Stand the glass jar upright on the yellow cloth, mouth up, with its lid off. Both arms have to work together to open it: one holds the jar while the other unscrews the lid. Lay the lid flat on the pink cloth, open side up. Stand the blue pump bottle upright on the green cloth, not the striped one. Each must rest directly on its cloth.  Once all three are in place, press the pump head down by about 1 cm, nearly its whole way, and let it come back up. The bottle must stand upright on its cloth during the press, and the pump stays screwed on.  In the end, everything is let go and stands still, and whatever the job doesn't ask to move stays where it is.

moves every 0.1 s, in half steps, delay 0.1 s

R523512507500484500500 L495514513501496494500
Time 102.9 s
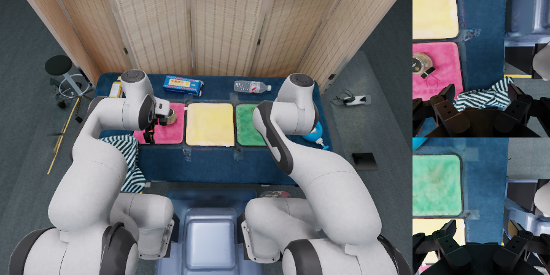C563 R573705354499600498498498400085e569619237 L450707358499600497495497400085e444618243

R548524513502468500500 L490526524505490489500
R572536519502454499500 L486540536506486483500
R587548522500446498500 L485554540505482479500
R590556521500444498500 L484564542503482476500
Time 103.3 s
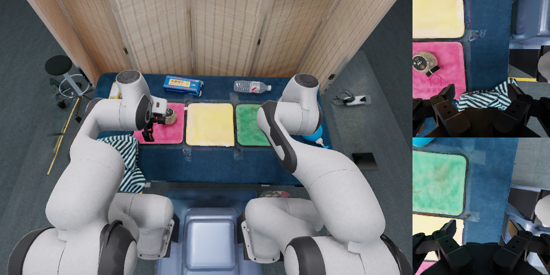C563 R580707356499600500515500401085e570618240 L448709362505600501501501400085e443617245

R587558522499442498500 L484566542502484476500
R585556522499442498500 L484566543501484478500
R585554522499442498500 L484564543501484478500
R583552523500442498500 L486564544503484478500
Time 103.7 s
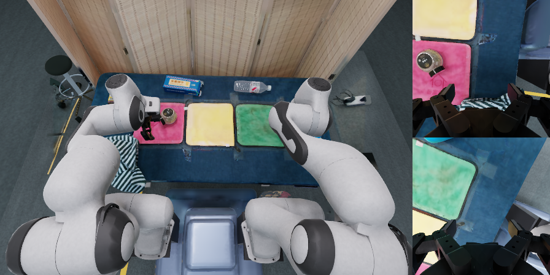C563 R593714359499600501542501409085e574616246 L446716368515599505510504401085e442615252

R582550525501442496500 L484562543503484478500
R584548528501442496500 L484562543503484478500
R583546530499442496500 L486562542505486479500
R585546530499442496500 L488562544505486479500
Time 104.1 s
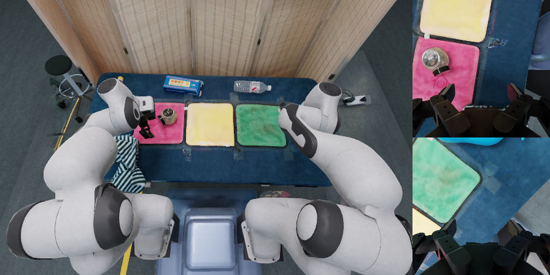C563 R604720362499600503566503425085e577614253 L443722374525596510520505402085e440613260

R587546531499442496500 L490562545505486479500
R589548531499442496500 L490564545505486479500
R590548529499442494500 L487562548503486480500
R590548529499442494500 L486562550503486480500
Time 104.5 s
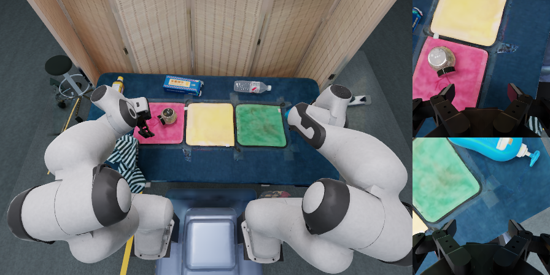C563 R616726365498600505584504446085e580612261 L441729379535592516528506404085e438612269

R588548529499442494500 L483560554504484482500
R585548530499442496500 L483560556504484482500
R583548532499442498500 L481562555504486482500
R583550534498444500500 L479562555504486484500
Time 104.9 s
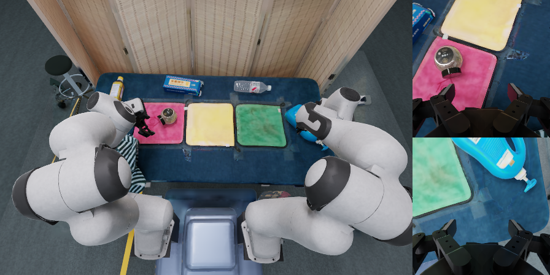C563 R629732368499600505596502473085e582612272 L439735385543587523537506407085e438611280

R585550534499444498500 L477562556504486484500
R586550534499444498500 L479564557504486484500
R588552535499444496500 L479564555504486484500
R589552533499444496500 L482564553502486482500
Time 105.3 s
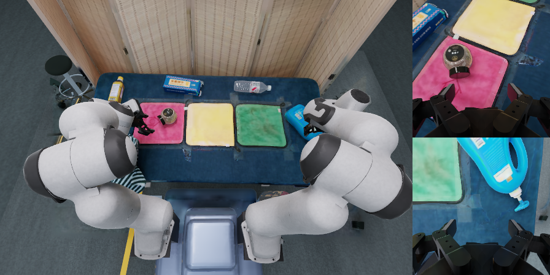C563 R640737372497600506600503501085e583613286 L436742391549582530546505411085e439613292

R591552533499444496500 L482562553502486482500
R569540522497462495500 L486550542501492486500
R567538520499464496500 L485546540503492488500
R558534517499466498500 L484542535503492488500
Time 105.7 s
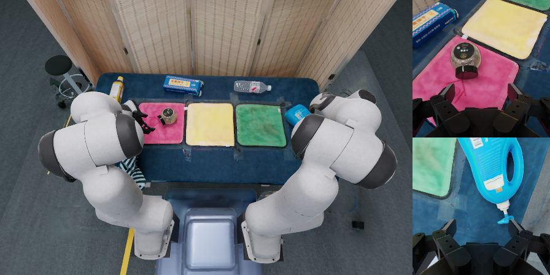C563 R650743375498600506597501524085e582616300 L434748397552578534552503414085e440615303

R553532518500466500500 L484538533505492487500
R540526513500476500500 L486532525504494491500
R534524512500480502500 L486532524504496491500
R528522513499482504500 L491530522502496492500
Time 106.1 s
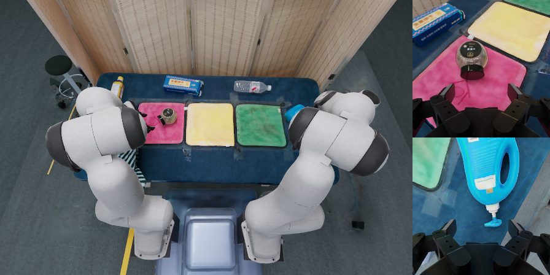C563 R657746377499600506593499538085e583619307 L433751400555575538555502417085e440617309

R524520512501482504500 L493528523502496492500
R524520512501484504500 L493528521502496492500
R522520509501484504500 L494528519504496493500
R521518509499486504500 L494526519503496495500
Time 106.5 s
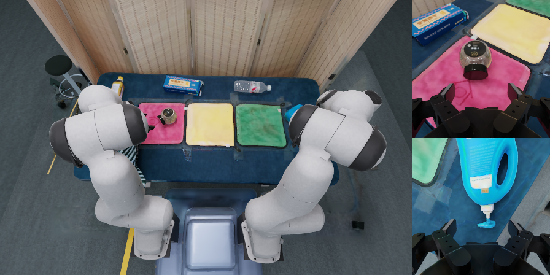C563 R660747378499600506589499545085e585621310 L432753402556573540557501418085e440619312

R519518508499486504500 L492526517503496495500
R516518510499488504500 L494524517501498494500
R510516509501490504500 L496522516
R507514506501494504500 L497520514
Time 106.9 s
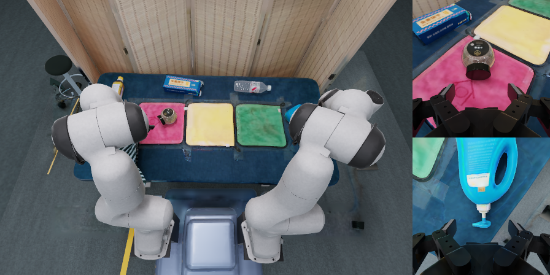C563 R663748379499600506587498550085e586623312 L431754403557572541559500419085e440620314

R503512505501496504500 L497518512
R501510504 L500518510
R501508504 L500516508
R501508504 L501516506
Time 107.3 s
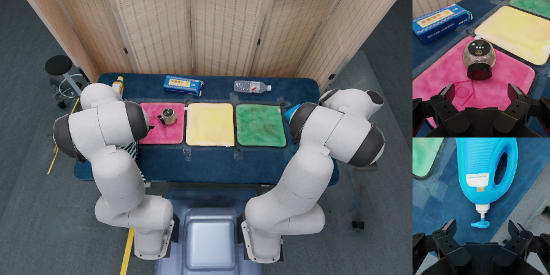C563 R663749379498600506586498551085e586623313 L431754404557571541559500419085e440621316

R501508502 L499512504
R502506500 L499506504
R502504500
L500496500
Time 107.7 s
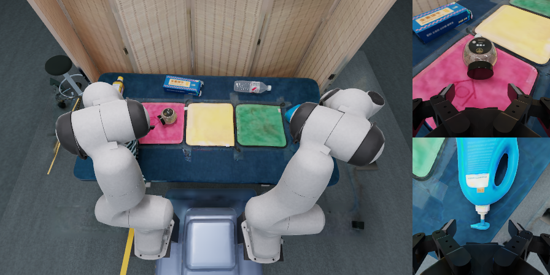C563 R663750379497600506586500552085e587624314 L431757404558571541558499419085e440622318

L500494498
L500496498
L502496499
L502496499
L502496499
L502496499
L502496499
L502496499
L500496498
L500496498
L500496498
L500496498
L500496498
L500496498
L501496496
L501496496
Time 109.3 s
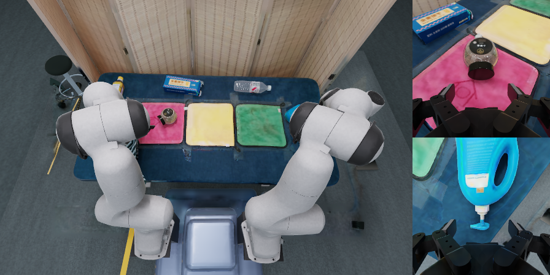C563 R663750379497600506586500552085e587624314 L431756405558571541558500419085e440622318

L501498496
L501500496
L501500494
L501502494
hold
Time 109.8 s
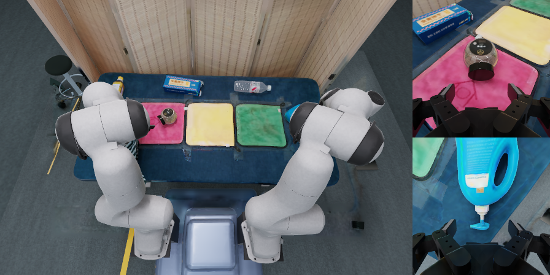C563 R663750379497600506586500552085e587624314 L431756405558571541559500419085e440622318

hold
hold
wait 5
R498530501 L513518513
R497560505500498502500 L529538525
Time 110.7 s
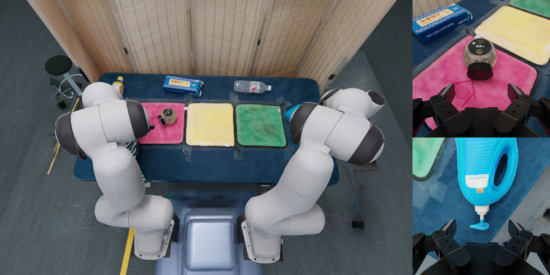C563 R663750379496600506586500551085e587624315 L431756404558570541559500419085e440622318

R496582509 L541552534
R504580511 L536558531
R512584509497496495500 L530566532
R516576510497496493500 L521564536
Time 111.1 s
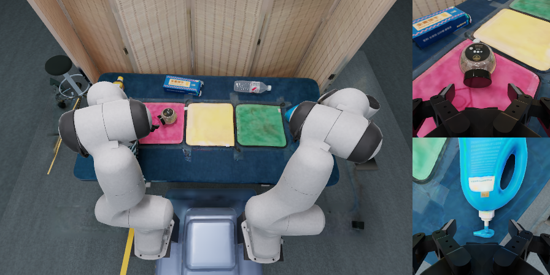C563 R660757380494600507586502552085e588626317 L437758406559569543559500419085e441623320

R518568512499498494500 L516560539
R518560512 L514556536
R518552512 L513552534
R520544513 L511546531
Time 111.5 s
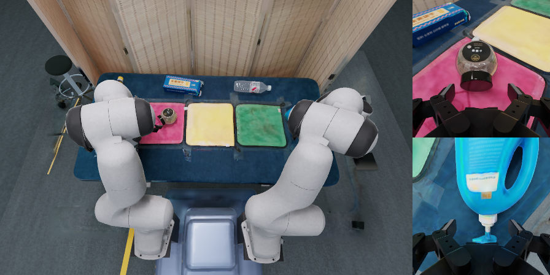C563 R660765379495600506586501552085e589629321 L440764409559569542559500419085e443626324

R519540515 L510544529
R519538517 L510542529
R519540517 L510542527
R519540517 L510542527
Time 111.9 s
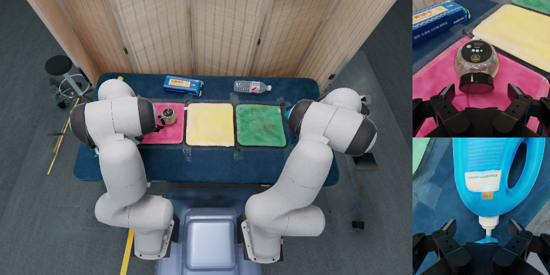C563 R660767379495600506586501551085e590631323 L442765410559569542559499419085e443627326

R519536515 L507538524
R521530515 L503534523
R521526515 L499530520
R519522515 L499528520
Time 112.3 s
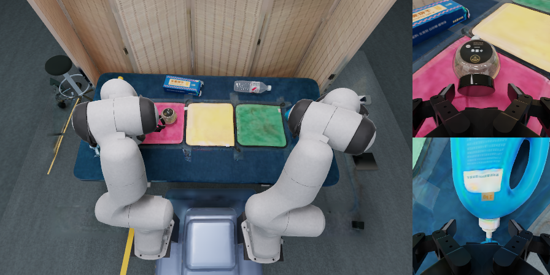C563 R660770379495600506586501551085e590632324 L443767411559569542559499419085e444628328

R519522515 L500528518
R519522515 L500528518
R518520512 L500528516
R512516509 L499524512
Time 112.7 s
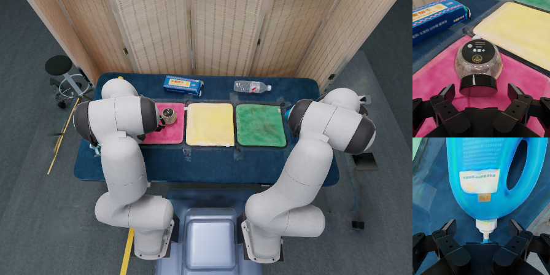C563 R661771381496600506585500552085e591633325 L443769412558570542559500419085e444629329

R507510506 L499514506
L498504501
R498496501 L496494499
R496492499 L497490497
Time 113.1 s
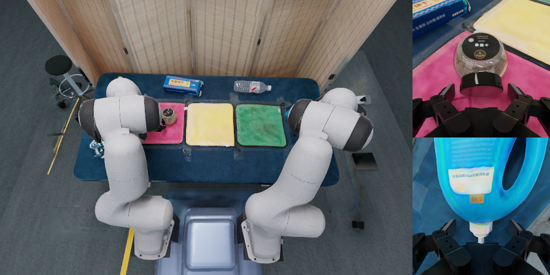C563 R662773382497600506585500552085e592635327 L443772414557571541558500419085e445632332

R497492497 L499490498
R497492497 L501490496
R497492497 L503490497
R497492497 L503490497
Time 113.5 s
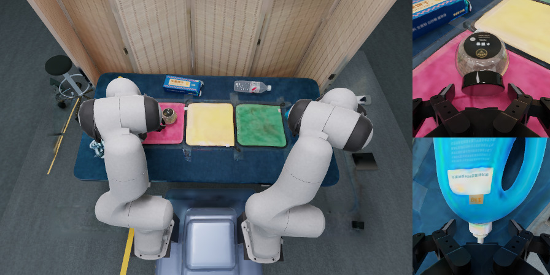C563 R663773382497600506585500552085e592635327 L442772414557571541558500419085e445632332

R497492497 L503490497
R497492497 L503490497
R495494495 L503490497
R495496495 L503494495
R496500493 L502496492
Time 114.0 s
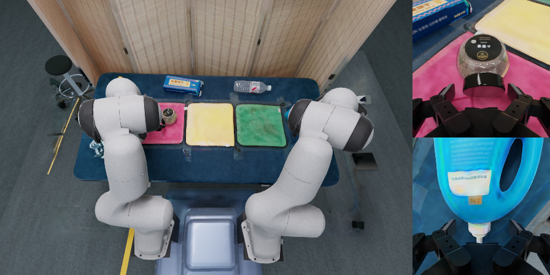C563 R663772382497600507585499552085e592635326 L442771414557571541558500419085e445631331

R496502493 L502500492
R496502493 L502500492
R497500495 L501500496
hold
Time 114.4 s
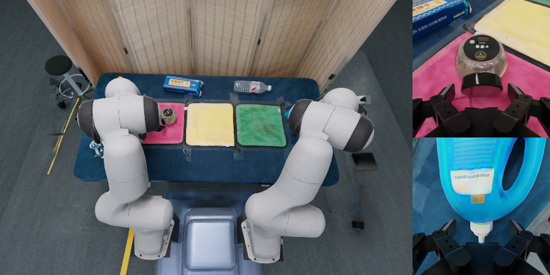C563 R662772381496600506585500552085e592634326 L443770413557571541559500419085e445631331

hold
hold
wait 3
R502502500498498500460 L500500500500498500460
R500502500498498500460 L500500500500498500460
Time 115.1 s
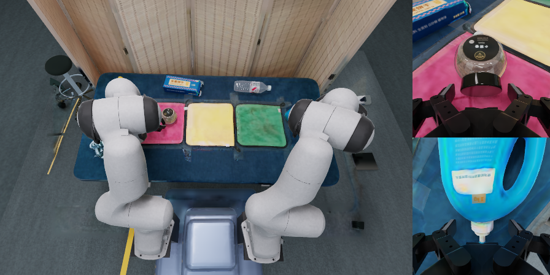C563 R662772381496600507585500552083e592634326 L443770413557571541559500419085e445631331

R502502500498498500460 L500500500500498500460
R500502500498498500460 L500500500500498500460
R500502500498498500460 L500500500500498500460
R500502500498500500460 L502500500500498500460
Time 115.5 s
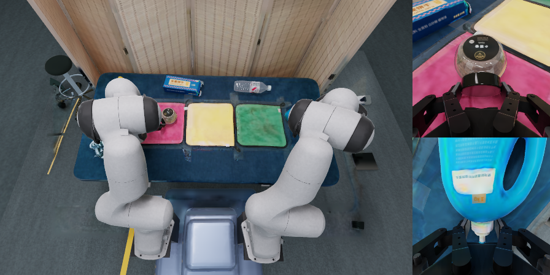C563 R662772381496600506585500553033e592634326 L443770413557571541559500419061e445631331

R502502500498500500467 L502500500500500500460
R502502500498500500467
R502502500498500500467
hold
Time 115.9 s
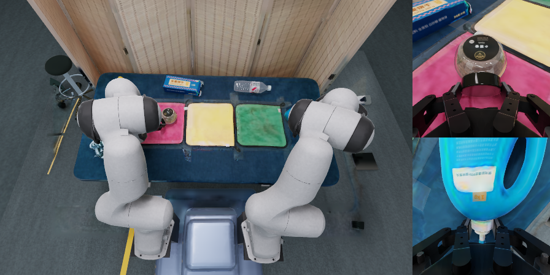C563 R662772381496600506585500553033e592634326 L443770413557571542559500419061e445631331

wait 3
R500462502 L502474500
R498420501 L504448499498498500490
R484384507495510505490 L517426496490496498490
R470358516492516508490 L527408492485494494490
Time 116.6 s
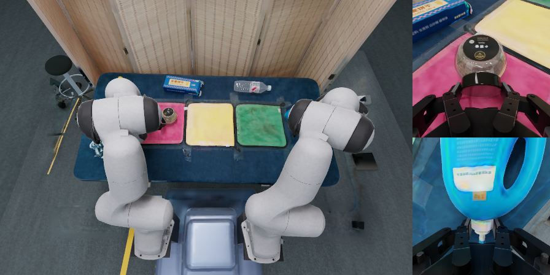C563 R662767380497600502584502554033e590632324 L444768413557571541560498420061e445629328

R453346524489522512490 L536402488479492491490
R446346531489526512490 L539406484478490491490
R459388527494520509490 L524434485483494494490
R475430521499512504490 L509460488491498496490
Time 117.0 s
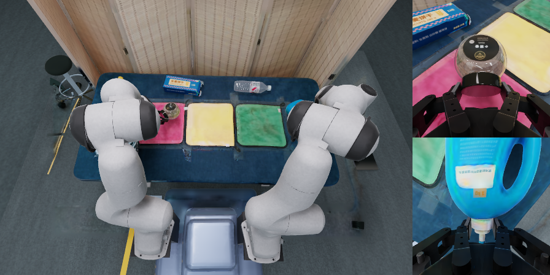C563 R656747383491599494589511544033e586626317 L450755413558573536564487424061e446623320

R491468512502506500490 L498482491
R499488504 L490496491
R501492504 L489498495
R501492506 L490496498
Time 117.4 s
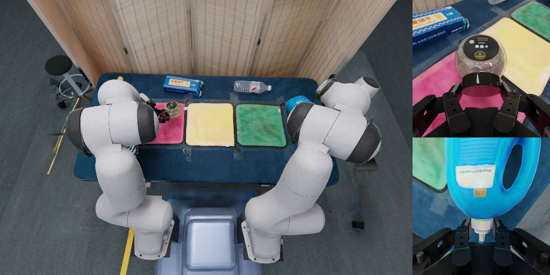C563 R655745383490599494590512543033e585624315 L451754412558573536564486425061e446621317

R500492508 L494494501
R498492508 L497492503
R498492508 L501492504
R498492508 L501492504
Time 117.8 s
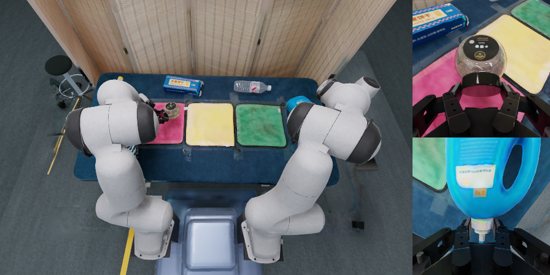C563 R655744383490599494590512542033e585624315 L450754411558574535564485424061e446621317

R498492508 L501492504
R499494506 L499496504
R499496504 L499498504
hold
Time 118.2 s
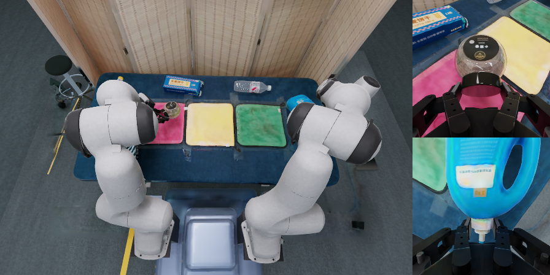C563 R655743384491599495590511542033e585624314 L450753411559573535563485424061e446621317

hold
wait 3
R482494506490512508490 L519504496487496503490
R464488512480524514490 L537504492476492505490
R448480519471532518490 L554504490468488507490
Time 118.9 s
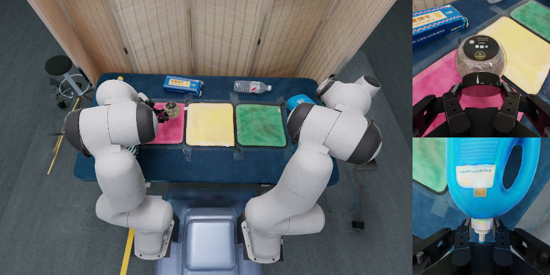C563 R654743384489599494591513539033e585624314 L450753411559574533564483425061e446621317

R446476529467536519490 L564502490465486510490
R449480535464536521490 L568500491464484512490
R451486536463536520490 L566500489464484514490
R453488536462536522490 L562498490466484515490
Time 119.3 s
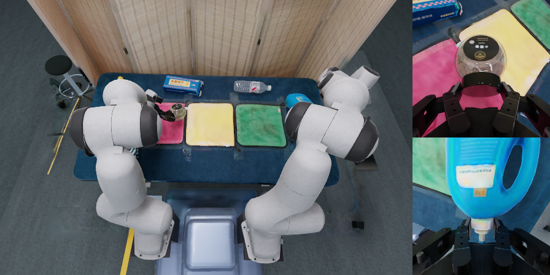C563 R643736386475595481595528516033e584626318 L460753409554582519570469435061e449621316

R453488536462536522490 L558498489465486517490
R455480537462536522490 L556496490467486519490
R455474537462538522490 L555494492469486519490
R455466537462538524490 L558492491469488519490
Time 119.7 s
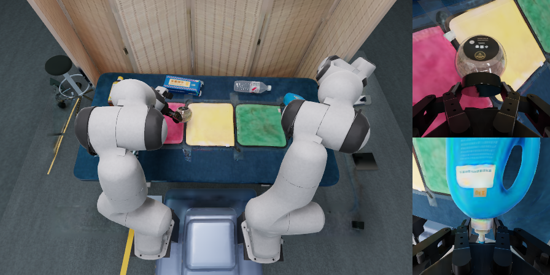C563 R634732390462588470592537492033e585631324 L469753406546589505577463447061e453620315

R455462535464538524490 L558492491469488519490
R455460535464538524490 L558490489467490519490
R455460535464538524490 L555492492467490519490
R453462534464538524490 L555494494466490521490
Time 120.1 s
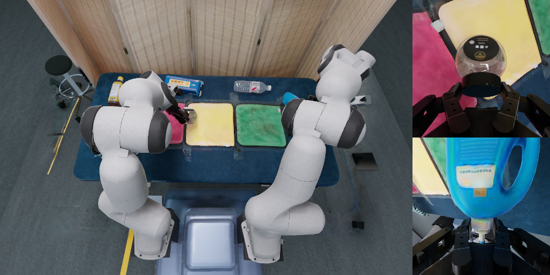C563 R625724393447577466584543466033e588636329 L477750403537592491583462459061e456621314

R453464534464536524490 L552500498468490521490
R453468532463536526490 L553506500468490523490
R452472532463536526490 L553510502467490525490
R452476530463536526490 L554512504467492527490
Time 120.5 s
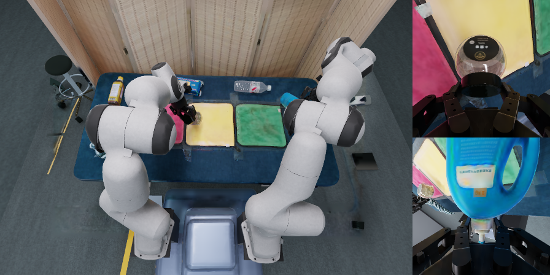C563 R616717398432565466570543443033e592641332 L485747400529593477589465471061e459622316

R452478528463536526490 L554512504467492527490
R451480528463536526490 L556514507467492527490
R451478528463538526490 L556514507467492527490
R449482527463538528490 L556516507467492527490
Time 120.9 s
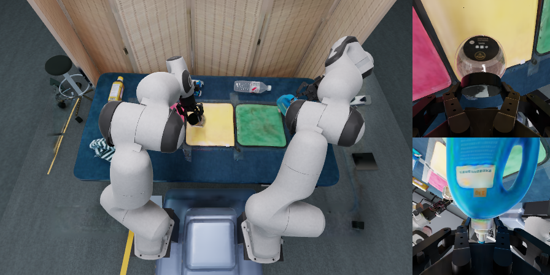C563 R608713402420552470553538424033e594644334 L492745398520590462594472482061e465626320

R447484525463538528490 L556518507467492527490
R444490520462538530490 L558520505467492527490
R443496517462538530490 L561522504469492528490
R441498515462540532490 L563522504469494528490
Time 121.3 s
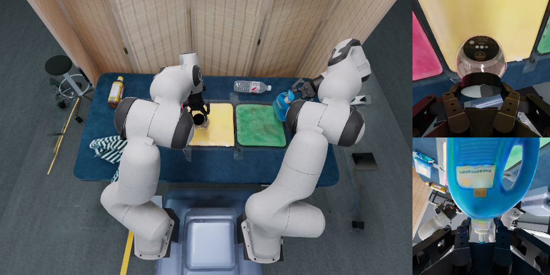C563 R602711406412541478536529411033e595644334 L497745397512585449598480491061e470632326

R439500515464540531490 L563524502469494526490
R439500517465542529490 L563528502469494526490
R437498516465542527490 L563534502469494526490
R449494509475532521490 L550534505477496517490
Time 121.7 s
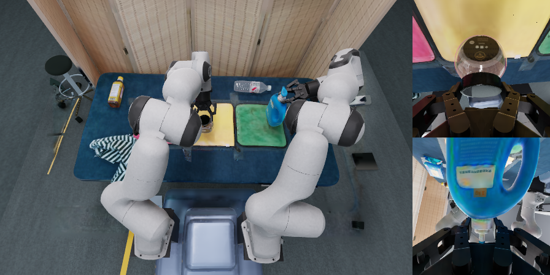C563 R594712410404527489515515402033e594643334 L504745395505577437600493499061e475641333

R456502504479524518490 L539542509486498509490
R465508502484520515490 L529544509491500502490
R470514505486518515490 L523540505494500499490
R477514503489514514490 L522532503
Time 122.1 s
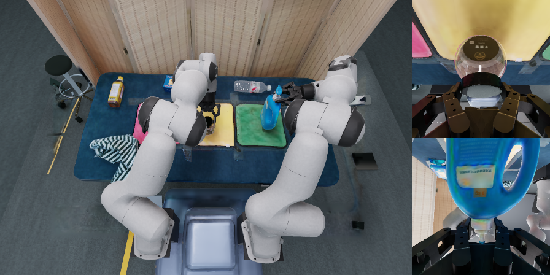C563 R589713412402521499503506400033e592641332 L507749396499573432600501500061e479649337

R481514502491510510490 L522528501
R487514501494508509490 L524528502
R489514502496506507490 L524530502
R491516502496504507490 L524532502
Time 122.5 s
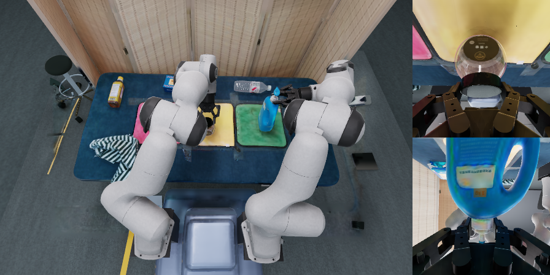C563 R588716411402519501500503400033e592641332 L507751396499573431600501500061e479650338

R491518502498504508490 L524534502
R493516503498504508490 L526532502
R493514503498504508490 L526530502
R495512503498502508490 L526526504
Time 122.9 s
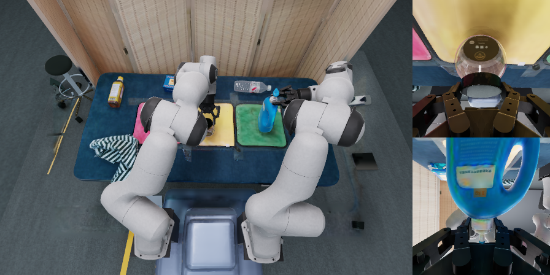C563 R587717411402519501499503400033e592641332 L507752396499572431600502500061e479651339

R495510503500502508490 L526524504499500494490
R495508505500502508490 L526522504499500494490
R495508505500502508490 L526522504499500494490
R497508503501502506490 L524520503
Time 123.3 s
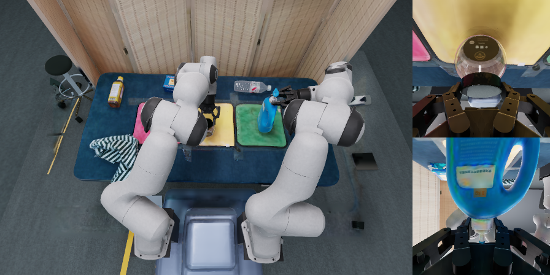C563 R587718412402518502499503400033e592641333 L508753396499572431600501500061e480652339

R500506500 L518518504
R502506499 L509510504
R502504499 L503502503
R500504498 L500502502
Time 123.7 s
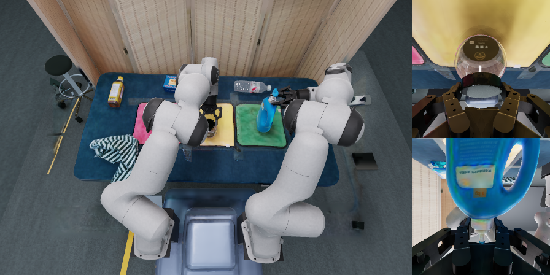C563 R587718412401516503498503400033e592642333 L510755396500572430600500500061e480654340

R500504498
R499504498
R499504498
R499504498
R500504498
R500504498
R500504500
R500504500
R500504500
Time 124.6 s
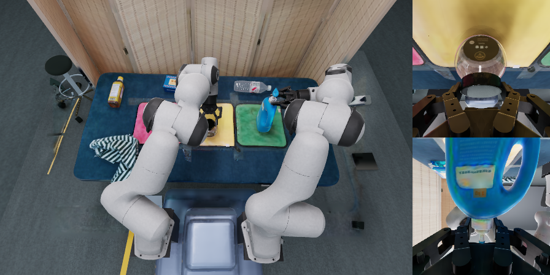C563 R587718412401516503498503400033e592642333 L510755396501572430600499500061e480654340

R500504500
R500504500
R500504500500500500540 L500502498500500500524
R500504500498500500540 L500502498500500500524
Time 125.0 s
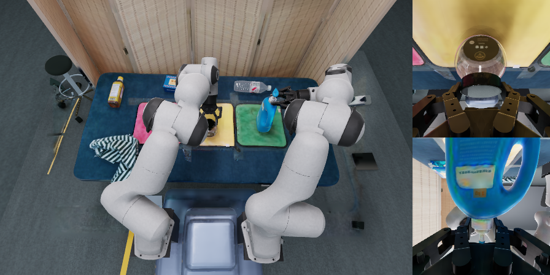C563 R587718412401516503498503400033e592642333 L510755396501572430600499500061e480654340

R500504500498500500540 L500502498500500500524
R500502500500500500540 L500502498500498500519
R502496500500500498532 L500500498500498502507
R501492502500500498520
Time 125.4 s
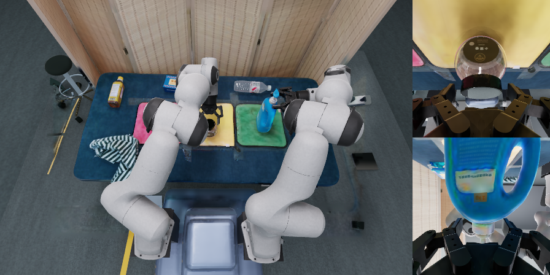C563 R586720411401515502498502400076e593642334 L510756396501572430600499500085e480654340

R501490502500500498509
R501490502
R501490502
R502492500
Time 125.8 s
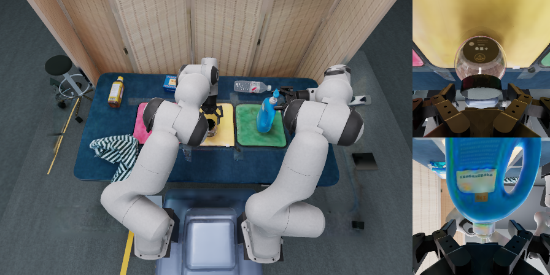C563 R586719412401516502498503400085e593642334 L510756396501572430600499500085e480654340

R500494498
R500496498
hold
hold
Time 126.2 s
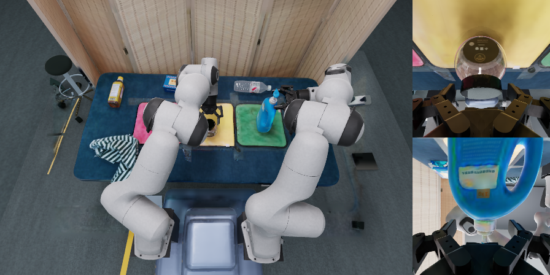C563 R587718412401516502498504400085e593642333 L510756396501572430600499500085e480654340

R524498495 L498476518502500499500
R546494496 L497454538503502497500
R567490495 L497434557505504495500
R575466495496500491500 L492432554514512485500
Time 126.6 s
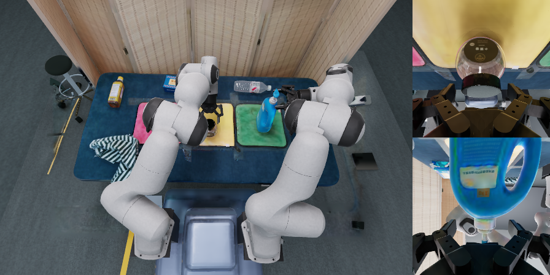C563 R590717412401516504496504400085e594642333 L510752399502573431600498501085e479654340

R573446494494498482500 L488444542522518476500
R549428493492498472500 L483460521530526470500
R524412493492496463500 L480470506535528465500
R499408494491498459500 L476474488535530465500
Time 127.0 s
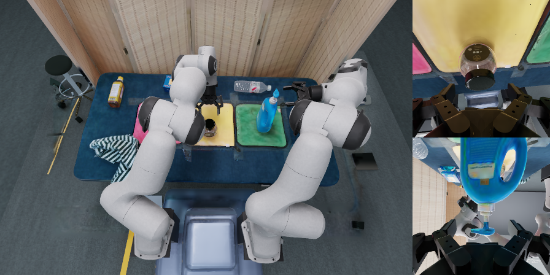C563 R600709412404526505495503400085e594638329 L510746408507581441599486493085e477649338

R483414494492500455500 L473474475535532465500
R465434492492502455500 L473476467537532465500
R454452485491502457500 L475480465537532463500
R437476479491504459500 L476484462537532463500
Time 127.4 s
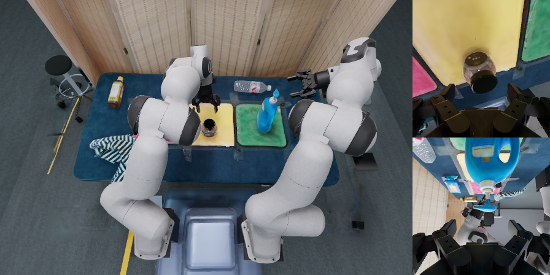C563 R598695413412547505495501400085e588629320 L507743409515588455593473477085e472638331

R426492475493504461500 L478486460537532463500
R414506472493504461500 L480488461538532462500
R404514470493504461500 L480490463538532462500
R399518466493504459500 L478492464538532462500
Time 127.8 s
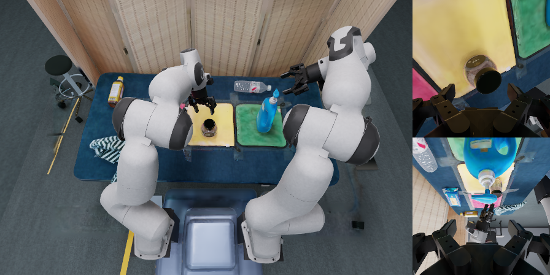C563 R587694413424565505493500400085e580620309 L504743407525592469584463460085e467628323

R397520466493504459500 L476494464538532462500
R425514468496504472500 L481494469527524471500
R427516469496504472500 L482496469529524474500
R431520470497504470500 L484496472531524472500
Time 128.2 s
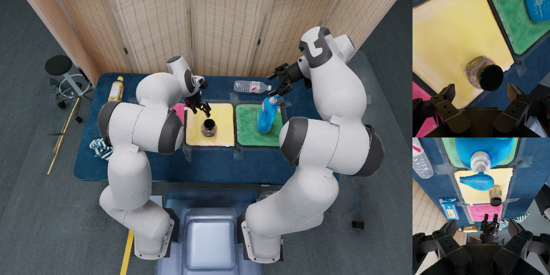C563 R573695411436577505491499400085e576615299 L501743404537590479573458446085e462623317

R448520476496504474500 L491496477526522477500
R434522476496502474500 L485498474528522476500
R428526475495502470500 L485498476531524474500
R439526478496502472500 L488498479528522478500
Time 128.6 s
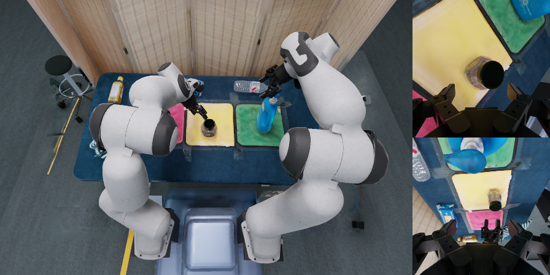C563 R564698409447584504489498401085e574613293 L499744403547587486562456435085e459621315

R430530475496502472500 L485502476530522476500
R428536475496502472500 L487502476533524475500
R442532476498504475500 L490500479530522478500
R438540477498504475500 L487504478530522478500
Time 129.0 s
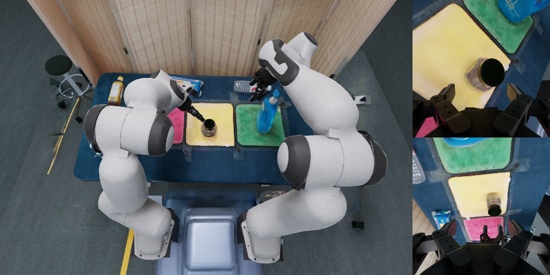C563 R553702407458591503488498401085e572613290 L497746402557582492551458425085e456620314

R436544477498502475500 L488504481532524477500
R448540478497502479500 L492502482529522480500
R444546477497502479500 L492508482530524478500
R441552478497502479500 L494510482531524474500
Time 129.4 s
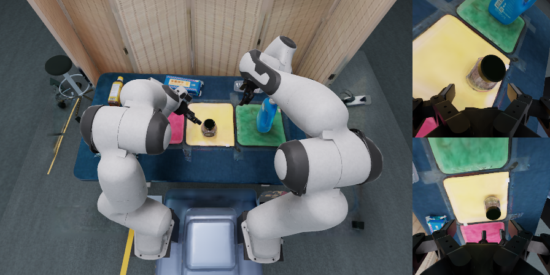C563 R543708405467594503487498401085e570612289 L495748401565576498541463417085e454620314

R453546483498502481500 L498510483528522478500
R446554483499502479500 L495518485528524476500
R443560487499502477500 L496524489531526474500
R451556491498502481500 L500526492526524477500
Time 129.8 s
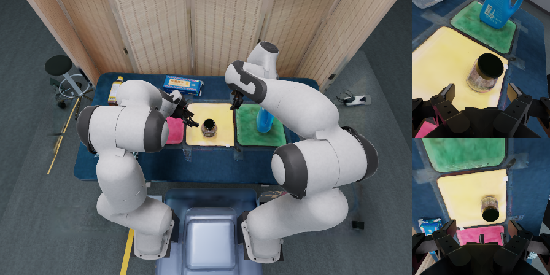C563 R534713402475597503485499401085e568612289 L493748399574568502530470409085e452621316

R445562491497502479500 L497532493528524476500
R442568493497502479500 L499536494529524474500
R451560497496502481500 L503530497528522478500
R445564498496502481500 L502532500528522476500
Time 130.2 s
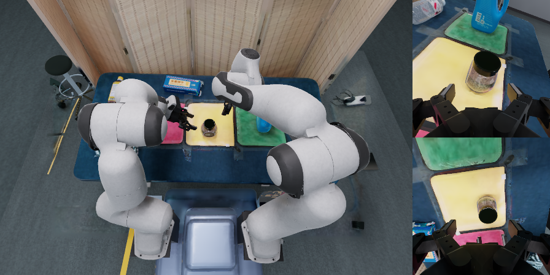C563 R525720400483599502484499401085e565613292 L492752398581558502518478404085e451624321

R449562498499502479500 L503530505528522476500
R451558501499502479500 L504528507528522476500
R462544504499500485500 L504524509521516482500
R468538507499500487500 L506522510518514484500
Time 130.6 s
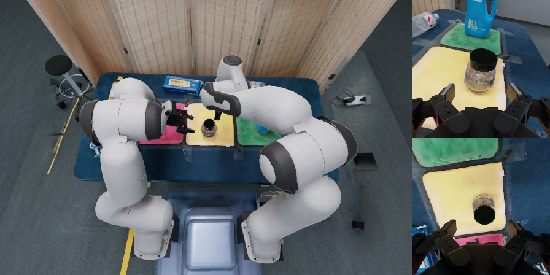C563 R518727397491600501484499401085e561614295 L491755397587550502510487401085e449627326

R475532511499500487500 L508518508518514486500
R476530513499502487500 L508514508518514486500
R476528513498502489500 L509514506517512488500
R476528513498500489500 L507514506515512489500
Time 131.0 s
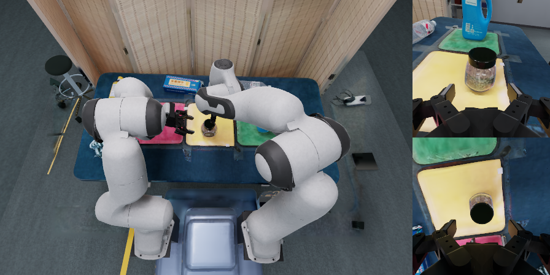C563 R514730397494600500483499401085e559615297 L490757397589545501505492400085e448630330

R479526512500500490500 L507514506515510489500
R481526512500500490500 L507512506515510489500
R481526512500500492500 L507512506515510489500
R483524512500500492500 L507512506512510491500
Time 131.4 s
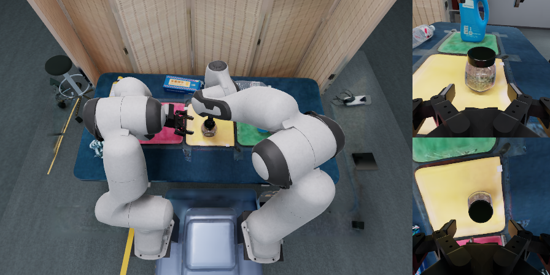C563 R512732396497600500483499401085e558616299 L490758397591542500503495400085e448632332

R487520513500500492500 L507510506510508492500
R492518515500502492500 L507508506510508494500
R495514513499500494500 L509506504508506494500
R497514514 L509506504507506496500
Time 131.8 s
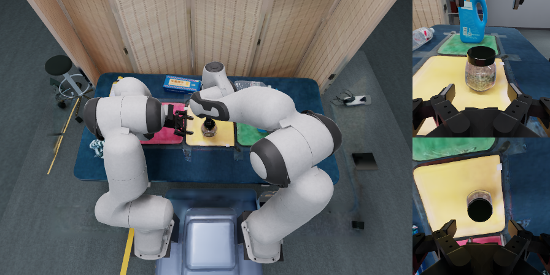C563 R511733396498600500483500401085e557616300 L490758398591541500501497400085e447633333

R497512514 L508506502507506496500
R497512512 L505506503507504496500
R497512512 L503506503505504497500
R496510507 L501504502
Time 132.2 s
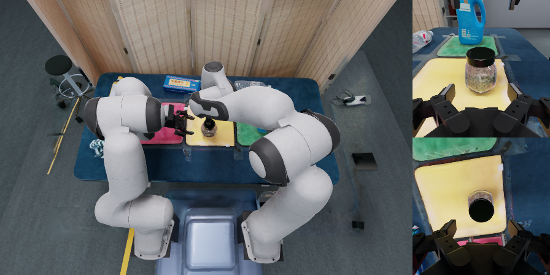C563 R511734397499600500483500401085e556617301 L491759398592539499499500400085e447634334

R497506503
hold
R501496496
R503494495 L499496498
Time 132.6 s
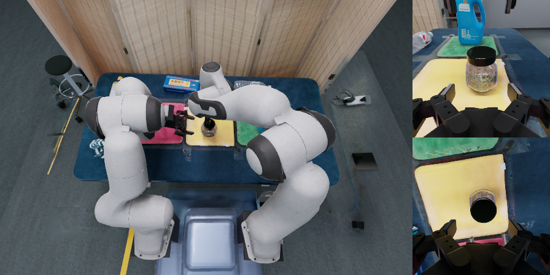C563 R510735399500600500483500401085e555618303 L491759398592539499499500400085e447635335

R503494495 L499496496
R503494495 L499496496
R503496495 L499496496
R503494495 L499496496
R503494497 L499496496
R503494497 L499496496
R503496497 L499496496
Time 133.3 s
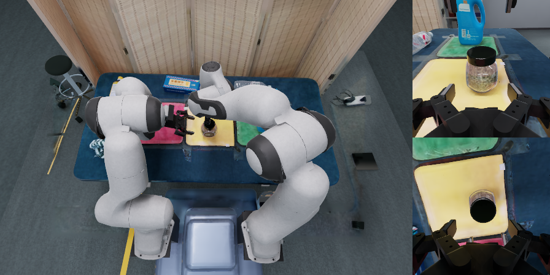C563 R510735398500600500483500401085e555618303 L491759398592539499499500400085e447635335

R503498497 L499496496
R503500497 L499496496
R503502497 L499496496
R503502497 L499496496
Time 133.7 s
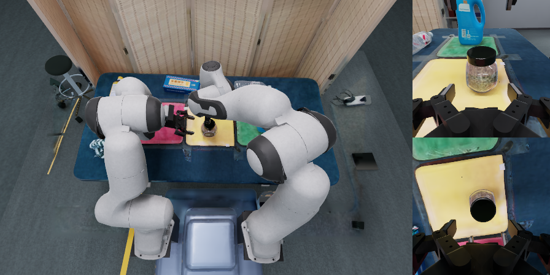C563 R510735398500600500483500401085e555618302 L491759398592539499499501400085e447635335

R503502497 L499496496
R503502497 L499498496
L499498496
hold
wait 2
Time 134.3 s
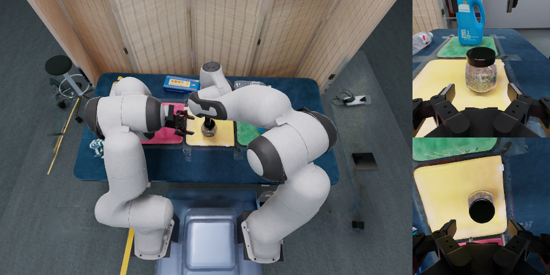C563 R510735398500600499483499401085e555618302 L491759398592539499499501400085e447634334

hold
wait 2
R500530502 L528512502500502502500
R500558502 L555522502500504500500
R500578502 L575532503500506502500
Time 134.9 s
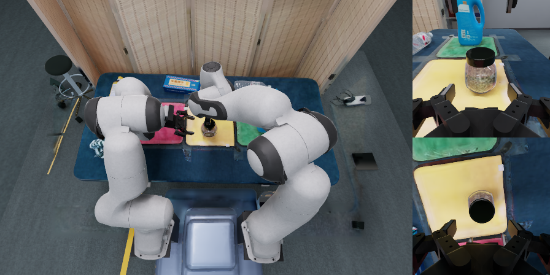C563 R510736397500600500483500401085e555618303 L492759397592538498498500400085e447634334

R499574504 L569534506
R496572507 L563538513
R493564511 L554540517
R493556513 L549542520
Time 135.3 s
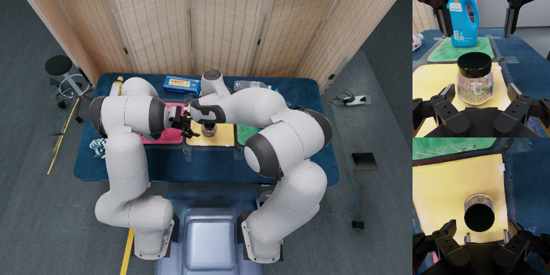C563 R511745396500600500483500401085e554619305 L501760395592539494494501400085e450634334

R493550513 L545542521
R491544512 L540540522
R491540510 L535538525
R491536510 L536536523
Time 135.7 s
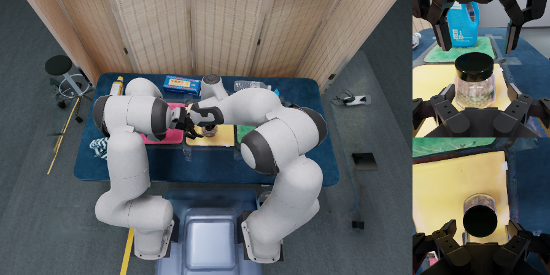C563 R511750396501600500483500401085e552621308 L505762395592539495495500400085e452635335

R491536510 L536538521
R491534510 L537540519
R491534510 L537540519
R492528508 L531538517
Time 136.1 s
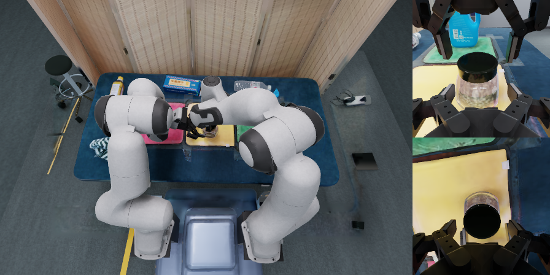C563 R511753396501600500483500401085e551622309 L508763395592539495495500400085e452636336

R492524508 L524534520
R492518508 L520530521
R492516508 L517528523
R492516508 L515528522
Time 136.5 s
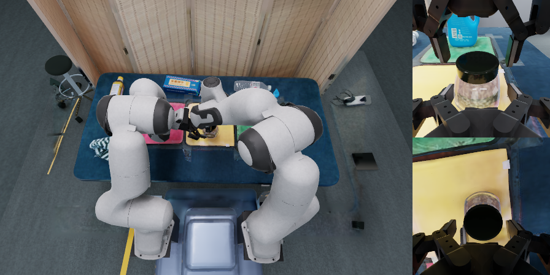C563 R511754396501600500483500401085e551622310 L509764395592540495494499400085e453637336

R492516508 L515528522
R492514508 L514526520
R492512508 L511520515
R492506508 L506512510
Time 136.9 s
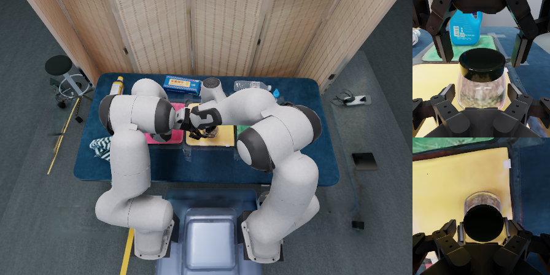C563 R511756397501600500484500401085e551623311 L511767397592539496496500400085e454639338

R494500509 L501502506
R496496507 L498494501
R497496503 L496490499
L497490497
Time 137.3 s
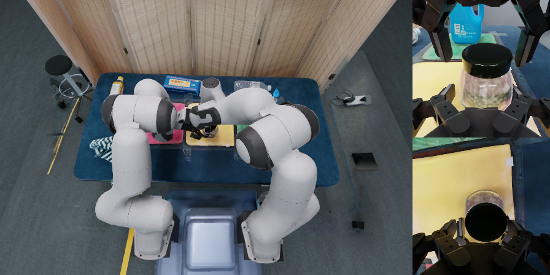C563 R510756398501600500483501401085e550623312 L511768398592539496496500400085e454640339

R499498496 L497492497
R499500494 L497492497
R501500494 L497492497
R501500496 L497492497
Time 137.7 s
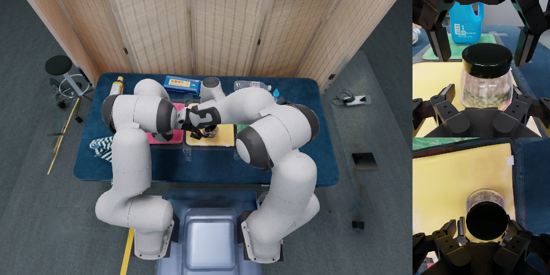C563 R510756398500600500483500401085e550623312 L511768398592539496496500400085e454640339

R501500496 L497492497
L497492497
L497492495
L497494495
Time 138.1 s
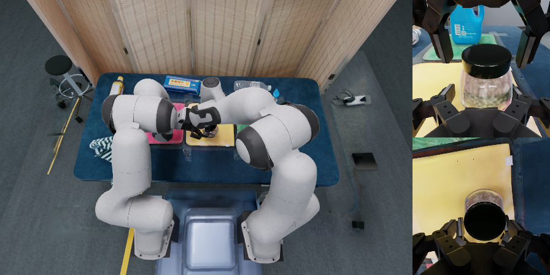C563 R510756398500600500483500401085e550623312 L511768398592539496496501400085e454640339

L497496495
L497498495
L497502497
L499504496
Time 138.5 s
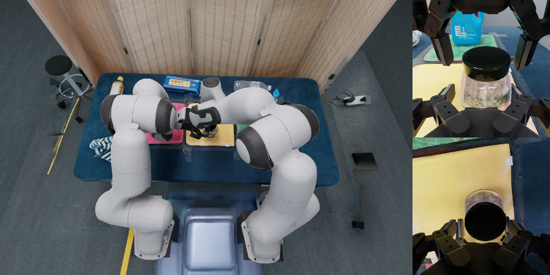C563 R510756398500600500483500401085e550623312 L511767398592539497496501400085e454639339

L500504498
hold
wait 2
R500468500 L473490502
R500440500 L448480502
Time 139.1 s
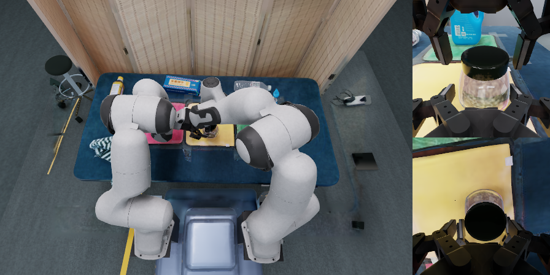C563 R510756398500600499483499401085e551623311 L510767398592539497496500400085e453639338

R500420500 L430470502
R502424499 L439468498
R505428495 L444466493
R506440493 L455470490497506497500
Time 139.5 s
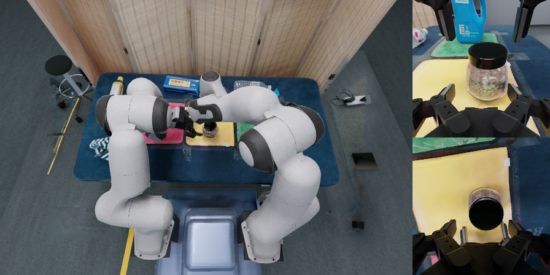C563 R509747399500600499483499401085e552621309 L502765400591540499498502400085e451638338

R508450494 L464474488497506497500
R508458494 L468476488495506497500
R507464496 L474478490495504497500
R507468496 L476480488495504497500
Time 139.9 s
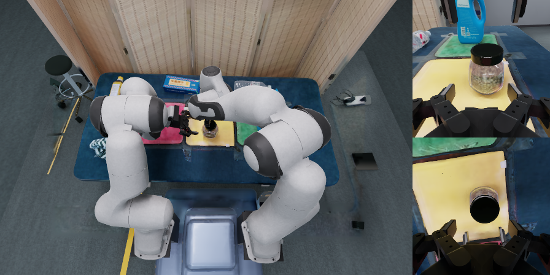C563 R509740398499600499483499401085e554619305 L496762400592540499498503400085e448636336

R507472497 L478482489494504499500
R507472497 L480482487494506499500
R507472497 L480482489494506499500
R507474497 L482482490494504499500
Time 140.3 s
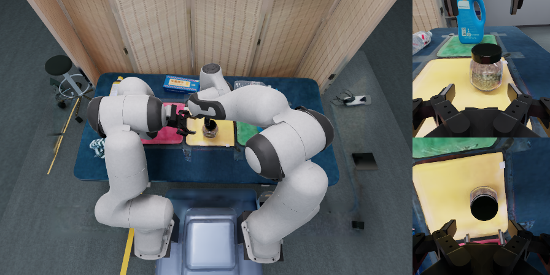C563 R509737398499600499484499401085e555618304 L493761400592540499497503400085e447636336

R507480496 L488484489494504499500
R509484496 L493486488492504498500
R509490496 L497488487492504498500
R509492496 L497490487492504498500
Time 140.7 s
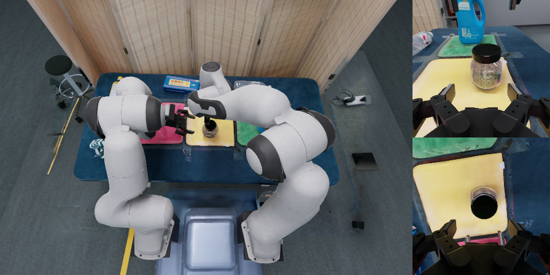C563 R509735398499600499484499401085e555618303 L492760400592540499497503400085e446635335

R509492496 L496490489492504498500
R509492496 L496490489492504498500
R509492498 L497490493494504499500
R509494498 L497494497
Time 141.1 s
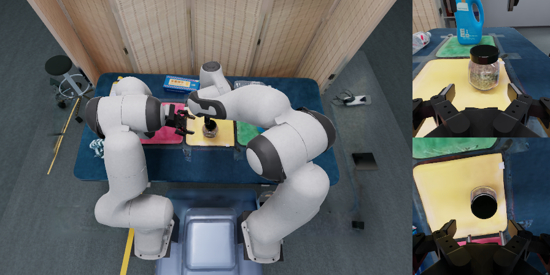C563 R509735398499600499484499401085e555618303 L492759399592539497496501400085e446635335

R509496498
R509500498
R507504497
R507504497
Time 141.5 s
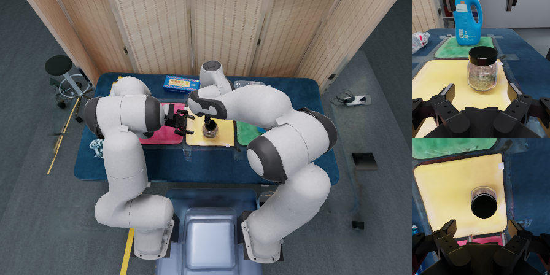C563 R510734398499600499483499401085e556617302 L491758398592539496496500400085e446635335

R504504499
hold
hold
hold
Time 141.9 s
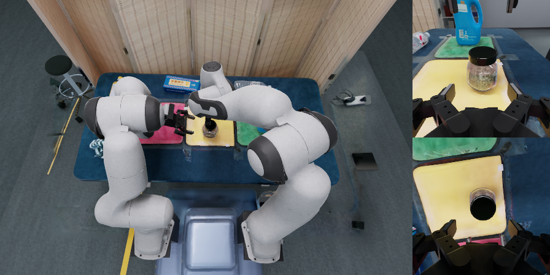C563 R510735397500600499484499401085e556617302 L491758398592539496496500400085e446635335

hold
hold
hold
hold
hold
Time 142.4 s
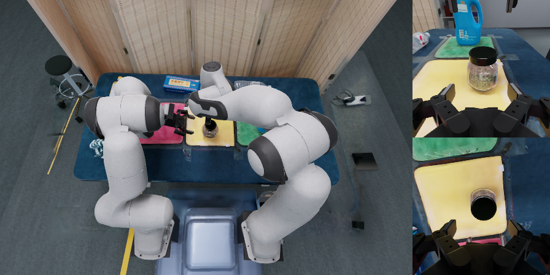C563 R510734398500600499484500401085e556617302 L491758399592539496495500400085e446635335

hold
hold
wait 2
R505528495 L516506504500514500500
R510556492 L530510505500526500500
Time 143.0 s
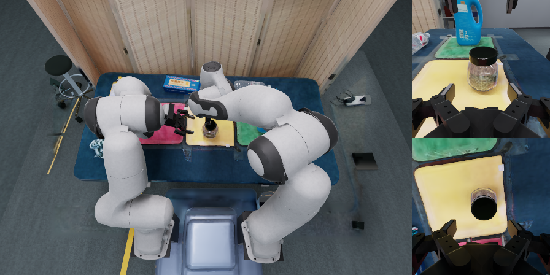C563 R510735398500600500483500401085e556617302 L491758398592539495494500400085e446635335

R511576490 L556522505500526500500
R510582494 L575534503500518500500
R506578501 L581542496500510500500
R503558507 L561536494
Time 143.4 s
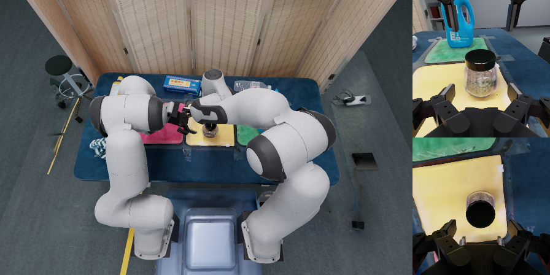C563 R512744395500600500483500401085e555618304 L500760398591538484482500402085e448638338

R499548512 L547530501
R499540512 L539524507
R497536512 L537520511502494500500
R499536512 L537518511502494500500
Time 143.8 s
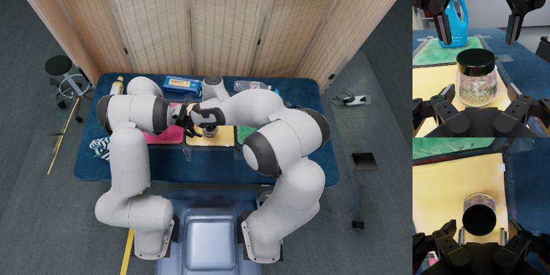C563 R512749395500600500483500401085e553620306 L505763396590538481480499402085e451640340

R500534510 L533518510504494501500
R498532510 L530518511504494501500
R498530510 L528518511504492501500
R498528510 L526516510504492501500
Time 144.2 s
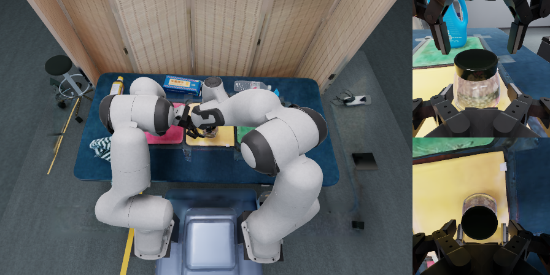C563 R512752395500600500483500401085e552621308 L509765395590538480479499402085e452641340

R498528510 L526516510504494501500
R498524510 L522516509504494501500
R498520510 L518514510504494501500
R498518508 L514512511504494501500
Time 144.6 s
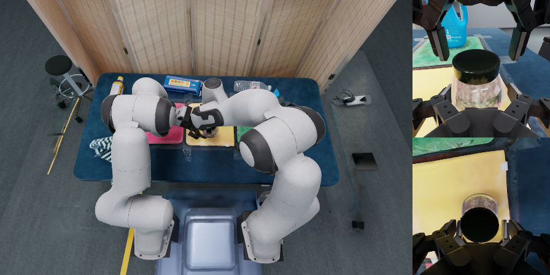C563 R512754395500600500483500401085e552621309 L511766395590538480479498402085e453642341

R498514508 L509510512504494501500
R498512510 L509508512504494501500
R498508510 L509508512506494501500
R496504509 L509508512504494501500
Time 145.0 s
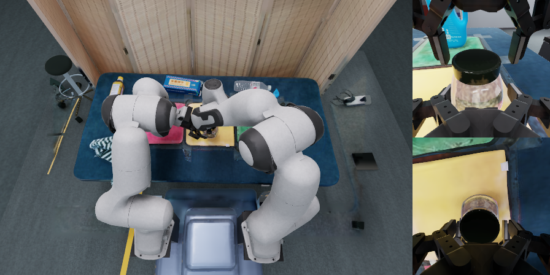C563 R513756395501600500483500401085e551622310 L512766395590538481480498402085e453642341

R494500507 L508508510504494501500
R495498505 L505506505
R496498501 L501504502
R497498497
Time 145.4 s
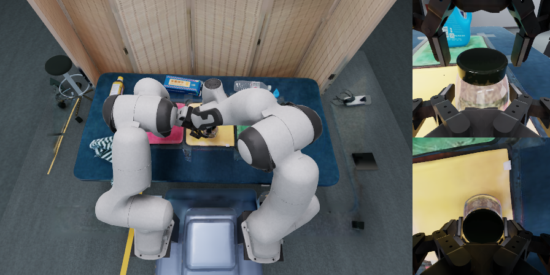C563 R512756397500600500483501402085e551623311 L513767396591539483482499402085e454642341

R499498496
R499500496
R501500496
R501500496
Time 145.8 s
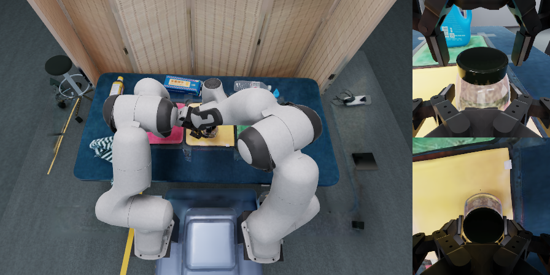C563 R512756397500600500484500401085e551623311 L513767397591539484482500402085e454642341

R499500496
R499500496
hold
hold
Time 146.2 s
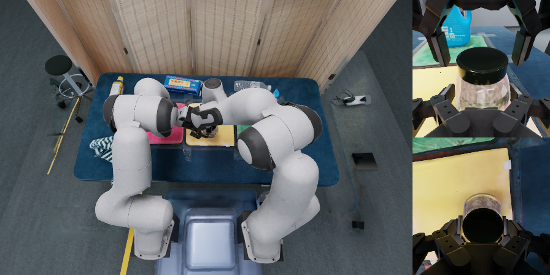C563 R512756396500600500483500401085e551623311 L513767397591539484482500402085e454642341

hold
hold
R500498500500500500460 L499498498500500500460
R500498500500500500460 L499498498500500500460
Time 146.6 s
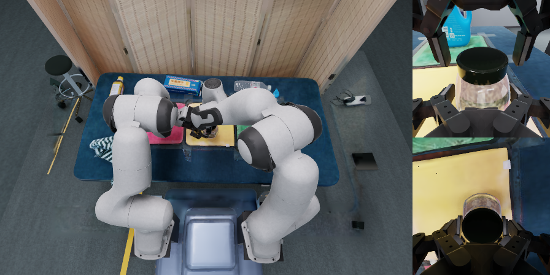C563 R512756396500600500483500401083e551623311 L513767397591539484482500402084e454642341

R500498500500500500460 L499498498500500500460
R500498500500500500460 L499498498500500500460
R500500498500500500460 L499498498500500500460
R500500498500500500460 L499498498500500500460
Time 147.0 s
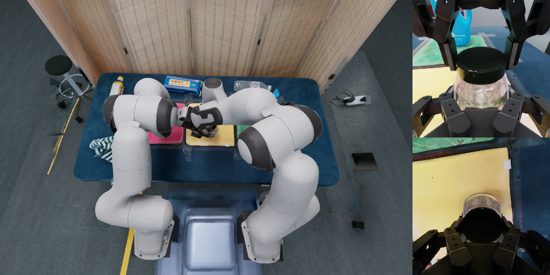C563 R512756397500600500483500401061e551623311 L513767397591539484482500402068e454642341

R500500498500500500460 L499498498500500500460
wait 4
R500500498500454500490
R500500498500408500490
R500500498500372500490
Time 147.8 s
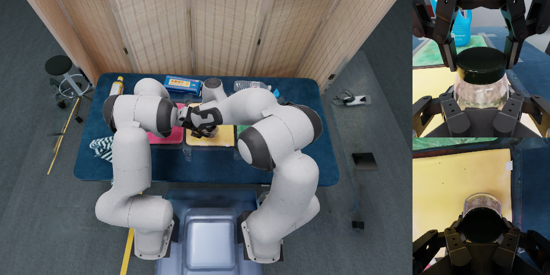C563 R512756396499600499501500400061e552623311 L513767397591539484483500402068e454642341

R502500499500356498490
R502500499502350499490
R504500499503348497490
R504500499505346497490
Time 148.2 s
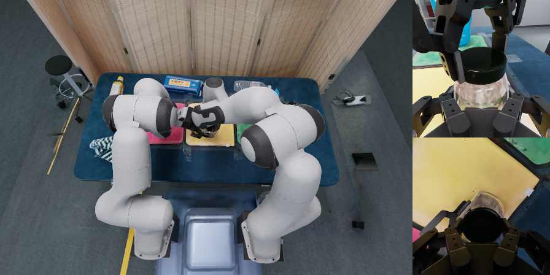C563 R511756396497600498569501428061e554623312 L512767396591539484483500402068e454642341

R504500501505346495490
R504494501505376495490
R504486501505406495490
R504478501503444495490
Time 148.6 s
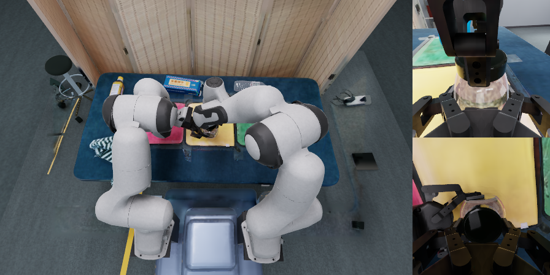C563 R511755396497600498599502487061e556622313 L512767396591539484483500402068e454642341

R504470501503470495490
R504464501503486495490
R504462501503492495490
R504464501505494495490
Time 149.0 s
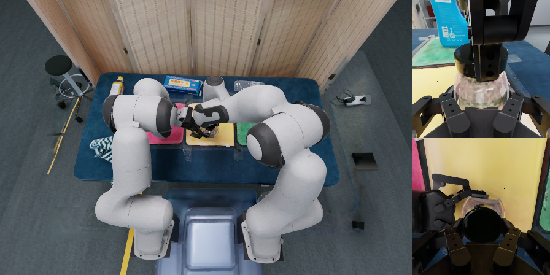C563 R512753396498600498600502498061e557622312 L512767396591539484483500402068e454642341

R504466501505496495490
R504468501503496495490
R508470502503498495490
R511476505503498495490
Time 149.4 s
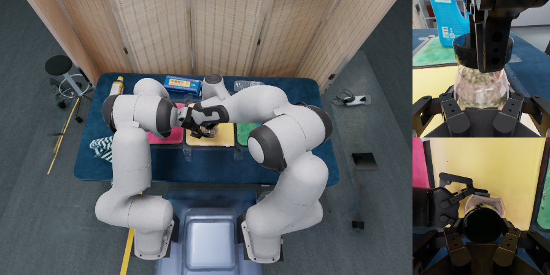C563 R511749395498600498600502500061e557621310 L512767396591539484483500402068e454642341

R511482507505498495490
R511486507
R511488505
R511488505
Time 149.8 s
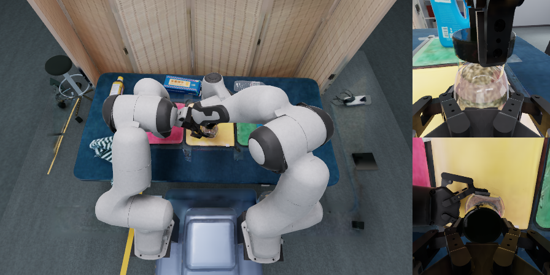C563 R511748396498600498600502500061e557620309 L513767396591539484483500402068e454642341

R511488505
R511490505
R510492502
R506496499
R505500497
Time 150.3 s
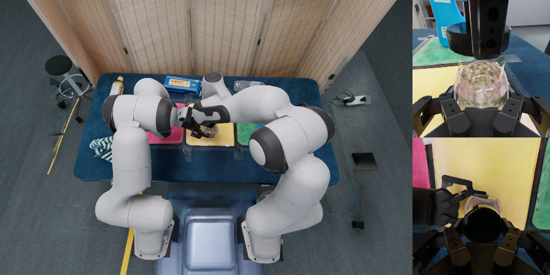C563 R512747397500600500600500502061e558620308 L513767396591539484482501402068e454642341

R503502497
R501504496
R501504496
hold
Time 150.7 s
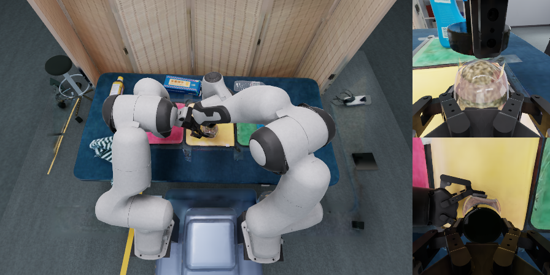C563 R512747396500600500600500501061e558620308 L513767396591539484482500402068e454642341

hold
hold
hold
hold
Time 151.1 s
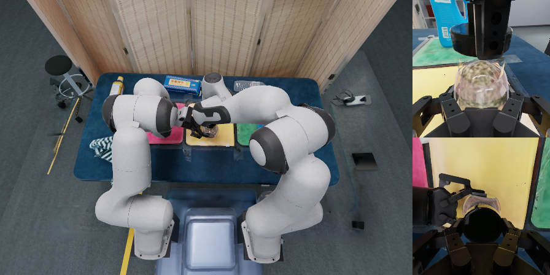C563 R512747396500600500600500501061e558620308 L513767396591539484483500402068e454642341

L500502500500500500517
L500502500500500500517
L500502500500500500517
L500502500500500500514
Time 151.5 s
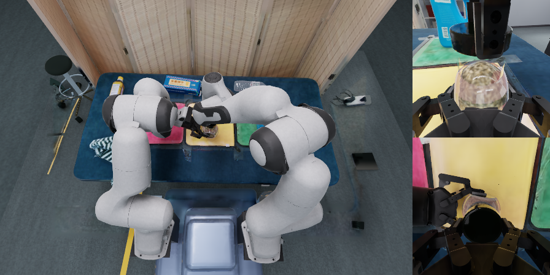C563 R512747396500600500600500501061e558620308 L513767396591539484483500402084e454642341

hold
L500506498
L500506498
L500506498
L499506498
L499506498
L499506498
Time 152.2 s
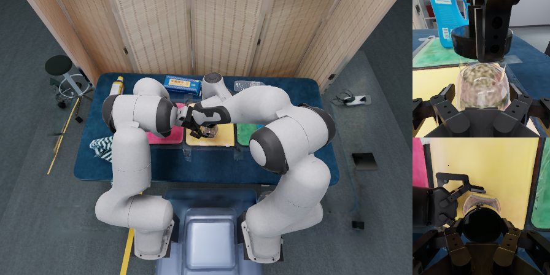C563 R512747396500600500600500501061e558620308 L513766396591539484483500402085e453642341

L499506498
R490484500498500516490 L477496503
R482470500499500533490 L455488506
R474456498499500549490 L436476512
R474446496499498555490 L423464515
R475446494499498557490 L420450516
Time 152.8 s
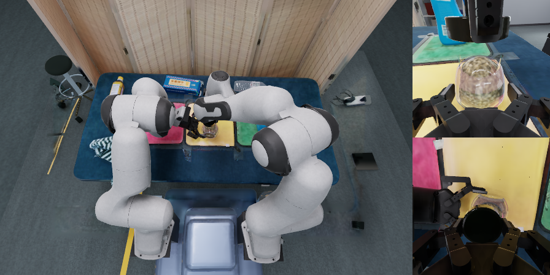C563 R509743397482598500598518499061e560618306 L506767397590540483482500402085e452641340

R469448491501496558490 L422442517499498494500
R463456489501496558490 L429434512500496490500
R458460488501496558490 L435430505501494486500
R454466485501496558490 L439428496500494484500
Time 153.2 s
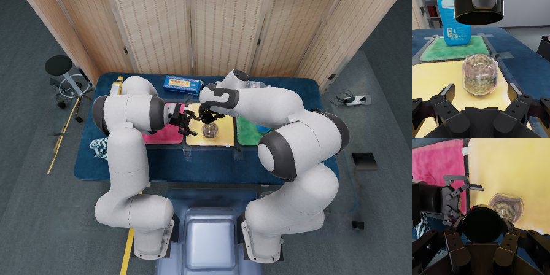C563 R506737396456590501590544498061e562617302 L495760399591537484483500401085e447639339

R452466485501496560490 L442426486500492482500
R450466486501496560490 L443424481499492479500
R450464486502496562490 L444422477501490480500
R447466490502496562490 L444420475501490478500
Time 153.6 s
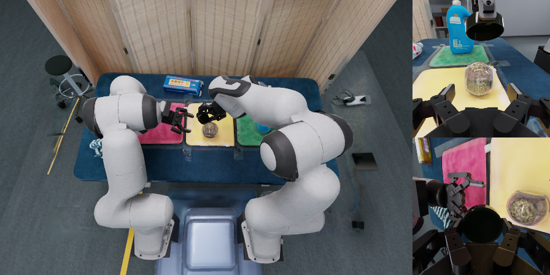C563 R501734394436577500577564498061e564616302 L488753398594530487486499401085e442637337

R446468492504496563490 L444420475503490478500
R446470496504496564490 L444420475503490478500
R442472501504498564490 L444420475505490479500
R443474505505498567490 L444422475505490479500
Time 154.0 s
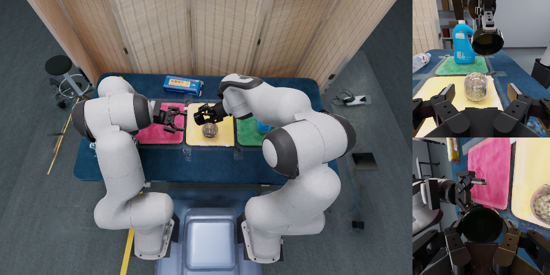C563 R495730390416555499555584498061e566617305 L479743395598519491492498400085e437634334

R445476508505500567490 L444422475505490479500
R446474510505502567490 L444422475505490479500
R448474513507504569490 L444422475505490479500
R447472514507504569490 L444424475505490479500
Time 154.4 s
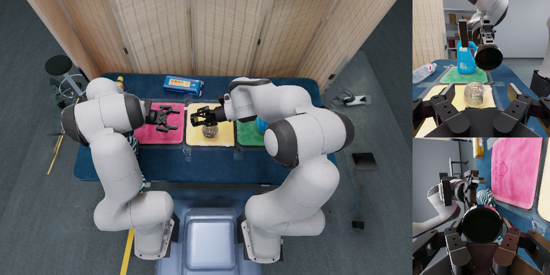C563 R489727387404529497530596497061e569621312 L471734393600509495496498400085e432632330

R449470517507506569490 L444424477505490479500
R461476526506506553490 L490442481506492485500
R473480535508508537490 L534460487504494491500
R484480542509508523490 L568472489505496495500
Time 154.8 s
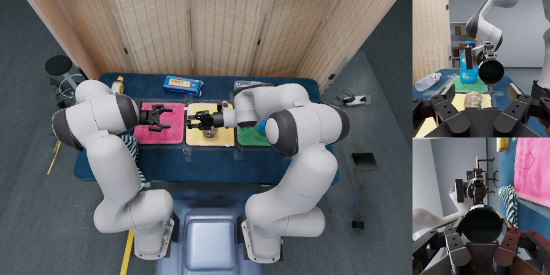C563 R484727384400507496508600496061e571625319 L466727390600501498498498400085e430630328

R486474542510508517490 L569478495505496497500
R489472540509508514490 L565484503506494499500
R488474536509508514490 L554486506506492501500
R491482531507508512490 L545486508506490499500
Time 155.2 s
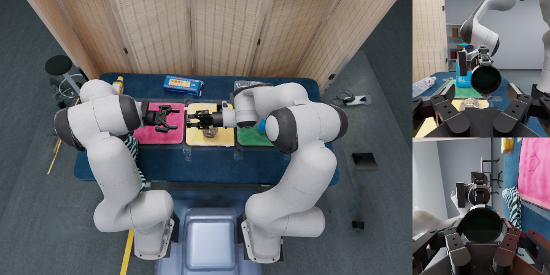C563 R483724387400504498504600498061e572626321 L476726389600500496496498400085e432629327

R495494519504506509490 L539486507506490499500
R498502510501502506490 L534486506506492499500
R499506504 L529486507506492499500
R500504502 L527486508506492499500
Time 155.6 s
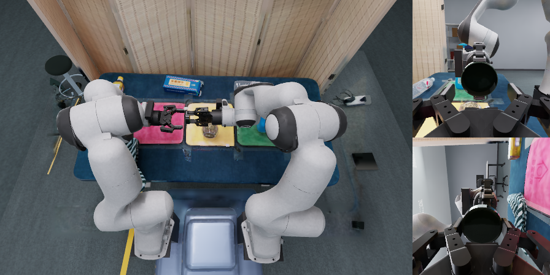C563 R483723389400500500500600500061e572627322 L480726389600500496496498400085e434628326

L524486510506490501500
L525486508506490501500
R499496496 L523486507506490501500
R501496496 L517486506506492499500
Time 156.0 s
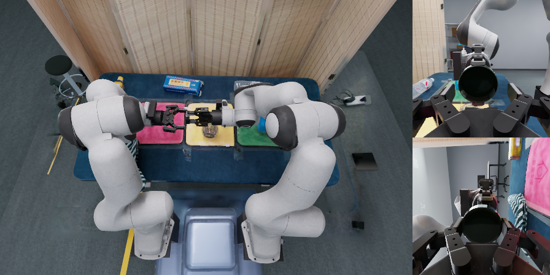C563 R482724390400499500499600499061e573628324 L484726389600500496496498400085e435628326

R501498496 L511486507504492499500
R503498497 L506486508504492499500
R503498497 L506486510504490499500
R503498497 L506486510504490499500
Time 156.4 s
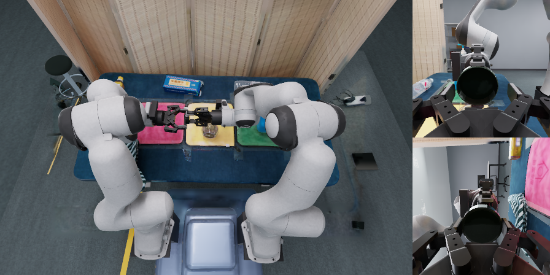C563 R482724390400499500499600499061e573628324 L484725389600500496496498400085e436627325

R503498497 L505488505504492501500
R503498497 L504492501504496501500
R503498497 L502494500
R503498497
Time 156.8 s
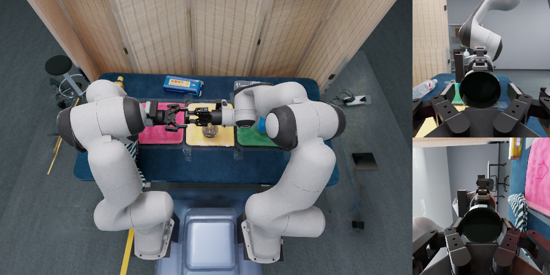C563 R482724390400499500499600500061e573628324 L485724390600500500500499400085e436626324

R503500497
R503500495 L500504502
R501502494 L500506502
R501504494 L500504502
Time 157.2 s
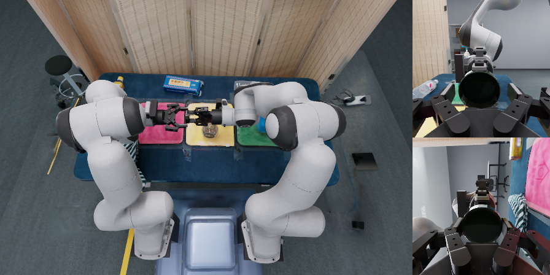C563 R482723390400499500499600500061e572628323 L485723390600500500500500400085e436625323

R501504494 L500504502
R501504496 L500504502
L498504501
L498504501
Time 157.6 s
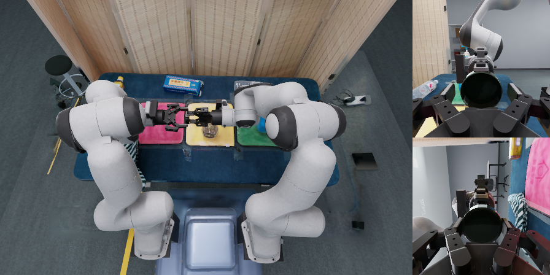C563 R482724389400499500499600500061e572628323 L485723390600500500500500400085e436625323

L498504501
L498504501
L498504501
L498504501
L498504501
hold
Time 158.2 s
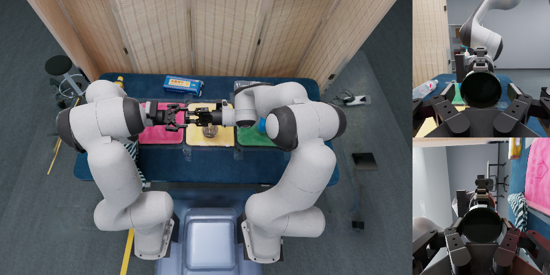C563 R483724389400499500499600499061e572628323 L485724389600500500500500400085e436626323

hold
hold
L499498504
L499498504
L499498504500500500460
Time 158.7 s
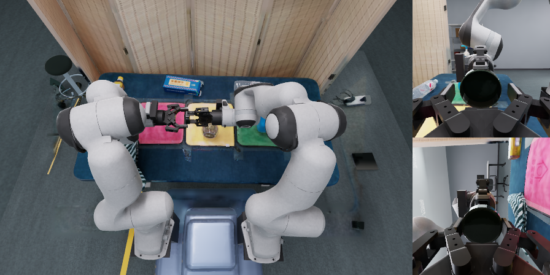C563 R483724389400500500500600499061e572628323 L485724390600500500500500400085e436626324

L500498502500500500460
L500498500500500500460
L500500500500500500460
L500498500500500498460
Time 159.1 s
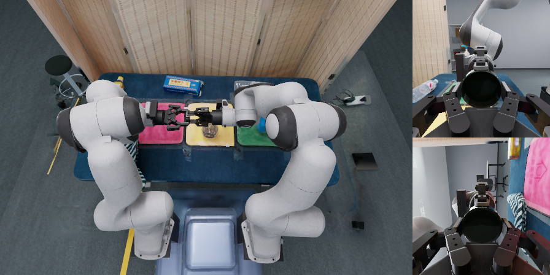C563 R483724390400500500500600499061e572628323 L485724390600500500500500400060e436626324

L500498500500500498460
L500498500500500498460
hold
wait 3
R498498500502500500524
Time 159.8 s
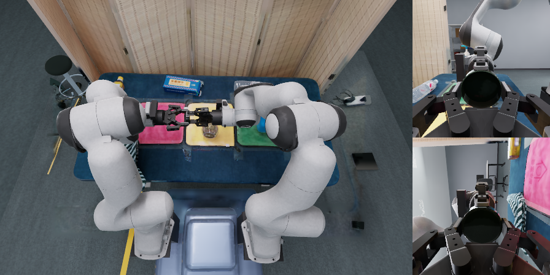C563 R483724389400500500500600499061e572628323 L485724390600500500500500400060e436626324

R500498500502500500524
R500498500502500500524
R500498500500500500518
R503498503500502500506
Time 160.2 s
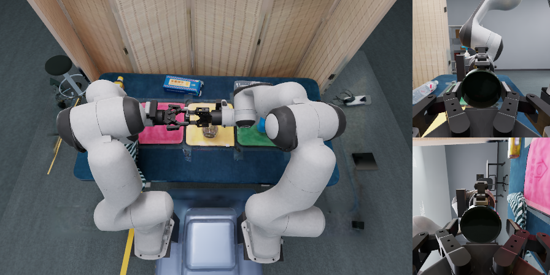C563 R482724389400500499500600499084e572628323 L485724390600499500500500400060e436626324

R505498505
R505498505
R505498505
R505500505
R503500503
hold
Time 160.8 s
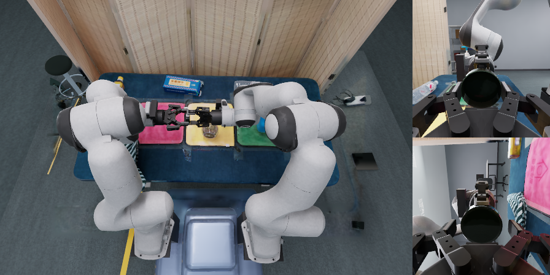C563 R482724389400500499500600500084e572627322 L485724390600499500500500400060e436626324

hold
R530492503500502492500 L473504502500500510490
R559482503500502484500 L445506506499500520490
R584474501500500475500 L418510508499500531490
R571476494501498478500 L429504504498502526490
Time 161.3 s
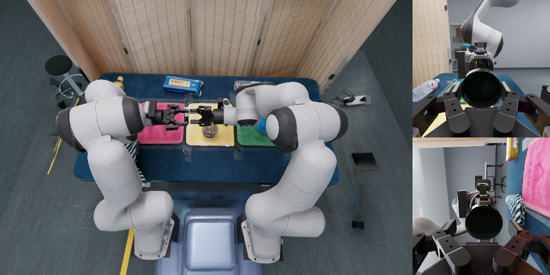C563 R488723391400504501504600499084e572625319 L481726391600504501501501400060e435626324

R572468492501498469500 L437506506496502534490
R570466492500496463500 L450510505497502540490
R560472489500496463500 L462512504495502540490
R565464495499496459500 L466514504496502544490
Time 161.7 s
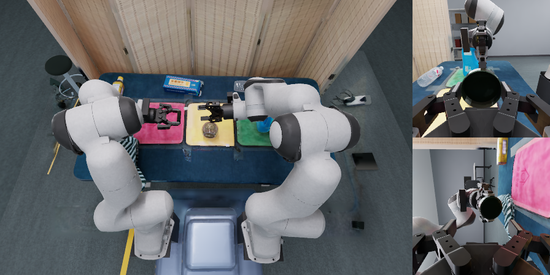C563 R498717392402519501519598500084e572619309 L472729393598518501501502400060e434625322

R570460498500498455500 L466522506495502550490
R554470496498498463500 L475516502494502542490
R560466499501498461500 L476518505496500544490
R564466498500498457500 L472522506495500548490
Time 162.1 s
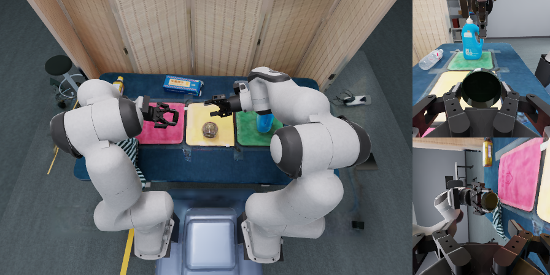C563 R507711393407537501537593500084e570615298 L468734395593536501500502400060e436623319

R553478500500498465500 L475518502494500542490
R560468506501498461500 L472518504496500544490
R565462511500498457500 L470520505495498546490
R553470512500498465500 L473514502497498540490
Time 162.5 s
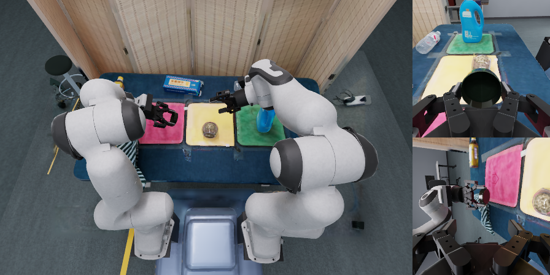C563 R516706393416554500554584500084e568612289 L465740397584554500499502400060e438621317

R558462517500498463500 L472516504496498542490
R566462517499498459500 L469520503497498547490
R556472515500498465500 L473514502497498540490
R563468521500498463500 L473514502499496541490
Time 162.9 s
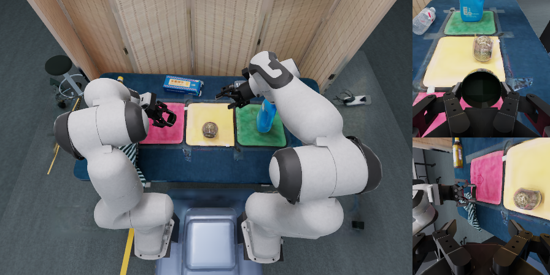C563 R525700395427569501569573499084e567611283 L461745400573569500499501400060e440621316

R569466520499498459500 L470516503498496545490
R561474518498496465500 L473512500499496539490
R567470520500498465500 L473512500499496541490
R576472520498496463500 L471514500500496543490
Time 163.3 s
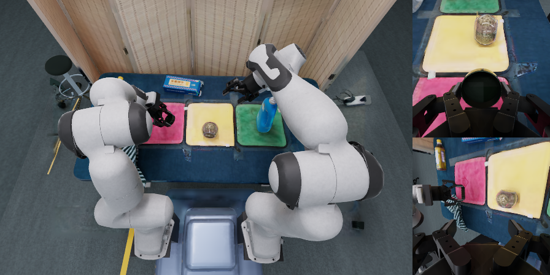C563 R534695397441581502581559499084e566611281 L458750402560580499498500400060e443621316

R574478517497496467500 L471512500501496541490
R579478520496496466500 L475512502501496539490
R587480524496496466500 L475512502501496539490
R591484525496496464500 L472514504501494539490
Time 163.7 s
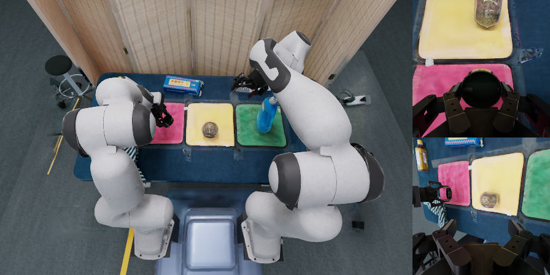C563 R546692399456590502590544500084e566611280 L455754403544590499498500400060e445621316

R594490530496496466500 L470518505501494539490
R595496534495496468500 L470522507503494542490
R596502537495498470500 L467526511503496542490
R570508535495498478500 L475520511503496531490
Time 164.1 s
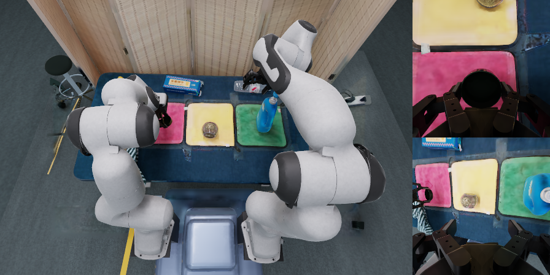C563 R558689401470596503596530500084e567611281 L452757404529596499498499400060e447621317

R571512537494496480500 L475526513503496531490
R577512538493496478500 L472532514503496533490
R585512540493496476500 L470536516504494536490
R570510537494498480500 L476530515503494530490
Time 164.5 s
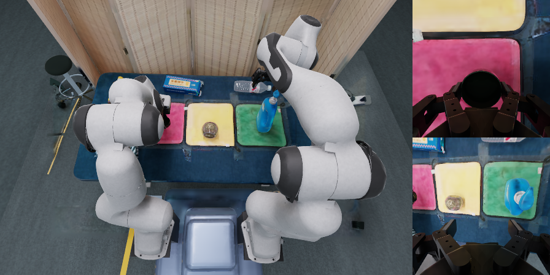C563 R571689404483599503599517500084e568612284 L448763405513599498498498400060e450623320

R562510535494498482500 L484534515505496522490
R554510531493498484500 L486536515505496515490
R550510530493496484500 L486536515505496513490
R545510529495496487500 L486532517506496512490
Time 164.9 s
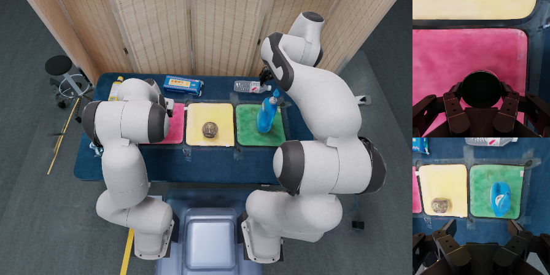C563 R579689407491600502600509499084e570612287 L447770404507600498498498400060e452626323

R539510527494498488500 L488526518506496512490
R533512524494498490500 L491518521506496510490
R530512523494498490500 L495512521506496510490
R528512523496498491500 L497510522506496510490
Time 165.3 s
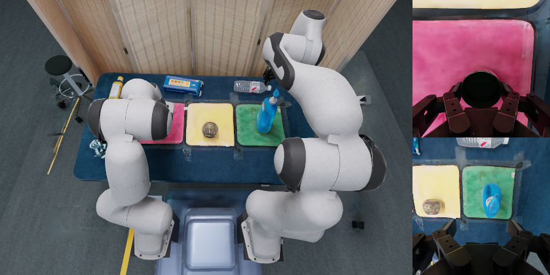C563 R583689408495600502600505499084e570612288 L446774404504600498498498400060e453628326

R528512523496498491500 L497510522506496508490
R528510523496498493500 L497510522506496508490
R523510524496498493500 L495506521506496508490
R517512523495496495500 L495506519504496507490
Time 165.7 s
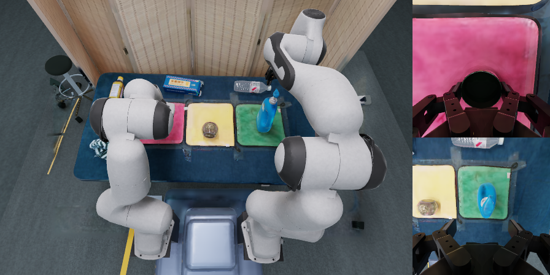C563 R586689409498600502600502499084e571612289 L446776405503600498499498400060e454629328

R512512521495496497500 L495506519504496507490
R510514519495496497500 L495506519504496507490
R508512518495496497500 L495506519504496507490
R509512516495496497500 L495506519504496507490
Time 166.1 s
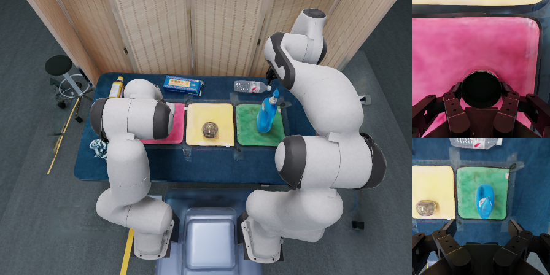C563 R587689409499600502600501499084e571613290 L446776405503600498499498400060e454629328

R507510516 L495506519504498507490
R501508513 L496506518504498507490
R498504510 L496506518504498507490
R495500503 L496506518504498507490
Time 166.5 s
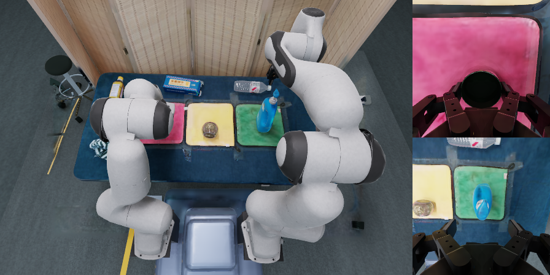C563 R588691411500600499600500500084e572613293 L446776405503600498499498400060e454629328

R494496499 L496506518504498507490
R497496495 L496506518504498507490
R499496494 L496506516505496505490
R499498494 L497506514503496505490
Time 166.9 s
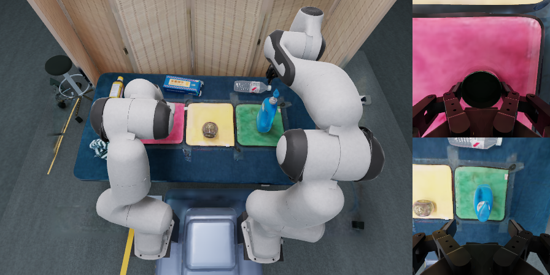C563 R588691412500600499600500501084e573614294 L446776405503600499499499400060e454629328

R501498494 L497504514503496505490
R501498494 L497504512503498505490
R501498494 L495504511503498505490
R499498494 L495504511503498505490
R499498494 L495504511503498505490
R501500494 L495504511503498505490
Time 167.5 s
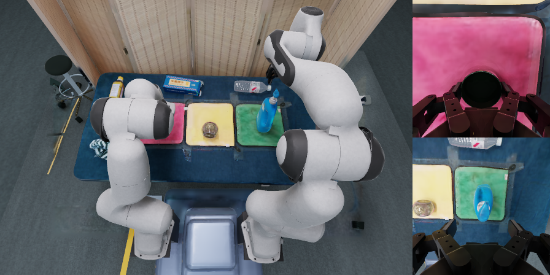C563 R588690412500600499600500501084e573613294 L446776406502600499499499400060e454629328

R501502494 L495504511503498505490
R501504494 L495504511503498505490
R501504494 L495504511503498505490
R501504496 L495504511503498505490
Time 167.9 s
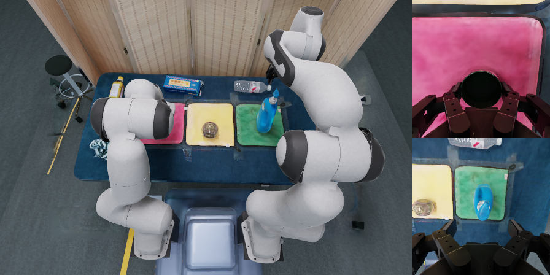C563 R587690411500600499600500501084e572613293 L446776406502600499499499400060e454629328

L495504511503498505490
L495504511503498505490
L495504511503498505490
R501500504 L495504511503498505490
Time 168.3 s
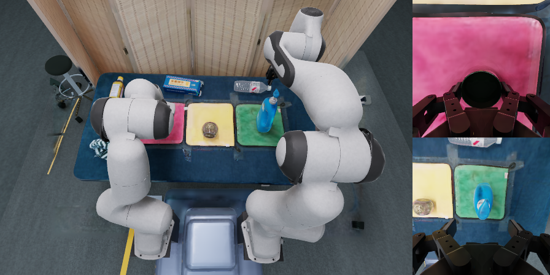C563 R588690411500600499600500501084e572613293 L446776406502600499499499400060e454629328

R501500504 L495504511503498505490
R499500504 L495504511503498505490
R499500504 L495504511503498505490
L495504511503498505490
L495504511503498505490
L495504511503498505490
L495504511503498505490
R500500502500500500460 L495504511503498505525
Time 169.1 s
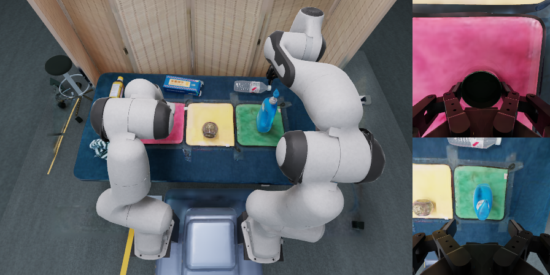C563 R588690411500600500600500501084e572613293 L446776406502600499499499400060e454629328

R500500502500500500460 L495504511503498505525
R498500501500500500460 L495504511503498505525
R498500501500500500460 L495504511503498505521
R498500501500500500460 L497500512503498505509
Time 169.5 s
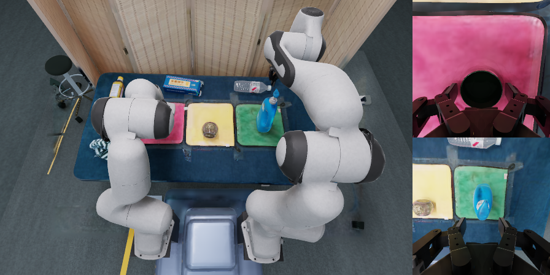C563 R588690411500600500600500501042e572613293 L446777406501600499499499400085e455630329

R498500501500500500460 L500494508
R498500501500500500472 L499490506
R498500501500500500487 L500490502
R500500502 L499492498
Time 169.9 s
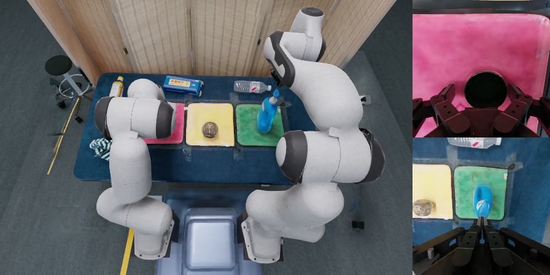C563 R588690411500600500600500501001e572613293 L446777408500600500500500400085e456631329

R500500500 L499494496
L499494494
L501494494
L501494494
L501494494
L501494494
R500508498 L501464494
R503516497 L500434492
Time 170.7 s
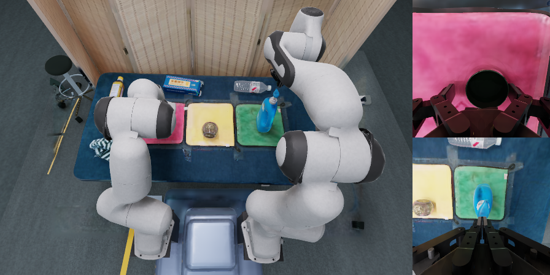C563 R588690411500600500600500501001e572613293 L445777408499600501500501400085e455629328

R503524495 L500408490
R503520495 L501422486
R503520495 L496420474
R505520495 L488422464
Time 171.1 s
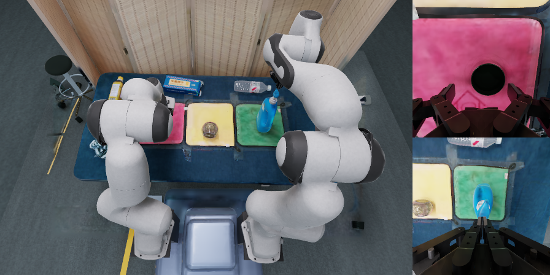C563 R588693411500600499600500501001e572613293 L445765409499600501500501400085e453625322

R505522495 L481418459
R505524495 L474414453
R505524497 L471412448
R505524497 L468412443
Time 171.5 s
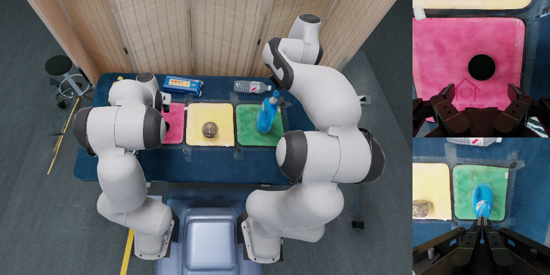C563 R588696410500600500600500501001e572613293 L440753405499600501500501400085e450619312

R504518499 L480438452
R504518499 L480438452
R504518501 L478438452
R504520501 L474436453
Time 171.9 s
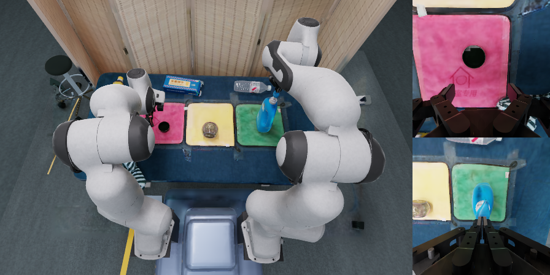C563 R588699410500600500600500500001e572613293 L436743399499600501500501400085e445615302

R504518501 L478444460
R504524501 L486462470
R503530503 L494480480
R503538503 L499496485
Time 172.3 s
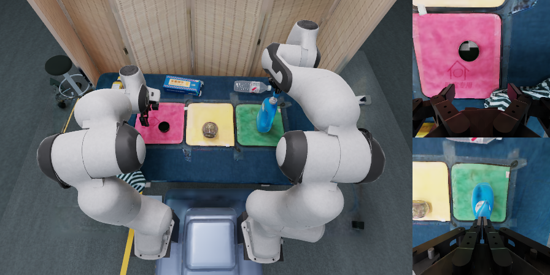C563 R588701410500600500600500500001e572613293 L433736396500600501500501400085e442613294

R503542505 L500502490
R503542505 L500504492
R503542505 L499502494
R503546505 L499500494
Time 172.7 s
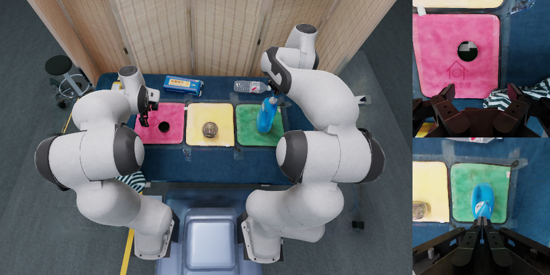C563 R588704410500600501600500500001e572613293 L433737395500600501500501400085e442612293

R503544505 L499500496
R503546503
R503548503
R503552503
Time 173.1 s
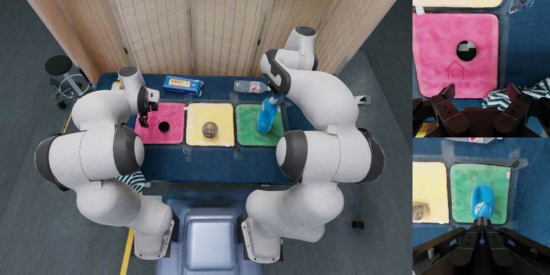C563 R588705410500600501600500500001e572613293 L433737394500600500500500400085e442612293

R503552503
R503548503
R503546503
R503546503
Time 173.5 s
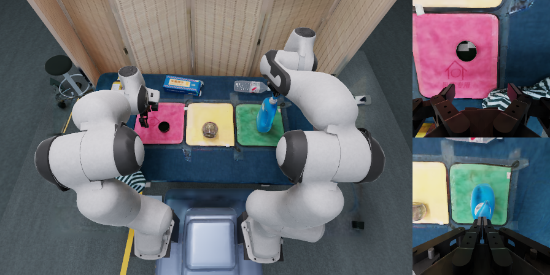C563 R588706410500600502600500500001e572613293 L433737394500600500500500400085e442612293

R503546503
R503546503
R503546503
R503546503
R503546503
R503528503
R503510503
R503492503
R503472503
R504444491496500501540
R503420478496500501540
R503404460498500501540
R500392447498500501540
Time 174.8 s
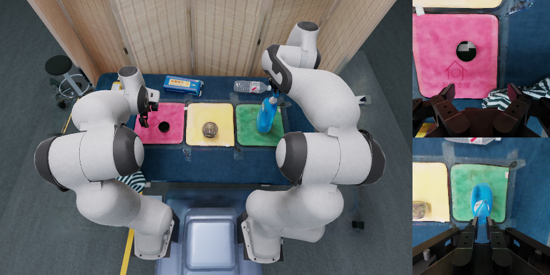C563 R589697408501600501600499500026e571613290 L433737394500600500500500400085e441612293

R498414456497498503540
R493444470499498504540
R491474486499496506536
R491496494496496507524
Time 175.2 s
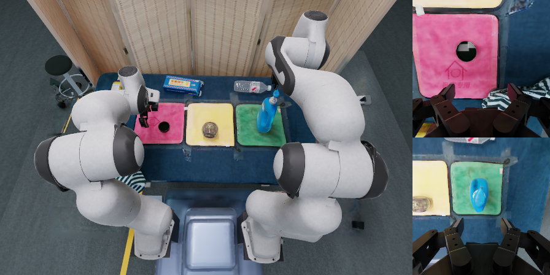C563 R589686403503600502600497499073e569612284 L433737394500600500500500400085e441612293

R491504496496496507512
R493504496496496507500
R492502498496496507500
R494502501499496506500
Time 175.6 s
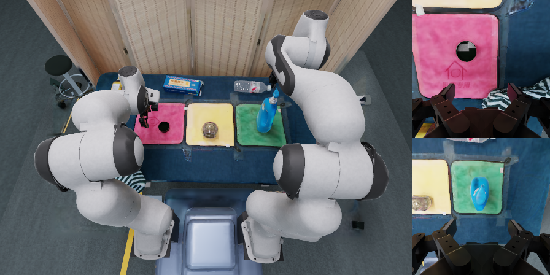C563 R589687402502600501600498499085e569611284 L433737394500600500500500400085e441612293

R497500503
R499498506
R499498504
R499498504
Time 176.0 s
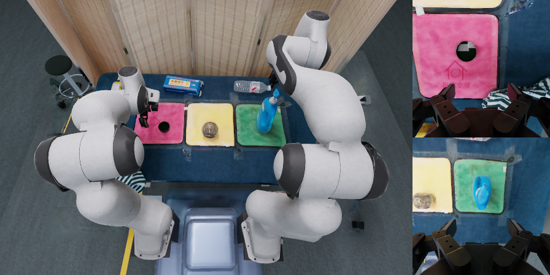C563 R588687402500600500600500500085e569611284 L433737394500600500500500400085e441612293

R499496504
R501496504
R501498504
hold
hold
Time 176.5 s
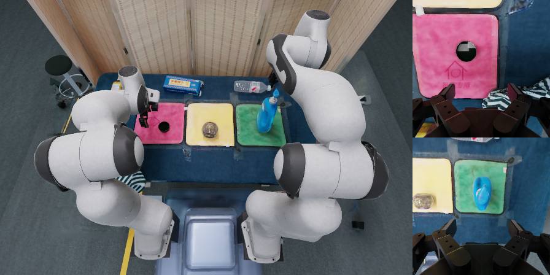C563 R588687403500600500600500501085e569612284 L433737394500600500500500400085e441612293

hold
hold
hold
hold
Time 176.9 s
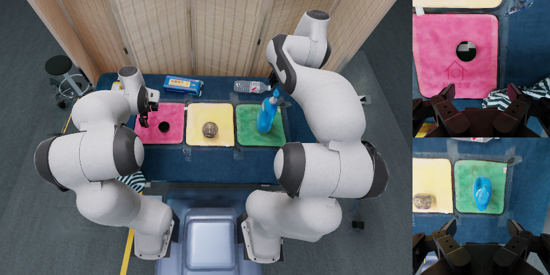C563 R588687403500600500600500501085e570612284 L433737394500600500500500400085e441612293

hold
hold
hold
hold
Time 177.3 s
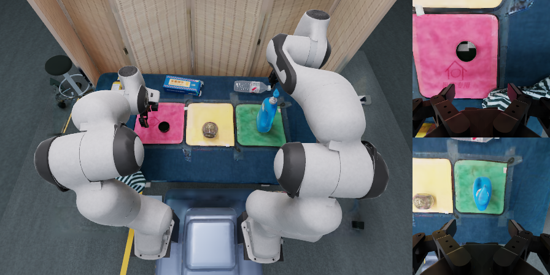C563 R588687403500600500600500501085e570612284 L433737394500600500500500400085e441612293

hold
hold
hold
hold
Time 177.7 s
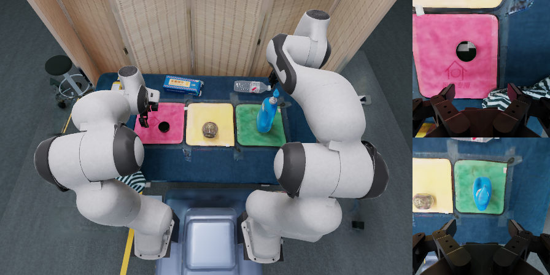C563 R588687403500600500600500501085e570612284 L433737394500600500500500400085e441612293

done
